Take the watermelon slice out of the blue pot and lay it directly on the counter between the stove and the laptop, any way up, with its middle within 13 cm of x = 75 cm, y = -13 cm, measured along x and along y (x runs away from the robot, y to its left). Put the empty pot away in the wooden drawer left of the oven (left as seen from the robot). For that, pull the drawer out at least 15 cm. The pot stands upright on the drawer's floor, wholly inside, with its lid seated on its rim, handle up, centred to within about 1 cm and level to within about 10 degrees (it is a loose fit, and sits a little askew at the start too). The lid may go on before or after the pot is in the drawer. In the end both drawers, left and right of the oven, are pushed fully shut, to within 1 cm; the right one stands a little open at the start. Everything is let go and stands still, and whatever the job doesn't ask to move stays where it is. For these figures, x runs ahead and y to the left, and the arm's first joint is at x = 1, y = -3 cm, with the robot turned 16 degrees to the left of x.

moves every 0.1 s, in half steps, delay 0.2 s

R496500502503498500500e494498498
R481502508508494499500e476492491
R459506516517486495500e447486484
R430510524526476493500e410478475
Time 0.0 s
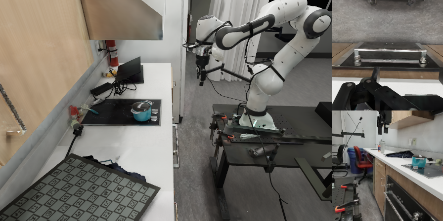C536 R545630494501600500502500400088e662543491

R400520530534466489500e370474468
R370532530535456484500e334476471
R346550521532446482500e303484485
R325566505525438479500e283498504
R312580489516434480500e273516530
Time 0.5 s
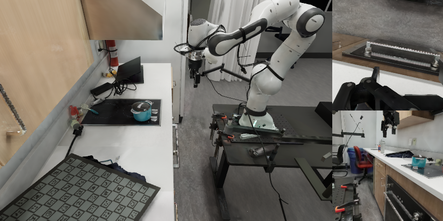C536 R534632496504598518519517403088e648540488

R303588472505432481500e274536554
R300588460496432486500e284554574
R299580448483434492500e300572595
R299562448472440501500e324584616
R305538456465448508500e350594629
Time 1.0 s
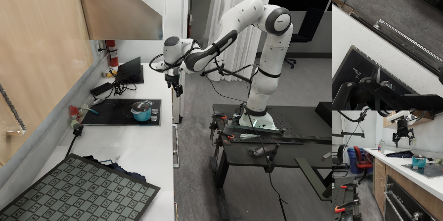C536 R505647492505595530558522421088e614543492

R317516470462458513500e377596630
R336496485461466517500e405594624
R357482497464474520500e429586610
R385476506470482519500e449574590
R418478507479488514500e466554565
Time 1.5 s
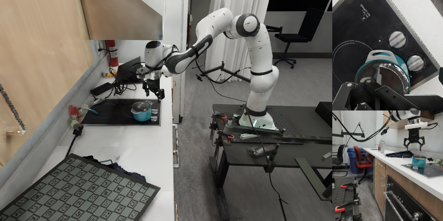C536 R475653485493599512578513438088e590556510

R449484503485492509500e479536540
R471488498492494507500
R484490498496496505500
R490490500
R492490504
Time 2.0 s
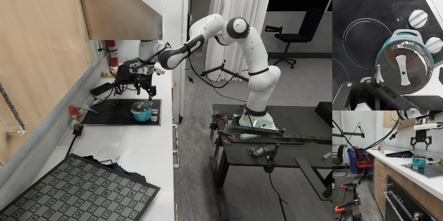C536 R464652486487599500580510441088e585564520

R492492507
R492494507
R493498505
R496500502
hold
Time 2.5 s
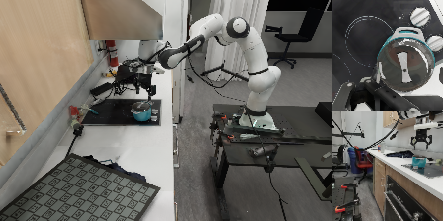C536 R463650486486599500580511442088e585565521

hold
hold
hold
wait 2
R497502495497490495460
R489504489492480491460
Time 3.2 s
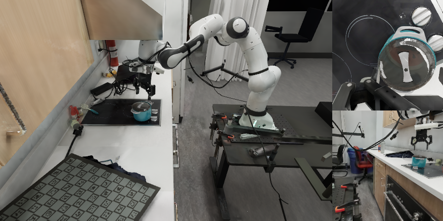C536 R462651486485599499581511442088e584565521

R487508484486472486460
R486512479482468484460
R490524477484476485467
R494530475487486487476
R500532474490492490486
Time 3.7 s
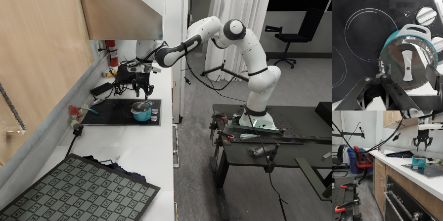C536 R460651486489599495588507453052e582569523

R505526478495496491500
R505522484496498492500
R504518488498498493500
R505520491499498494500
R503520492
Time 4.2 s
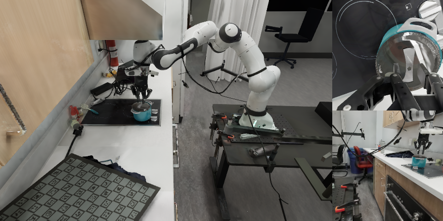C536 R459656484492599489590503457033e578574525

R502518494
R501514496
R500508497
R498506499
R500504500
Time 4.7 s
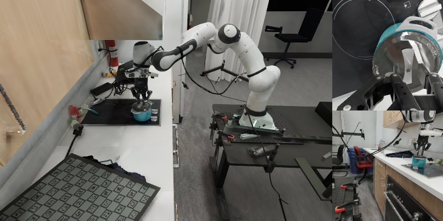C536 R459659483493599488591501458033e577576525

R501504498
hold
hold
R506498502
R506496502
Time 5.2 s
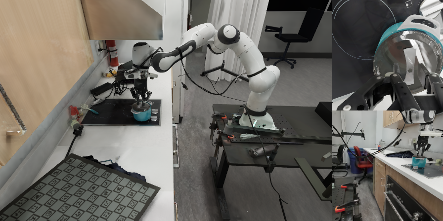C536 R458660482494599489591501458033e576576524

R506496502
R506496499
R506498499
R504498501
R504498501
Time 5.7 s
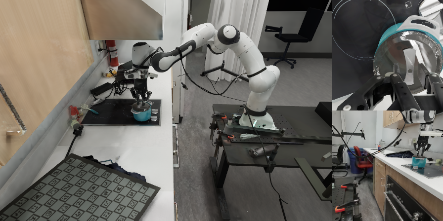C536 R459660483494599489591500458033e576576523

hold
hold
hold
hold
hold
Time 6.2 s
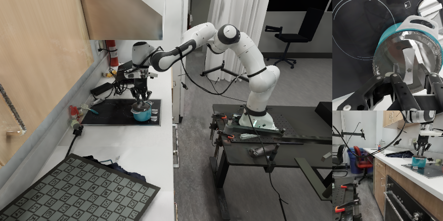C536 R459659483494599489591500458033e576576523

hold
hold
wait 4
R499500502498500499468
R499500502498500499468
R497500500500500500470
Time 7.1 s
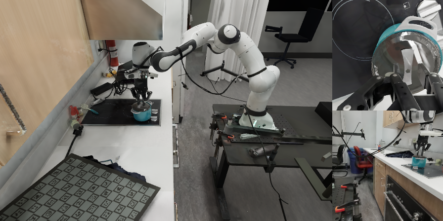C536 R459659483495599489591500458031e576575523

R497500500500500500481
R497500500500500500489
R497500500500500500489
R497500500500500500489
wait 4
R511474476504490498490
R524448453508478496490
R537450427510472497490
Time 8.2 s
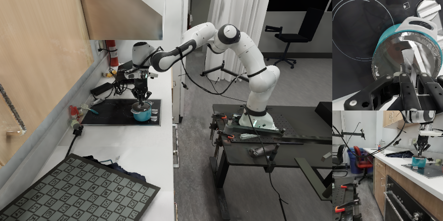C536 R460659483495599489591500458011e576575523

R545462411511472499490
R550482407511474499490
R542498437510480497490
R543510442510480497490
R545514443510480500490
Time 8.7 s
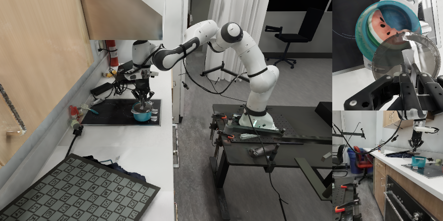C536 R465653469498600493596500473011e577572518

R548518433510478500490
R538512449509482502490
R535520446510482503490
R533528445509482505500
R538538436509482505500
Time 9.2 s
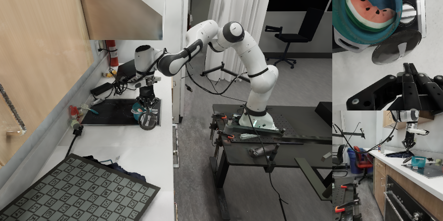C536 R473656457502600495599498484002e577570514

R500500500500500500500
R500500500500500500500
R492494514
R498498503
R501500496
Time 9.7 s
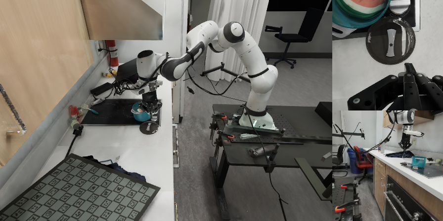C536 R477659452503600498599497489001e576570512

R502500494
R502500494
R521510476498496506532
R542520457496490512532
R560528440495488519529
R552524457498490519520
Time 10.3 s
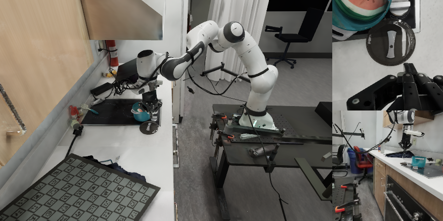C536 R477659451503600497599497490008e577570513

R557524463501492521511
R560522463501492524500
R567524454500492526500
R554518467501494521500
R557518463500494523500
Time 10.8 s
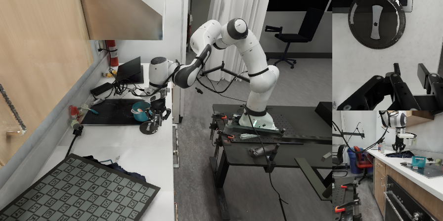C536 R487664440495600493600505499033e581566515

R557518461499494524500
R564520451497492526500
R553514462498494522500
R555514459498494522500
R555514457497492526500
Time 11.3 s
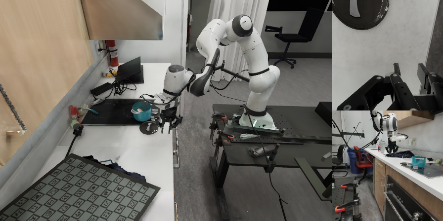C536 R497670431486599491599515506033e585561514

R562518447496490528500
R551512458497494523500
R549518454497492523500
R542524449496492525500
R544534438495490526500
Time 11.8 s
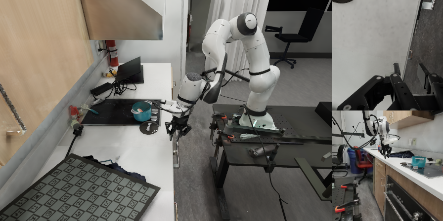C536 R507675423476596488596525512033e588558511

R537526450495492522500
R528526451494496518500
R517526452491500518500
R514534447488502519500
R516540441488504519500
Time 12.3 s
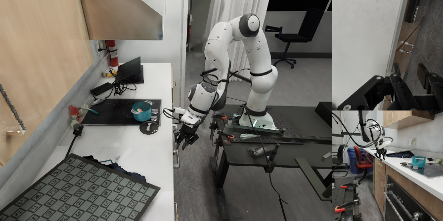C536 R514682415466593485592536517033e587557503

R511544435486504517500
R506548428483502515500
R501554427482502514500
R497562429483502512500
R495570425483504512500
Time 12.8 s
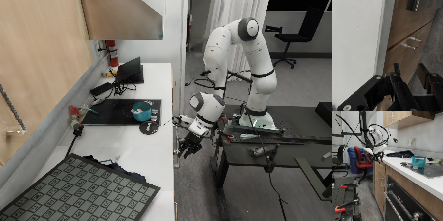C536 R517690407456588482587547515033e583560496

R497576416482504514500
R499580408480504515500
R499562423483502509500
R500550413481502508500
R496538405480500510500
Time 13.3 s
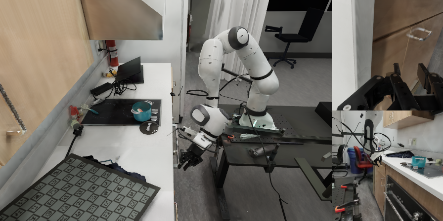C536 R516701398447582478582557511033e573570492

R493532393479500514500
R499526410481500511500
R502514404480498510500
R501502399478496508500
R497494394478496508500
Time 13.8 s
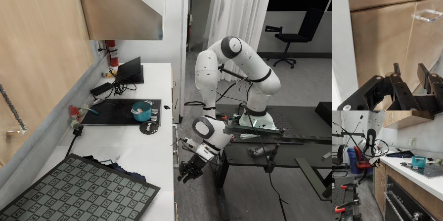C536 R515708385441576472577563507033e566581487

R499492408481498508500
R503494413482498506500
R503494421483498505500
R504494427483498505500
R504494434485498503500
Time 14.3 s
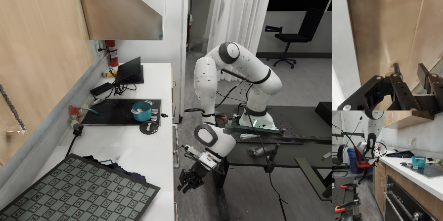C536 R514707372437570466573568504033e564587482

R505496442485498503500
R507496449486498502500
R507496455486500502500
R508496458489500501500
R508496458489500501500
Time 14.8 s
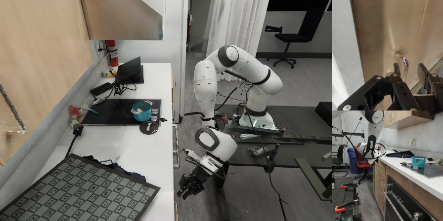C536 R513705364436567462571570503033e563590479

R509496456489498501500
R510498462489498501500
R509500469490500500500
R510500475490500500500
R510500477490500500500
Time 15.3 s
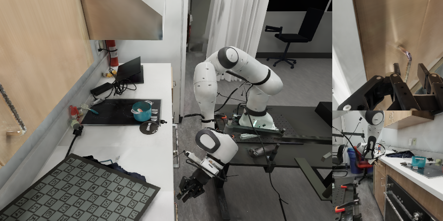C536 R513705361435565461570571502033e563592478

R512500479491500498500
R512500479491500498500
R510500480493500499500
R506500487
R503502492
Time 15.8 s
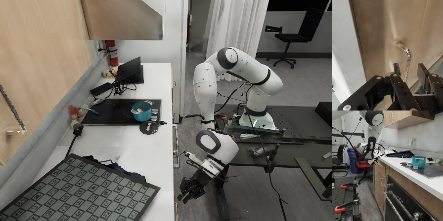C536 R514705359435564459571571500033e562593477

hold
hold
hold
hold
hold
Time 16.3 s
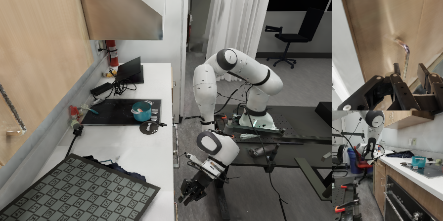C536 R514705357435564458571571499033e562594477

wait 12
R488510496
R480520490
R474528485
R472536483
R476542481
R478542483
R482538484
R484536485
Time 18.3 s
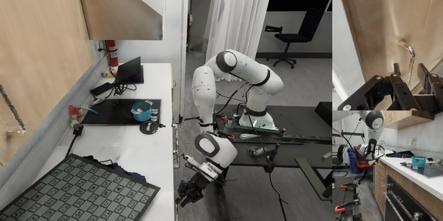C536 R511707356434563458570572497033e561597475

R484534485
R484534485502496497500
R489530489502496497500
R493526489504496495500
R498524493504494495500
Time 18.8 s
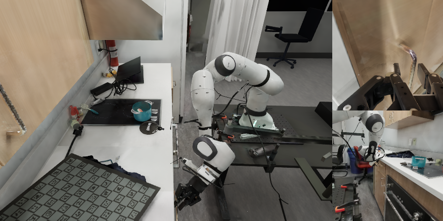C536 R508710354433562459569572497033e561600474

R499522494502494494500
R500520497502496494500
R500520497501496496500
R498518499
R501514498
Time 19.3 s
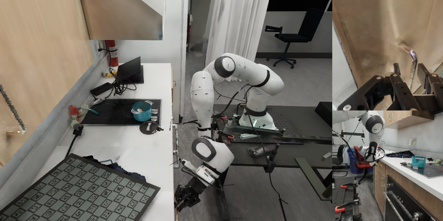C536 R508711353434563458570572498033e560602473

R501508498
hold
hold
hold
hold
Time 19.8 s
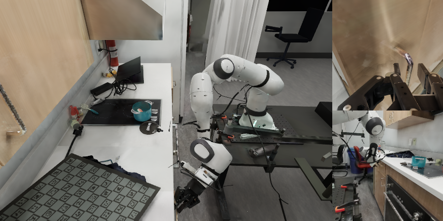C536 R508713353436564458571571499033e560604473

hold
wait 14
R502500501501500498468
R502500501501500498468
R502502501501500498471
R502502501501500498481
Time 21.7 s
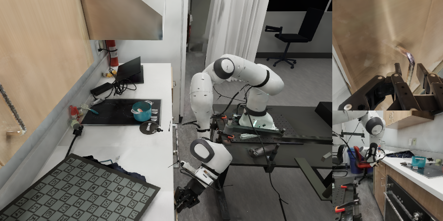C536 R507713353435564458570571499025e560604473

R499498502502500501490
R497498500502500501492
R497498500502500501492
R497498500502500501492
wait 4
R527498501501500498492
R558498500500500497492
R578498501
R604498501498500493492
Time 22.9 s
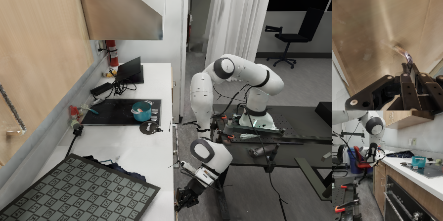C536 R508713353436564458571570499009e560603473

R620498500496498492492
R620498500496498492492
R624498498496498489492
R624498498496500489492
R618498499495500491492
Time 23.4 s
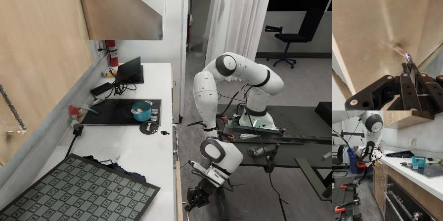C536 R522713353437566458572569500009e561600472

R618498499495500491492
R621498499493500489492
R614498498493500489492
R616498498494500488492
R616498498496500489492
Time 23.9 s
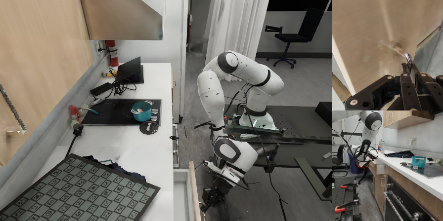C536 R539713353440567456575566501009e562597472

R611498498495500491492
R588498498496500492492
R577498497495502493492
R565498498495502493492
R558498497497502495492
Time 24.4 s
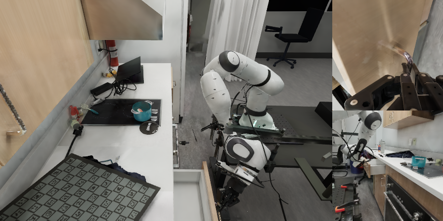C536 R555713353444569455577563501009e563596471

R555498498497502495492
R551498497497502495492
R548498497497502495492
R545498497497502495492
R544498499497502495492
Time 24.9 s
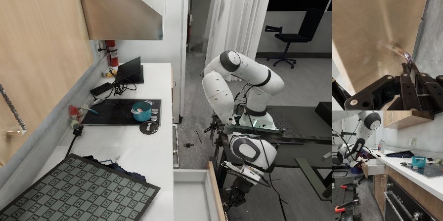C536 R562713353445570454578562501009e563595470

R542498498497502495492
R540498498497502495492
R535498497497502495492
R530498498497502495492
R527498498497504495492
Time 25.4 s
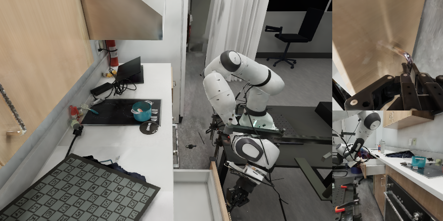C536 R566713353446570454579562501009e564595469

R524498499
R524498499
R522498497
R522498497
R522498497
R522498497498504496526
R522498497498504496526
R522498497497502498525
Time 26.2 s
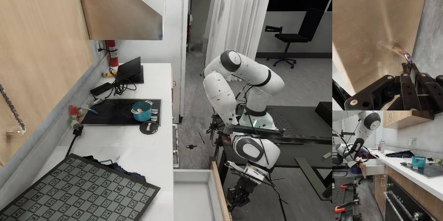C536 R566713353446570454579561501009e564595469

R512492491496502499515
R501492488494502501506
R494490488
R493494489
R492496491
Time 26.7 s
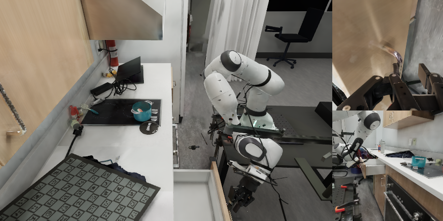C536 R570713354447571454580560500035e564595469

R493498492
R493500492
R495500493
R497502495
R508470529
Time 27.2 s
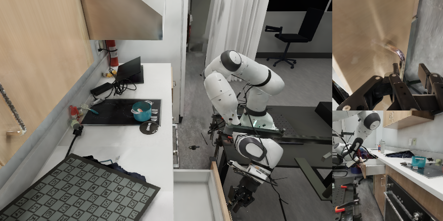C536 R569713353446571454580560499035e564595469

R519438563501498498500
R521424590
R515424614506498499500
R509434627508498499500
R511454608510498497500
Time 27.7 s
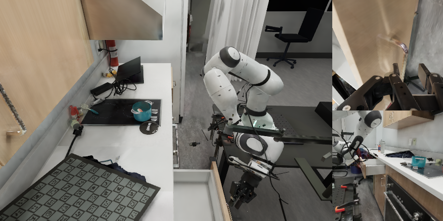C536 R571706356447570452580560498035e564591474

R507456605510496497500
R504456602510496497500
R500450607510496497500
R501460592510496497500
R487462594515496494500
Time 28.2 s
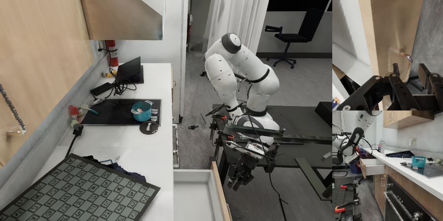C536 R571697372449571451581558500035e567580490

R475464593519498492500
R464458594521498489500
R469464578517498491500
R459468575519498489500
R454470571520498488500
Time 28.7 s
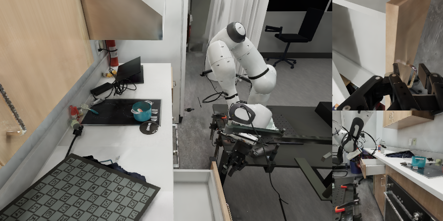C536 R567690385453576455584554502035e574570503

R444468571522500485500
R449468554519500489500
R446468549517498491500
R448468546516498490500
R444466545516498490500
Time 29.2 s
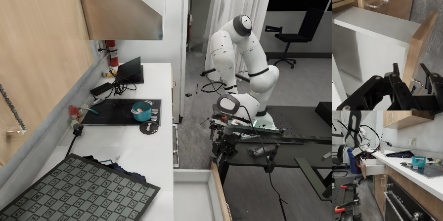C536 R558686397459584464589546506035e583563512

R439462549516500490500
R436462549514500488500
R436462549514498488500
R437462547514498488500
R436462546514498488500
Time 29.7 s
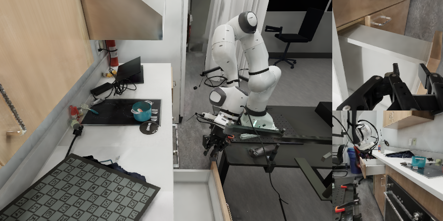C536 R547681405465590473592538509035e589558515

R432462554514500488500
R430460557516500487500
R429458558515500484500
R444466542510498485500
R447466542504498485500
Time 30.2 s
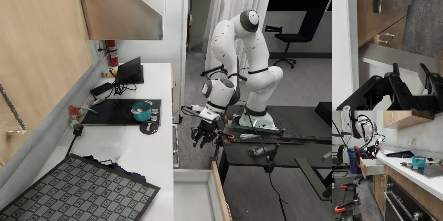C536 R535676416471594484595531510035e592558519

R447466545500500484500
R441462553498500483500
R449466542496500486500
R448464543489502489500
R448464546481502488500
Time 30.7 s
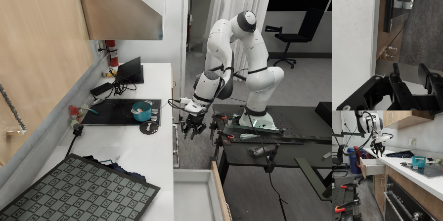C536 R524672425478597489597523509035e593561525

R444462555479504488500
R453466547480502490500
R453464547479502488500
R453464547479504488500
R445460553476504489500
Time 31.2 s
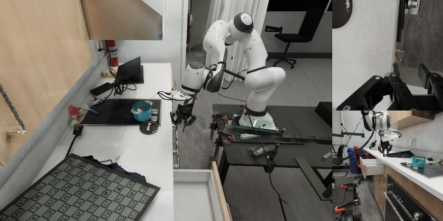C536 R513667436481597483598520503035e594565534

R455464544479502491500
R453464547479502491500
R453462550477502490500
R445460556475504490500
R454464545478502493500
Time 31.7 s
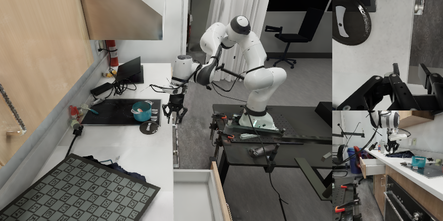C536 R504663445484596475599515497035e595572543

R452466548478502493500
R450470550476502491500
R443468557475504490500
R452474548478502493500
R446480552477504494500
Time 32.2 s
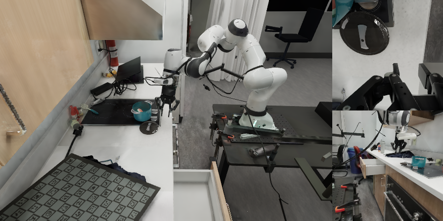C536 R494658456487593466599511490035e596578549

R444486555475504493500
R440488560474506495500
R448490553477504494500
R453494547478502495500
R459496539480502497500
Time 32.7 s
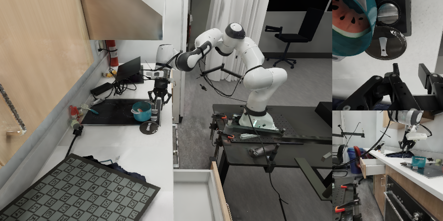C536 R484656467487589457598506483035e596585553

R461496533481500498500
R466496527484500498500
R471496523486500499500
R475496516488498499500
R477498513488498499500
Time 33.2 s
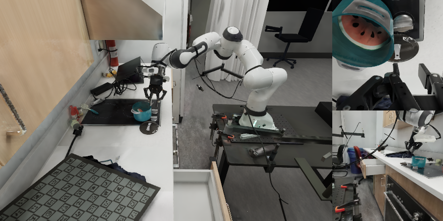C536 R478655474487586450598502478035e595591556

R480498512490498500500
R480498512490498500500
R482498514490498500500
R484498510491496498500
R488498506493496499500
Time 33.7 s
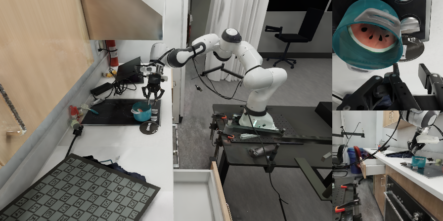C536 R475655477486584447597501476035e594593557

R490498503494496501500
R493498499494496501500
R494498501494494501500
R494498501494496501500
R495500503
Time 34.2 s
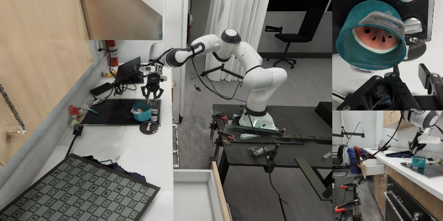C536 R473655478487583446597500476035e593594557

R496500502
hold
hold
hold
hold
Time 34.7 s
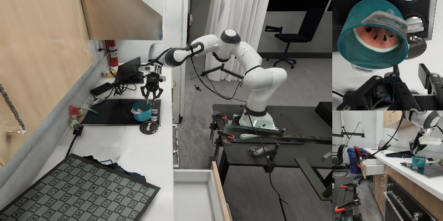C536 R473655478487581443597500478035e593595556

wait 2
R500520503
R500536503
R502546501
R500536497
R499530494
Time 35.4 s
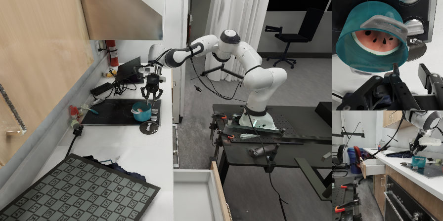C536 R473658479488582444598499478035e593595556

R501526493
R501526493
R501526493
R502526491
R502524491
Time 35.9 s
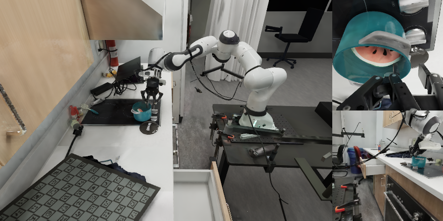C536 R473663479489582444597498478035e592596556

R500524490
R500520490
R500516490
R500510490
R500508490
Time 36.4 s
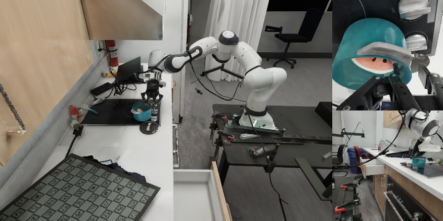C536 R473667479489582444597498477035e591597556

R500506490
R500506490
R502502494
R502498497
R503496500
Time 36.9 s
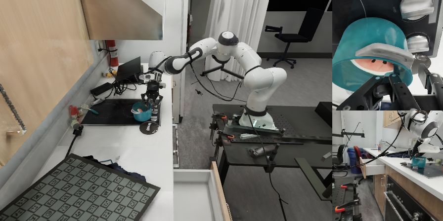C536 R473668478488582444598500478035e591598556

R502494501
R503492502
R503494502
R504496501
hold
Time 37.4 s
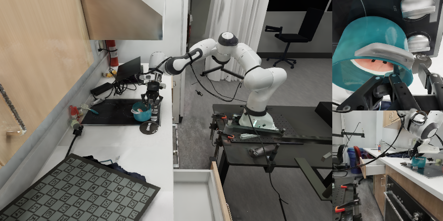C536 R473668478487581443598500478035e591599557

hold
hold
hold
hold
R499502502501498498466
R499502502501498498466
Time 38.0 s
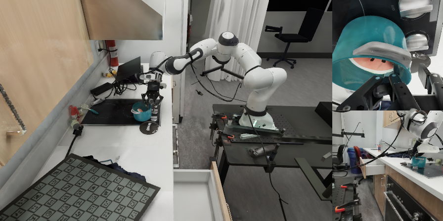C536 R473668478487581443597500477035e592599557

R499502502501498498468
R499502502501498498479
R499500502500498500488
R497500500500500500495
R497500500500500500495
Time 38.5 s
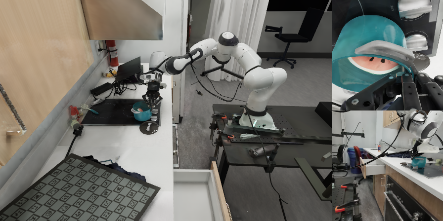C536 R473668478487582443597500478005e592599557

R497500500500500500495
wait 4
R503464510504496495495
R508428522507494491495
R519412540515486481495
R529410556519480472495
R538426568526476467495
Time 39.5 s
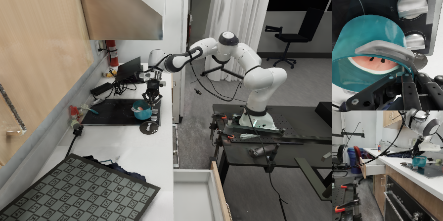C536 R474664480491583445598497480005e591597556

R540438572530474465495
R543448575532474466495
R543454577533474465495
R544464586534474466495
R542468589534476466495
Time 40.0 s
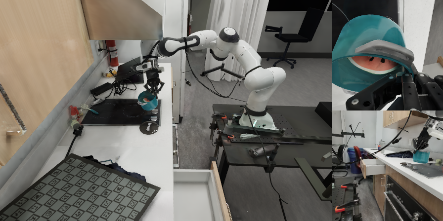C536 R483653493517590461597478491005e587590549

R526476567525482479495
R524480570526482480495
R528484581529480479495
R523490571524482483495
R518492578525482484495
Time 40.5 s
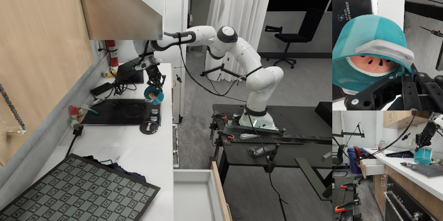C536 R490649505538590481592461498005e580585538

R517494588526482483495
R518496590526482483495
R516498596526482483495
R513500600526482483495
R514502605528480484495
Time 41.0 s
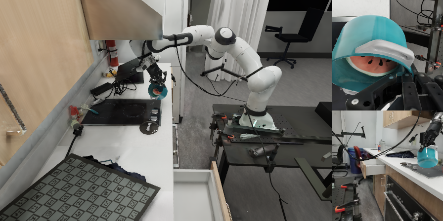C536 R495648519550587499587450499005e575585532

R510500581520484488495
R510500581520484488495
R509500589520484488495
R508504600524482486495
R505504581519486489495
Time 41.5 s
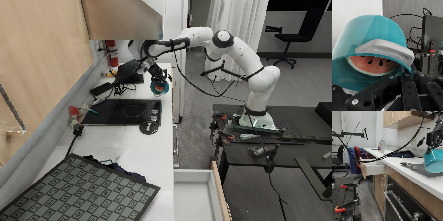C536 R497650535557581516582443498005e572586528

R502506581517486488495
R502508585517484488495
R500510597520484488495
R501512577516486490495
R498516580516486490495
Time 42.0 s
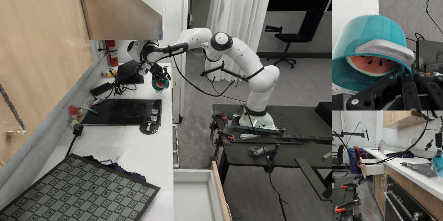C536 R497650551560574530579438497005e571588527

R494520585516486490495
R491524595519484489495
R489526575515486491495
R489528578519484489495
R487528584524480489495
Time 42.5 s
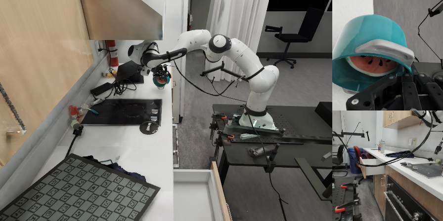C536 R498651566562566543575434493005e569590526

R487526581524480489495
R489526575530478488495
R490524571535476484495
R493520551528478487495
R495518526533478488495
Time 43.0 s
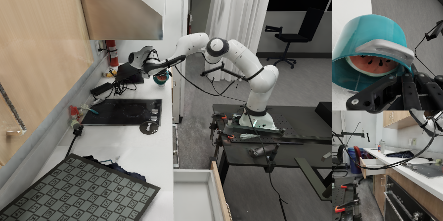C536 R497653580562554558572431488005e568593526

R496514505538480487495
R496512492540482488495
R498510483540486488495
R502508481537490488495
R504508482536492490495
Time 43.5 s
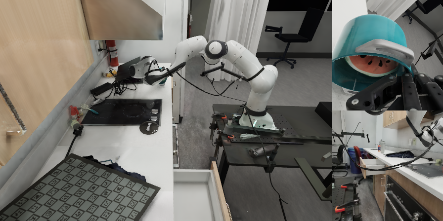C536 R495654583558536573568430480005e566595524

R504512485532494492495
R504514488531496494495
R505516491525498494495
R503516492525498494495
R502516491525498494495
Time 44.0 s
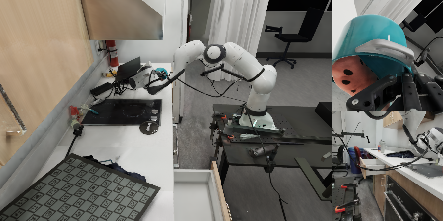C536 R495654578557519580566432469005e563598518

R502516491522500495495
R501516496517500495495
R503516500510500497495
R502514504
R502514507
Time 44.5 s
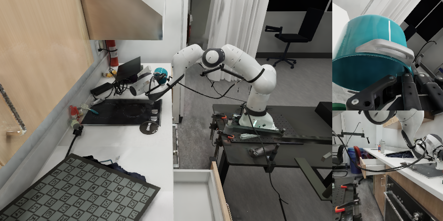C536 R495654576557507582565434461005e561601515

R502512507
R502514507
R503514505
R502512501
R500508500
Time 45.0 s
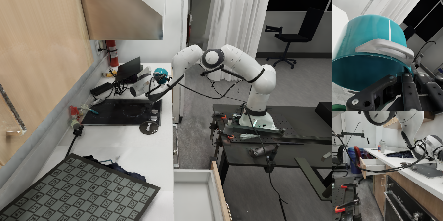C536 R495654576557506582565435460005e561602515

hold
hold
hold
hold
hold
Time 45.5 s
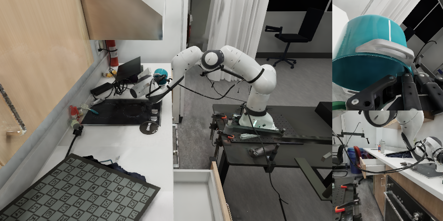C536 R495656576557505582564435460005e561603515

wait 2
R507458521489500501495
R509416540478500503495
R522390527462500506495
R531382506450498509495
R536406464441496510495
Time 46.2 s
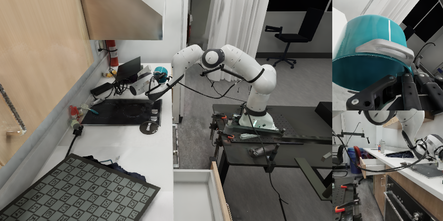C536 R495651579558508581564435460005e562600516

R536432434441492510495
R529468411452492506495
R524494402465492503495
R519510398472492501495
R517518424480494500495
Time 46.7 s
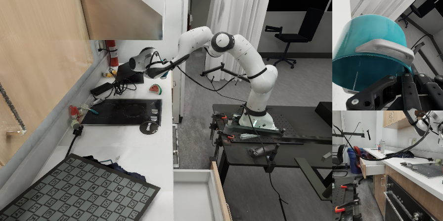C536 R499634572558536573569431479005e571582520

R517518424483498502495
R518518420483502502495
R516518406482502504495
R513512422485502503495
R513510416485502503495
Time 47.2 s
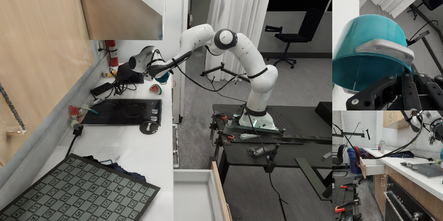C536 R500638557556545569570429489005e572578518

R515512413483504505495
R517514401481504505495
R515510420485504503495
R514508417485504503495
R515510410482504504495
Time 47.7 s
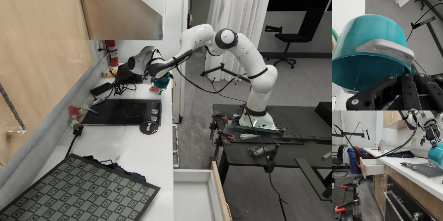C536 R500641542556552565571430495005e572578515

R515512400479506504495
R514508417482504504495
R514508414482504504495
R515508410479504504495
R515510400476506504495
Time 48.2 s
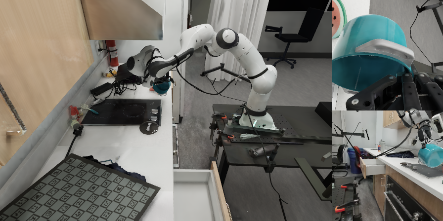C536 R500643528555559559573431500005e571577513

R512508417479504504495
R511508415478504505495
R511510409477504507495
R511512396474506507495
R508510415479504507495
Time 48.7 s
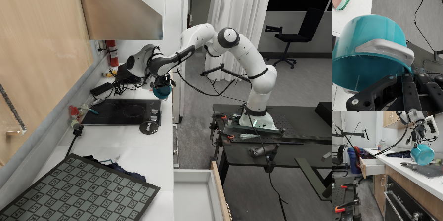C536 R502643514555565552574433506005e571576511

R508510412479504507495
R509512405477504507495
R510512393473504509495
R510508413477504507495
R511506412477504507495
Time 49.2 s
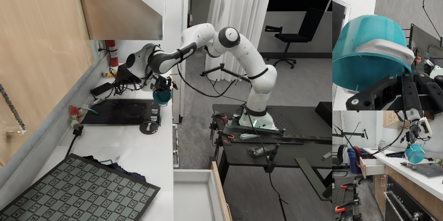C536 R503644499554572544576436512005e571576510

R512508407477504507495
R512510395474504507495
R512508413478504505495
R514506412478504505495
R513508406475504506495
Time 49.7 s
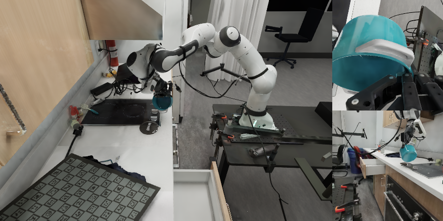C536 R503646484551579535578441518005e571576509

R513508393472506506495
R512506413478504505495
R514506412478506505495
R514506404475506509495
R514508392473508509496
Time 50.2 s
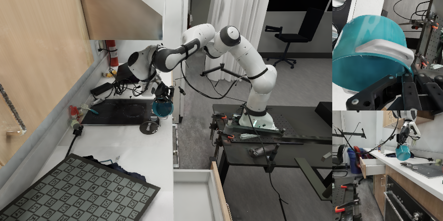C536 R504647469549583525580445524005e571576508

R515504413477508507495
R517504414475508506495
R516506408472508506495
R518508397471510508495
R517504417475508506495
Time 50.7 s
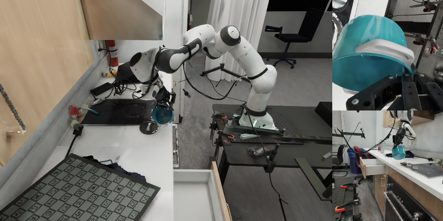C536 R505649454546588515583452528005e571576508

R518504415475508506495
R519502411472510506495
R519504398471510508495
R520500419475508506495
R520500416475508506495
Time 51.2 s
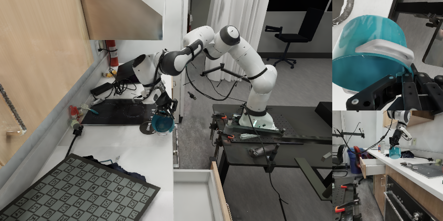C536 R506652439541591502586460530005e570577509

R519500411472510506495
R519500398469510506495
R520496419475508506495
R522496418473508505495
R521496412472510506495
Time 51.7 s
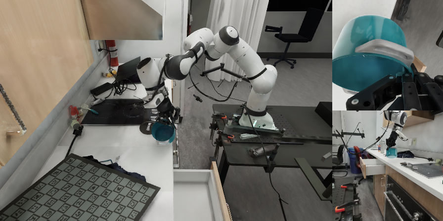C536 R507655424537592490589468532005e570578510

R522498401469510506495
R522494421476508504495
R532496421473508505495
R537498417472510506495
R545502408469510506495
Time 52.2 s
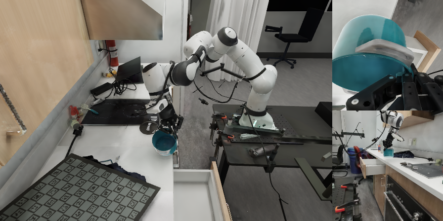C536 R509657409532592477591476533005e569580511

R540498430475508506495
R551500438476508504495
R559500442476508504495
R568504439476508504495
R557500453482508504495
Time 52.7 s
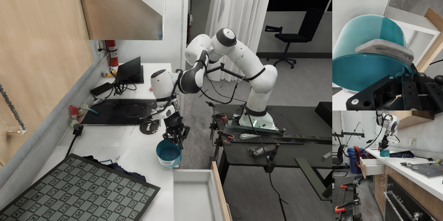C536 R515660395528589465593483532005e568582512

R563504458483508505495
R567506461482508506495
R576510458479508507495
R563504468482506506495
R559518470483506505495
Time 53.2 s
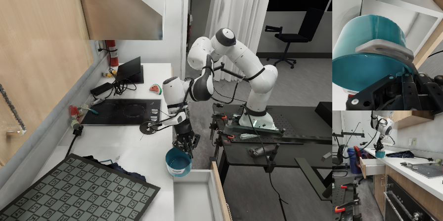C536 R526665386526586455594487531005e568582515

R552530472482506506495
R553546468482508506495
R540538475485506506495
R527550478488506506495
R512558479488504506495
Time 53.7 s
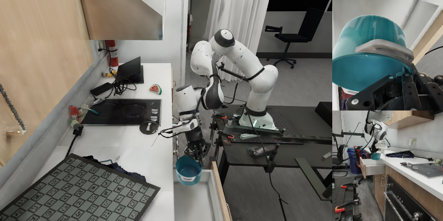C536 R537672380523582448595492530005e568585516

R505572478489504507495
R503554480491504505495
R502558481493504505495
R498560483495504506495
R492568484497504508495
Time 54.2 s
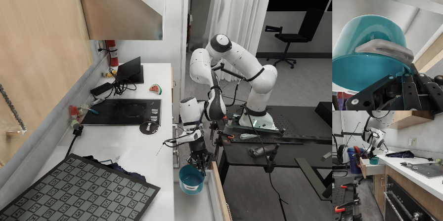C536 R540686378522581445595494529005e565590514

R491554483497504508495
R489546481497504508495
R488538483497504508495
R487532484497504508495
R486526486498504506495
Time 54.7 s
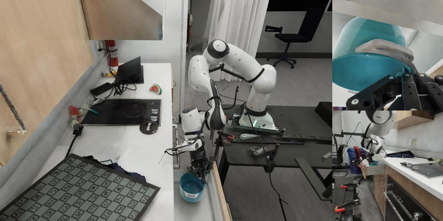C536 R541699377520581445595496529005e562594509

R487518487498504506495
R487512487496504505495
R488508486496504505495
R490508487496504505495
R490508487496504505495
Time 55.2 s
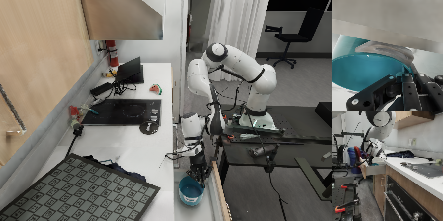C536 R541706377519582446595497530005e560597506

R490508487496504505495
R490504487496504505495
R490502490
R491500493
R492500494
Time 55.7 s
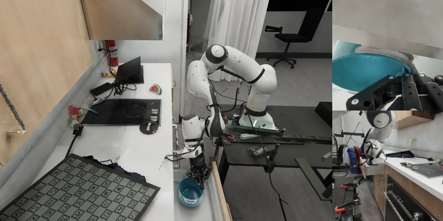C536 R540708376518582446595499530005e560598505

R494500495
R494500495
R495500496
hold
hold
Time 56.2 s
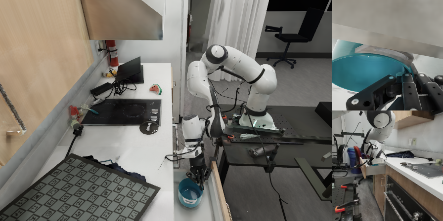C536 R540708376517582445596500528005e560598504

hold
hold
hold
hold
R500500500500500500524
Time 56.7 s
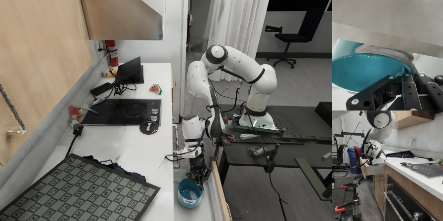C536 R539708375516582445596500528005e560598504

R500500500500500500524
R500500500500500500523
R501496498500500500513
R501492498
R501492498
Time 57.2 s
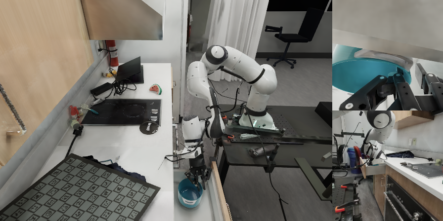C536 R539709376516582445596500528028e559599504

R501492498
R501494498
R501494498
R501494498
R502494501
hold
R494454513
R490412523
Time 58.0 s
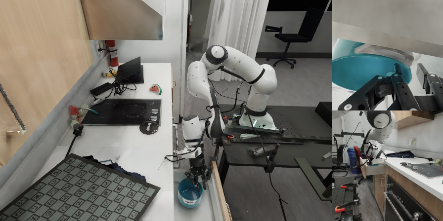C536 R539709375516582444596500528030e560598504

R476384553498502499500
R472374585498506496500
R463388611497508495500
R461402624497508495500
R462426616497504495500
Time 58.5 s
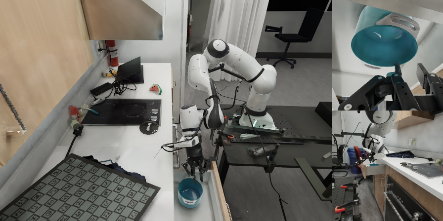C536 R533692378513580441597502524030e563594513

R465442600
R466454585498498496500
R482468555
R479468550498496496500
R471468553498496496500
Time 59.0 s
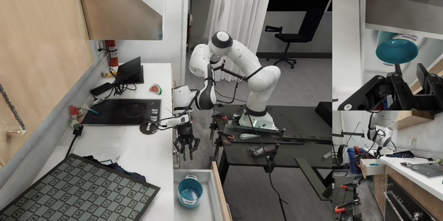C536 R523679397511579440598501518030e572589530

R458464563498498496500
R464468553
R460468557495498496500
R459468559495496496500
R451464566494496495500
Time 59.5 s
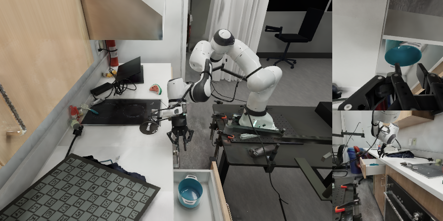C536 R516675407510580441599500516030e576588536

R463470550492496497500
R459472552492500497500
R459476555495502496500
R452476564498502496500
R463478550
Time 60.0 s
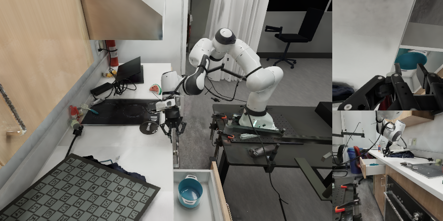C536 R507671418508581442599499513030e579588540

R459480555497502498500
R457484561500506497500
R450486570504510498500
R463488557501506498500
R460492563504508498500
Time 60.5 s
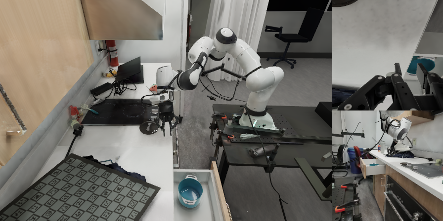C536 R498669428505582444600499507030e580588542

R457496568507510498500
R448498579510512497500
R461500566510510497500
R458500569510510497500
R456500572512512497500
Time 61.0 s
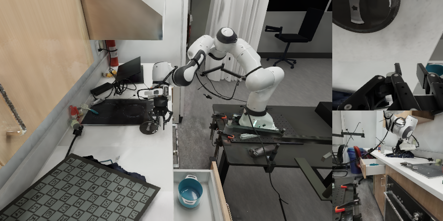C536 R488668439500584446600500499030e582588543

R451502578512514497500
R460502567510512497500
R466502560510510497500
R470502551508508496500
R473504547508508496500
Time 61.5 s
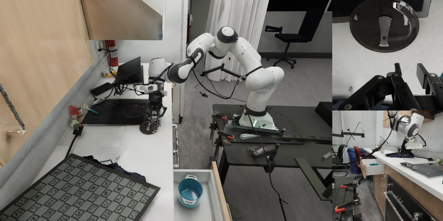C536 R480668449495586450600501491030e582586542

R477504543508506496500
R480504535508506496500
R484504530508504496500
R486504527508504496500
R488506529507502498500
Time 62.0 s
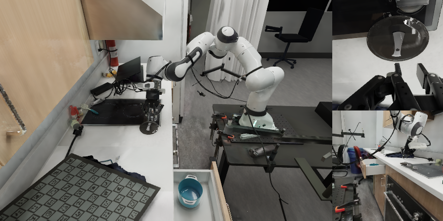C536 R475668456492588453599502486030e582585542

R488506529505502497500
R489506530505502497500
R491506524505502497500
R496506518505500497500
R500506513505500497500
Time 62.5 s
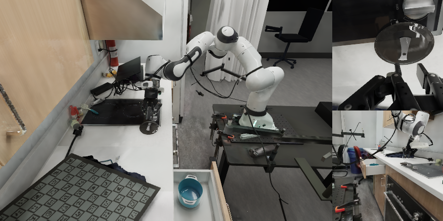C536 R472668459491588454599502484030e582585541

R501506511505500497500
R503506512505500497500
R502506514
R501506511
R502502507
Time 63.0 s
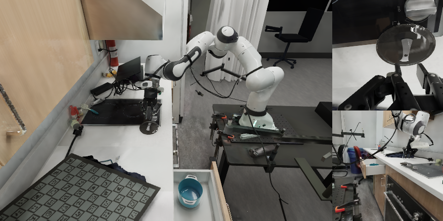C536 R472668460491589455599502484030e582585541

hold
hold
hold
hold
hold
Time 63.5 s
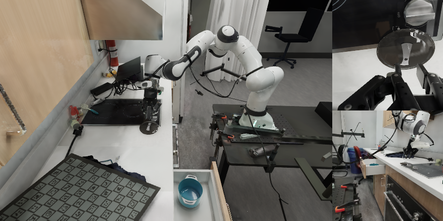C536 R472669461492590457599501483030e582583540

hold
R499516492
R498528486
R496536482
R493534479
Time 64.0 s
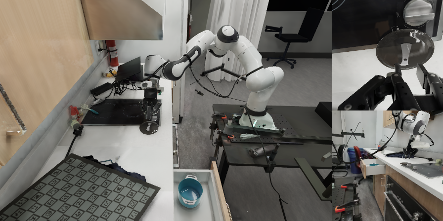C536 R472669461492590457599501483030e582583539

R490528480
R486524482495500503500
R486522482495500503500
R486522482493500505500
R485524480493502505500
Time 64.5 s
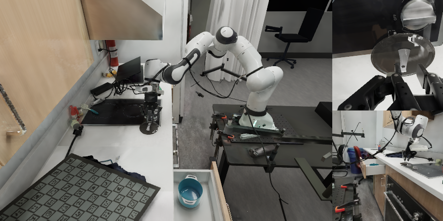C536 R473675459494591459599499484030e580584538

R486522482493502505500
R487518484493500505500
R487512484495500506500
R487508487495500506500
R487508487496500505500
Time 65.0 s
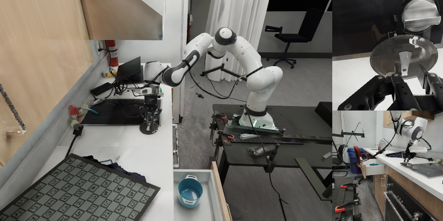C536 R473677458494591458599499484030e579585537

R489508489496500505500
R489508491
R491506493
R494502495
R497498498
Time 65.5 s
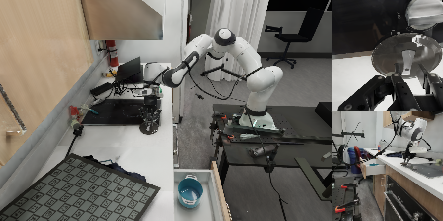C536 R472678457493590457599501485030e578587538

R500494497
R501494498
R504494498
R504496501
R504498501
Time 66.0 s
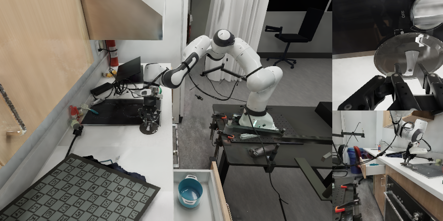C536 R471679456492590456599501485030e577588538

R505500504
R505500504
R505500504
R505500504
R505500504
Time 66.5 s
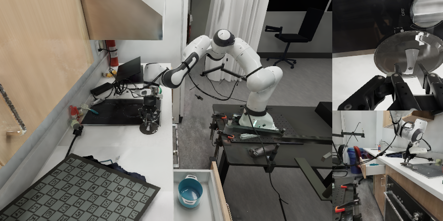C536 R471678456492589456599501484030e577588538

R505500504
R505500504
R505500504
R503500502
R504498501
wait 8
R499500502500500500471
R499500502500500500471
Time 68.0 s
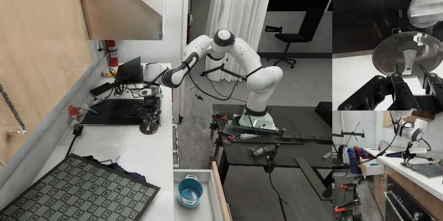C536 R472678456493590456599501484030e578588538

R499500502500500500474
R500502500500500500484
R500502500500500500489
R500502500500500500490
R500502500500500500490
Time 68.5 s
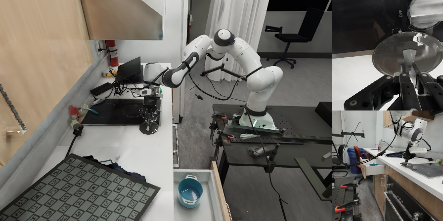C536 R472678456492590456599501484011e578587538

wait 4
R511474470500498500490
R523448442503494500490
R533450416503490500490
R539462406503488500490
R540482404503488500490
R530494430501490498490
R526496431498492499490
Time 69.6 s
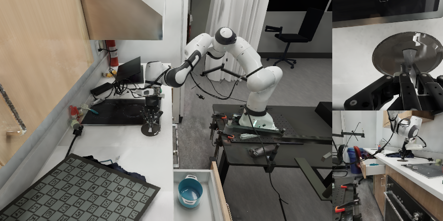C536 R476672445494590457599501489011e577585535

R523496429497492500490
R527494417497490500490
R519492428497492500490
R519492421496492502490
R520492419496492502490
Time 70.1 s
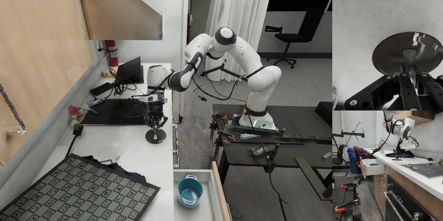C536 R484673432499590457600499497011e575584530

R522492411496490502490
R515492426496492502490
R516492421495492503490
R519492418495492503490
R521494409495490503490
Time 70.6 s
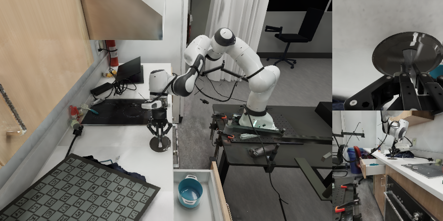C536 R490673419503590457600498504011e572584525

R515494423495492503490
R521496422495492503490
R525498423495492503490
R534498418493490502490
R527500430494492501490
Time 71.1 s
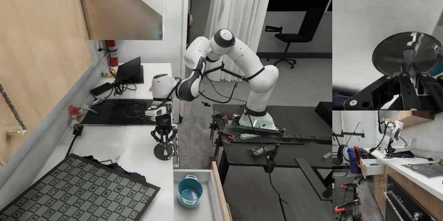C536 R496673406506590457599499510011e569584519

R538500433493496502490
R545500433493502502490
R559502432493504502490
R548500446493504502490
R552500450496504502490
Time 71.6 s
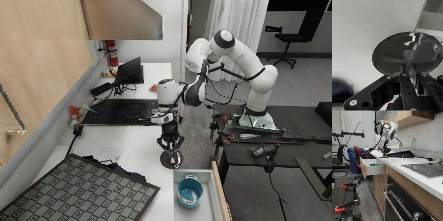C536 R505673394508590456599498514011e568583515

R556498455496504505490
R567500454496506505490
R554498461496504505490
R545518459496504505490
R535536456496504505490
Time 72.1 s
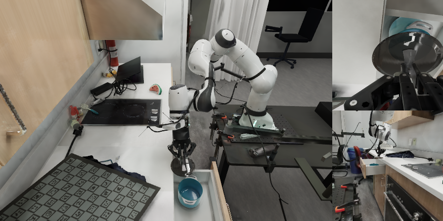C536 R518675386508588454599498513011e568582512

R530550452496504505490
R521544458495504503490
R507542459495504503490
R493536464495504503490
R488536467495502503490
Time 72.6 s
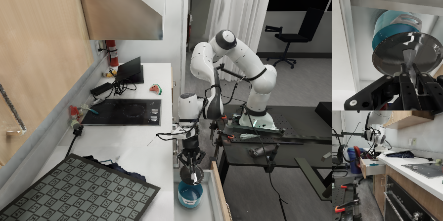C536 R527683380508588454599498512011e567582508

R485532468493502502490
R482528465493502502490
R483524464493502502490
R483522464492502501490
R483520464492502501490
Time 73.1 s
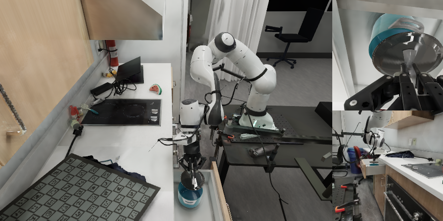C536 R528690379507588454599499512011e566583505

R484520465492502501490
R484520465492502501490
R486516466493502502490
R486510469493502502490
R485506470494500501490
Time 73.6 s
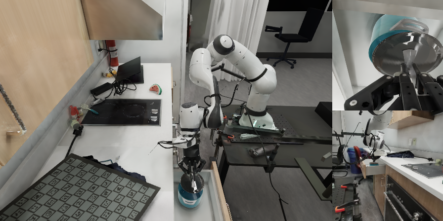C536 R528693377506588453599499511011e564585503

R485502473
R485502473
R487502474
R490504477
R492504484
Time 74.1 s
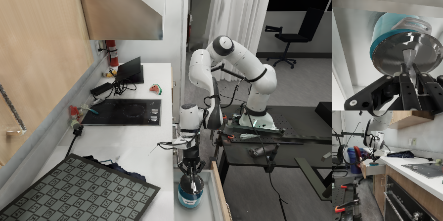C536 R527693376506587452599499511011e564587502

R496504492
R497502498
hold
R499498504
R502498504
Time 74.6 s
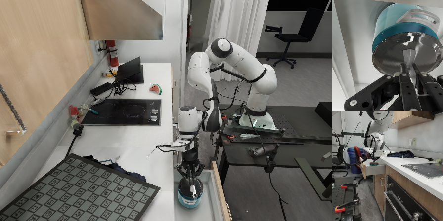C536 R526694373506586450599499511011e562589501

R502498504
R502498504
R502498504
R502498504
R502498504
R502498504
R502498504
R502498504
R502498504
R502498504
R502498504
R502500504
hold
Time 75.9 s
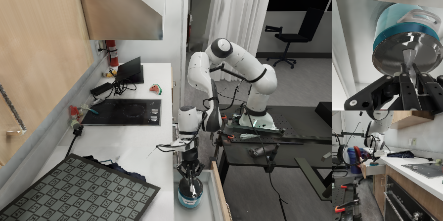C536 R526694373506586450599500512011e562589501

hold
hold
hold
hold
hold
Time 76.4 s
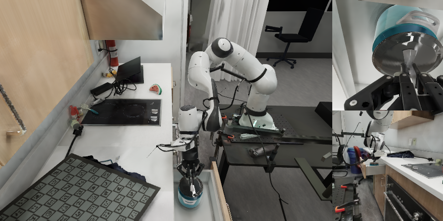C536 R526694374506587450599500512011e563589501

hold
R500504497
R498510496
R498514493
R497518490
R497518488
R498518486
R498518486
R497518485
R497518485
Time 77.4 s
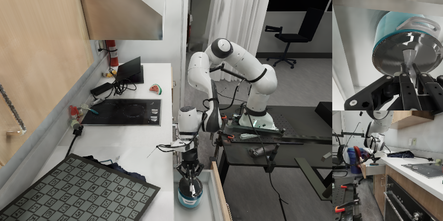C536 R526696374506587451599500511011e562589501

R495518483
R495514483
R495512483
R496510482
R496510482
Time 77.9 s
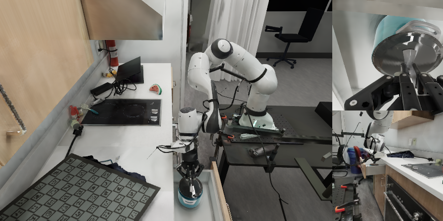C536 R526698375506587451599499511011e562590500

R496510482
R495510483
R494508488
R493506492
R497504498
hold
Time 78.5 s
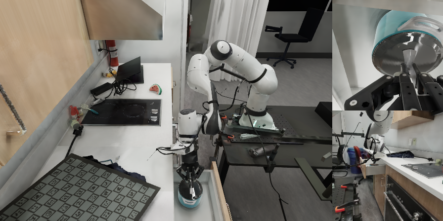C536 R526699373506587450599500511011e561591499

hold
hold
hold
R503500502500500500516
R503500502500500500516
R503500502500500500516
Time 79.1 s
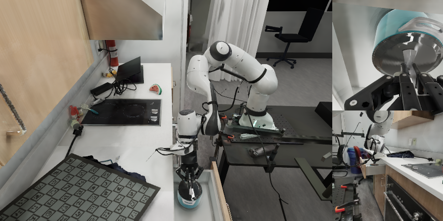C536 R525699372506586450599500511011e561592499

R503498502500500500507
hold
R500498503
R500498503
R500498503
R500498503
R500498503
R500498503
R500498503
R500498503
R500498503
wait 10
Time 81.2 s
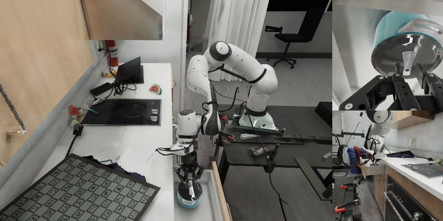C536 R525699373506586450599500511027e561592500

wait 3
R509462525500498500500
R513426551500496500500
R535424568503488500500
R557440583506480499500
R576462581508474499500
R566480555505478497500
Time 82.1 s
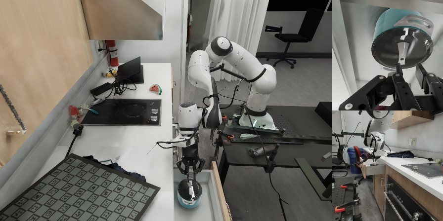C536 R527691377506586449599501514027e564588506

R570486547504476498500
R572486544504474498500
R581482549504472498500
R560482540502478497500
R561486538504476501500
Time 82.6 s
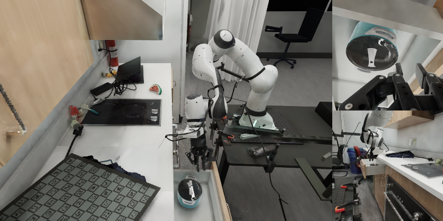C536 R540687388513587452596501528027e569583517

R567488538508470503500
R573490537509468505500
R577496535511466506500
R578502536511466509500
R578506533511466509500
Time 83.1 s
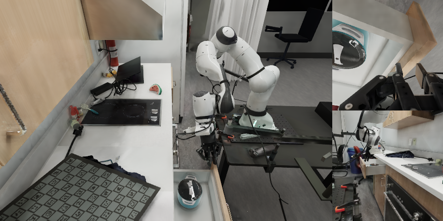C536 R554687395520589458590500543027e573580523

R571518533514464518500
R561530533516464525500
R539544525517470536500
R520554516518476545500
R498558499519486550500
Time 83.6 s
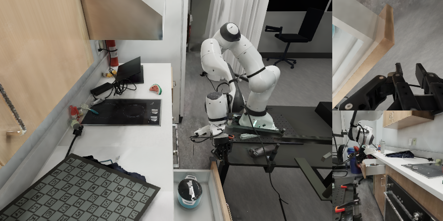C536 R571691402521593470579502561027e576575521

R484558485518490555500
R470534474510496551500
R462512467503502545500
R454496464497506539500
R452492464493508535500
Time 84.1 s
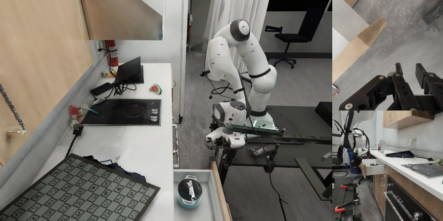C536 R577704404499598481570514570027e579565502

R451492456489510540500
R451494446487512546500
R440492450489516540500
R429490454490520533500
R419488461487524526500
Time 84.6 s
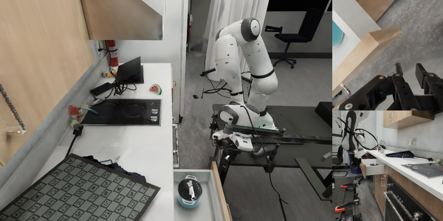C536 R573705402475595479567532567027e583560491

R411488468487524523500
R400492472485528522500
R393498471484532523500
R388498470484532523500
R373500471485536526500
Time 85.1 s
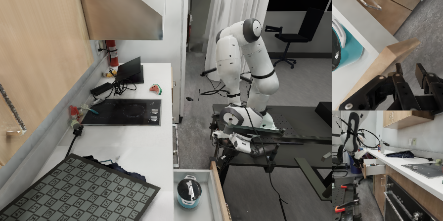C536 R563705400460589478569545556027e582561488

R364500472482538526500
R373502474484534523500
R370504474483534525500
R370506474483536525500
R380506474484532523500
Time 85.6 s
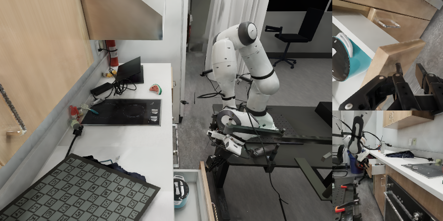C536 R548705399445581481572558539027e578564487

R377508475486530524500
R375510475486528524500
R383512477487524523500
R381514477486524524500
R384516480484524523500
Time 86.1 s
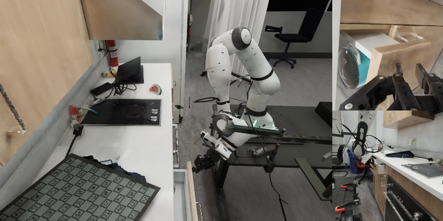C536 R531706399432572485568569523027e573570486

R389518479485524522500
R414516480490518515500
R424518481492516514500
R432516482492514514500
R438514482492514514500
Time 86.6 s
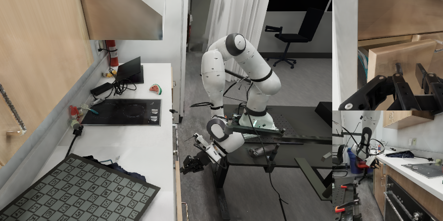C536 R516707398423563488562577512027e569577485

R440514483493512512500
R445514482494512511500
R448514485495510509500
R451514484495510509500
R453514486495510509500
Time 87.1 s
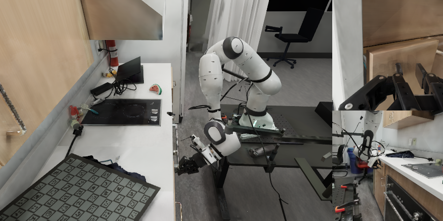C536 R510707398420559490559581507027e567580484

R453514486495510509500
R458514485495508509500
R464512487497506508500
R470512486498506506500
R474512487498506506500
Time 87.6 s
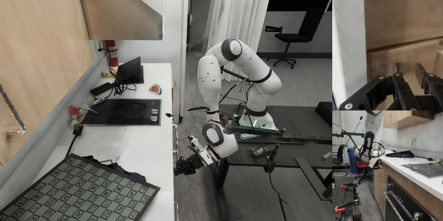C536 R506708398418557491557582504027e566582483

R474510487498506506500
R476510489498506506500
R479510488
R479506491
R481502495
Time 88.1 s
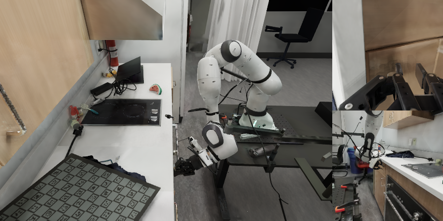C536 R505709397417556492556583503027e565584482

R480500497
R480498500
R480498500
R480498500
R480498500
R499494524497510500500
R516492548497518498500
R534488573497526495500
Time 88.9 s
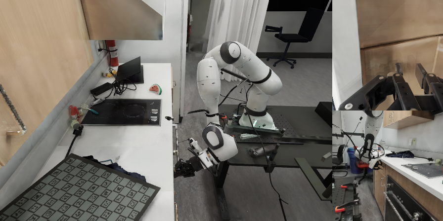C536 R505709396417555492555583502027e565585482

R535488571499524494500
R544484583502522494500
R549482592504522495500
R554482606505524494500
R550482585504520495500
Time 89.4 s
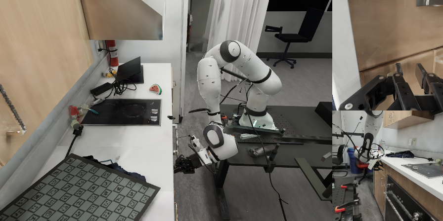C536 R506710405417555501555583493027e565584484

R545482589505518497500
R540482595508520496500
R541484606508522496500
R537484588507518495500
R538484591505518497500
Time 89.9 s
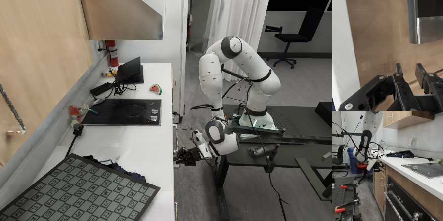C536 R509709420418555512554583489027e567580487

R537484595507520495500
R539486605508522496500
R537486585507518495500
R537486588505518497500
R537486595507520498500
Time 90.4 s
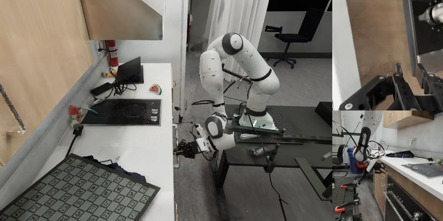C536 R510709435420555523553583485027e569576492

R540488608508522496500
R537490588507518495500
R538490591507518495500
R537488595508520496500
R538488607508524496500
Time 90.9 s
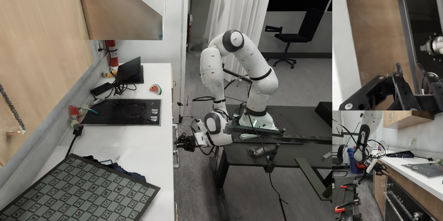C536 R512708449423554533551584481027e571574496

R536488587507518498500
R536488590505518497500
R538490594508520496500
R541490606508524496500
R537490585507520495500
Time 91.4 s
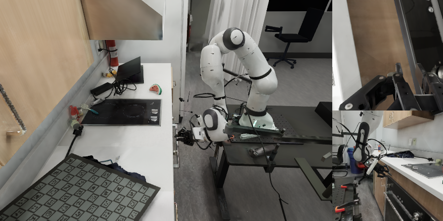C536 R513708464427553543549585478027e572572499

R539490587507520495500
R538488591507520495500
R539490602508522496500
R538490584505518497500
R537490585505518497500
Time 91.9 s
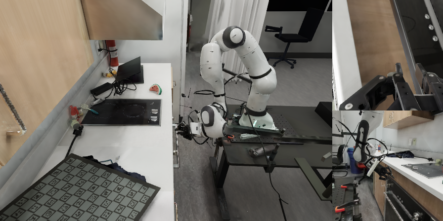C536 R514708479432551553546586476027e574570503

R539490589505518497500
R539490599507520498500
R538492581505516497500
R538492581504516498500
R537492583506514499500
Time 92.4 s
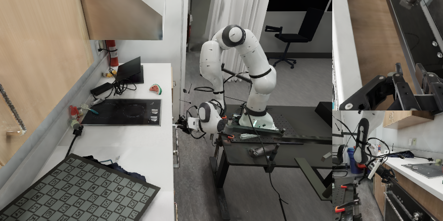C536 R515708495438549561542587474027e576569507

R535492594507514501500
R533492574504510501500
R530492575504510501500
R529492579504510501500
R529492589504510501500
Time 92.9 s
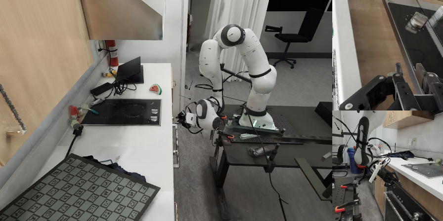C536 R516708510443546569538588473027e577568511

R528494571503508500500
R529494574502508501500
R527496575502508501500
R527496585503510502500
R526496567503508500500
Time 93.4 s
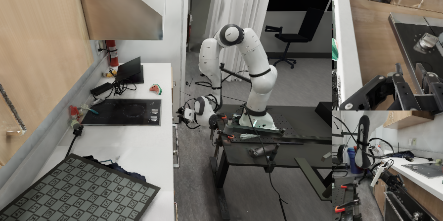C536 R517707525447542574534590473027e579568515

R524498570503510500500
R521498573502510501500
R520498585503512502500
R519500566502510501500
R520502569502510501500
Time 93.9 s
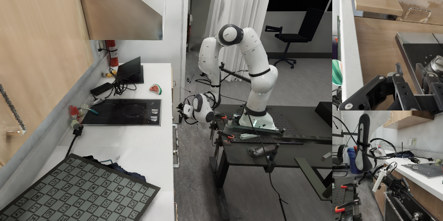C536 R519707540451538578530592474027e580569520

R518504570502510501500
R520508582502512501500
R519510563500510500500
R519514566500510500500
R520518569500512500500
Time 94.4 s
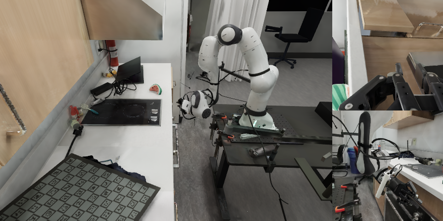C536 R519705556455533583525594476027e582569524

R519520579500514500500
R519520560498510499500
R516522564497510500500
R514524567497512500500
R512524578497514500500
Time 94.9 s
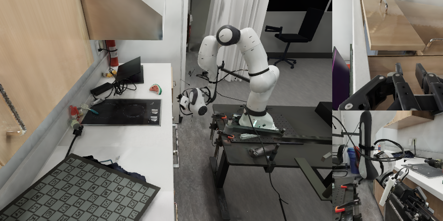C536 R520704570460529587521595477027e583571528

R511526560496510499500
R506528563499506502500
R501530567499504504500
R498530577502502507500
R501530560
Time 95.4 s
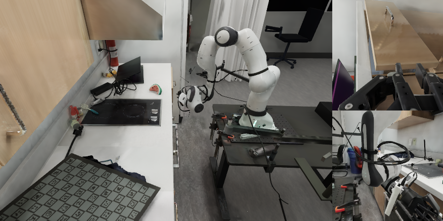C536 R520704585464525590516597480027e584574533

R497532562502500507500
R492532565504498508500
R486532573507496511500
R493530558504498508500
R481532534503496505500
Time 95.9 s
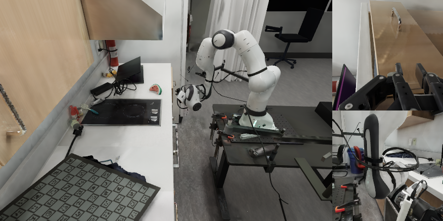C536 R517705599462518591510598485027e583579538

R469530511500494503500
R458528498500494503500e477530497
R459526493499494502500e475526490
R457522489499492502500
R464522487498494499500
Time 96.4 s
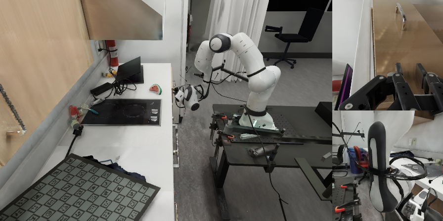C536 R512707607459513590506599489027e582585541

R467522487497494498500
R470522486497494498500
R473522486495494496500e481512482
R471522488495494496500e479510481
R471522488494494498500
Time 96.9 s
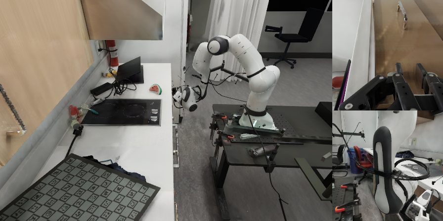C536 R507707607457510590504599491027e579588539

R473522486494494498500
R480522487494496498500
R481522485495496496500
R481522485495496496500
R482522484495496496500
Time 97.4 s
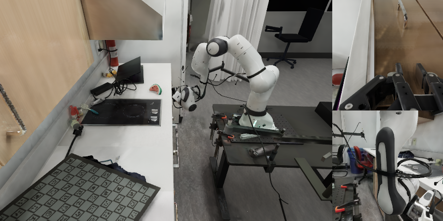C536 R505707608455510589504600491027e577588538

R482520484495496496500
R482520484494496498500
R482520484494496498500
R482520484495496496500
R505516471495496496500
R525512461495496496500
R540510453495496496500
R540508455495498496500
R551500458e500470474
R551494464e501466473
R554492467
R553490468
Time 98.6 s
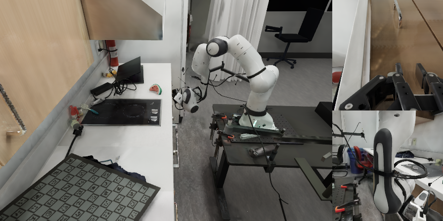C536 R508709604453511588504599490027e577588536

R551492471
R549494473
R548494474
R548494474e500472474
R545494475e498474473
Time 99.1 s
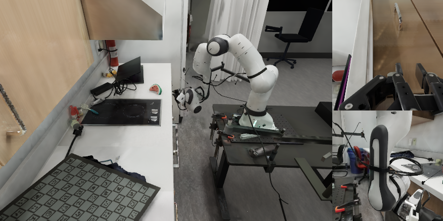C536 R512708601452511587504599490027e576585534

R539496477
R535496479497504498500
R534498483497506498500
R534498486495506496500
R533500488497506495500
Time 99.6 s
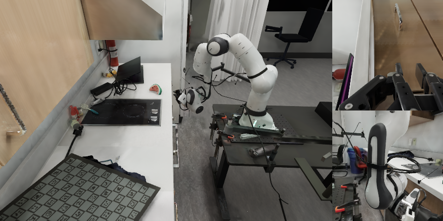C536 R513707600451510587504599491027e576584532

R533500488497506495500
R527500488498506496500
R517498491
R508498493
hold
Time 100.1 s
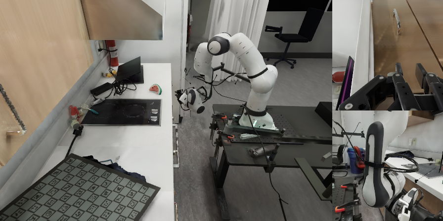C536 R517708599453512588505599489027e576583531

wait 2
R496502502
R496502502
R496502502
R496502502
R496502502
R496502502
R498502503
R499504502
R499504502
R500504500
R500504500
R500504500
R502504501
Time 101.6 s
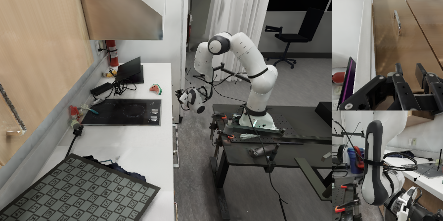C536 R518707598454512588506599489027e576582531

R500504503
R500504503
hold
hold
hold
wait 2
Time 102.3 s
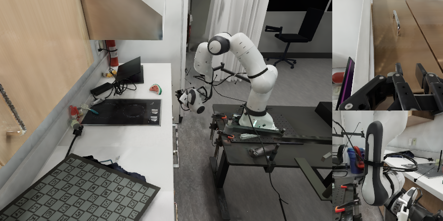C536 R518707598454512588506599489027e576582531

hold
hold
hold
hold
hold
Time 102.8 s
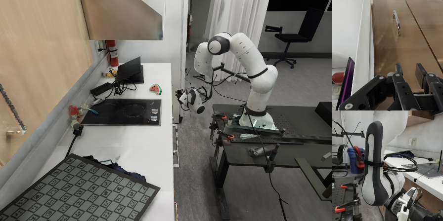C536 R518707598454512588506599489027e576582531

hold
hold
hold
hold
hold
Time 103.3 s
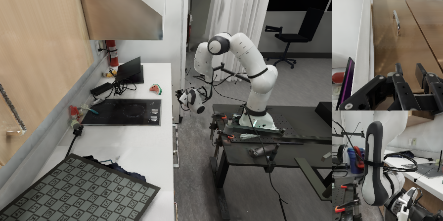C536 R518707598454512588506599489027e576582531

done
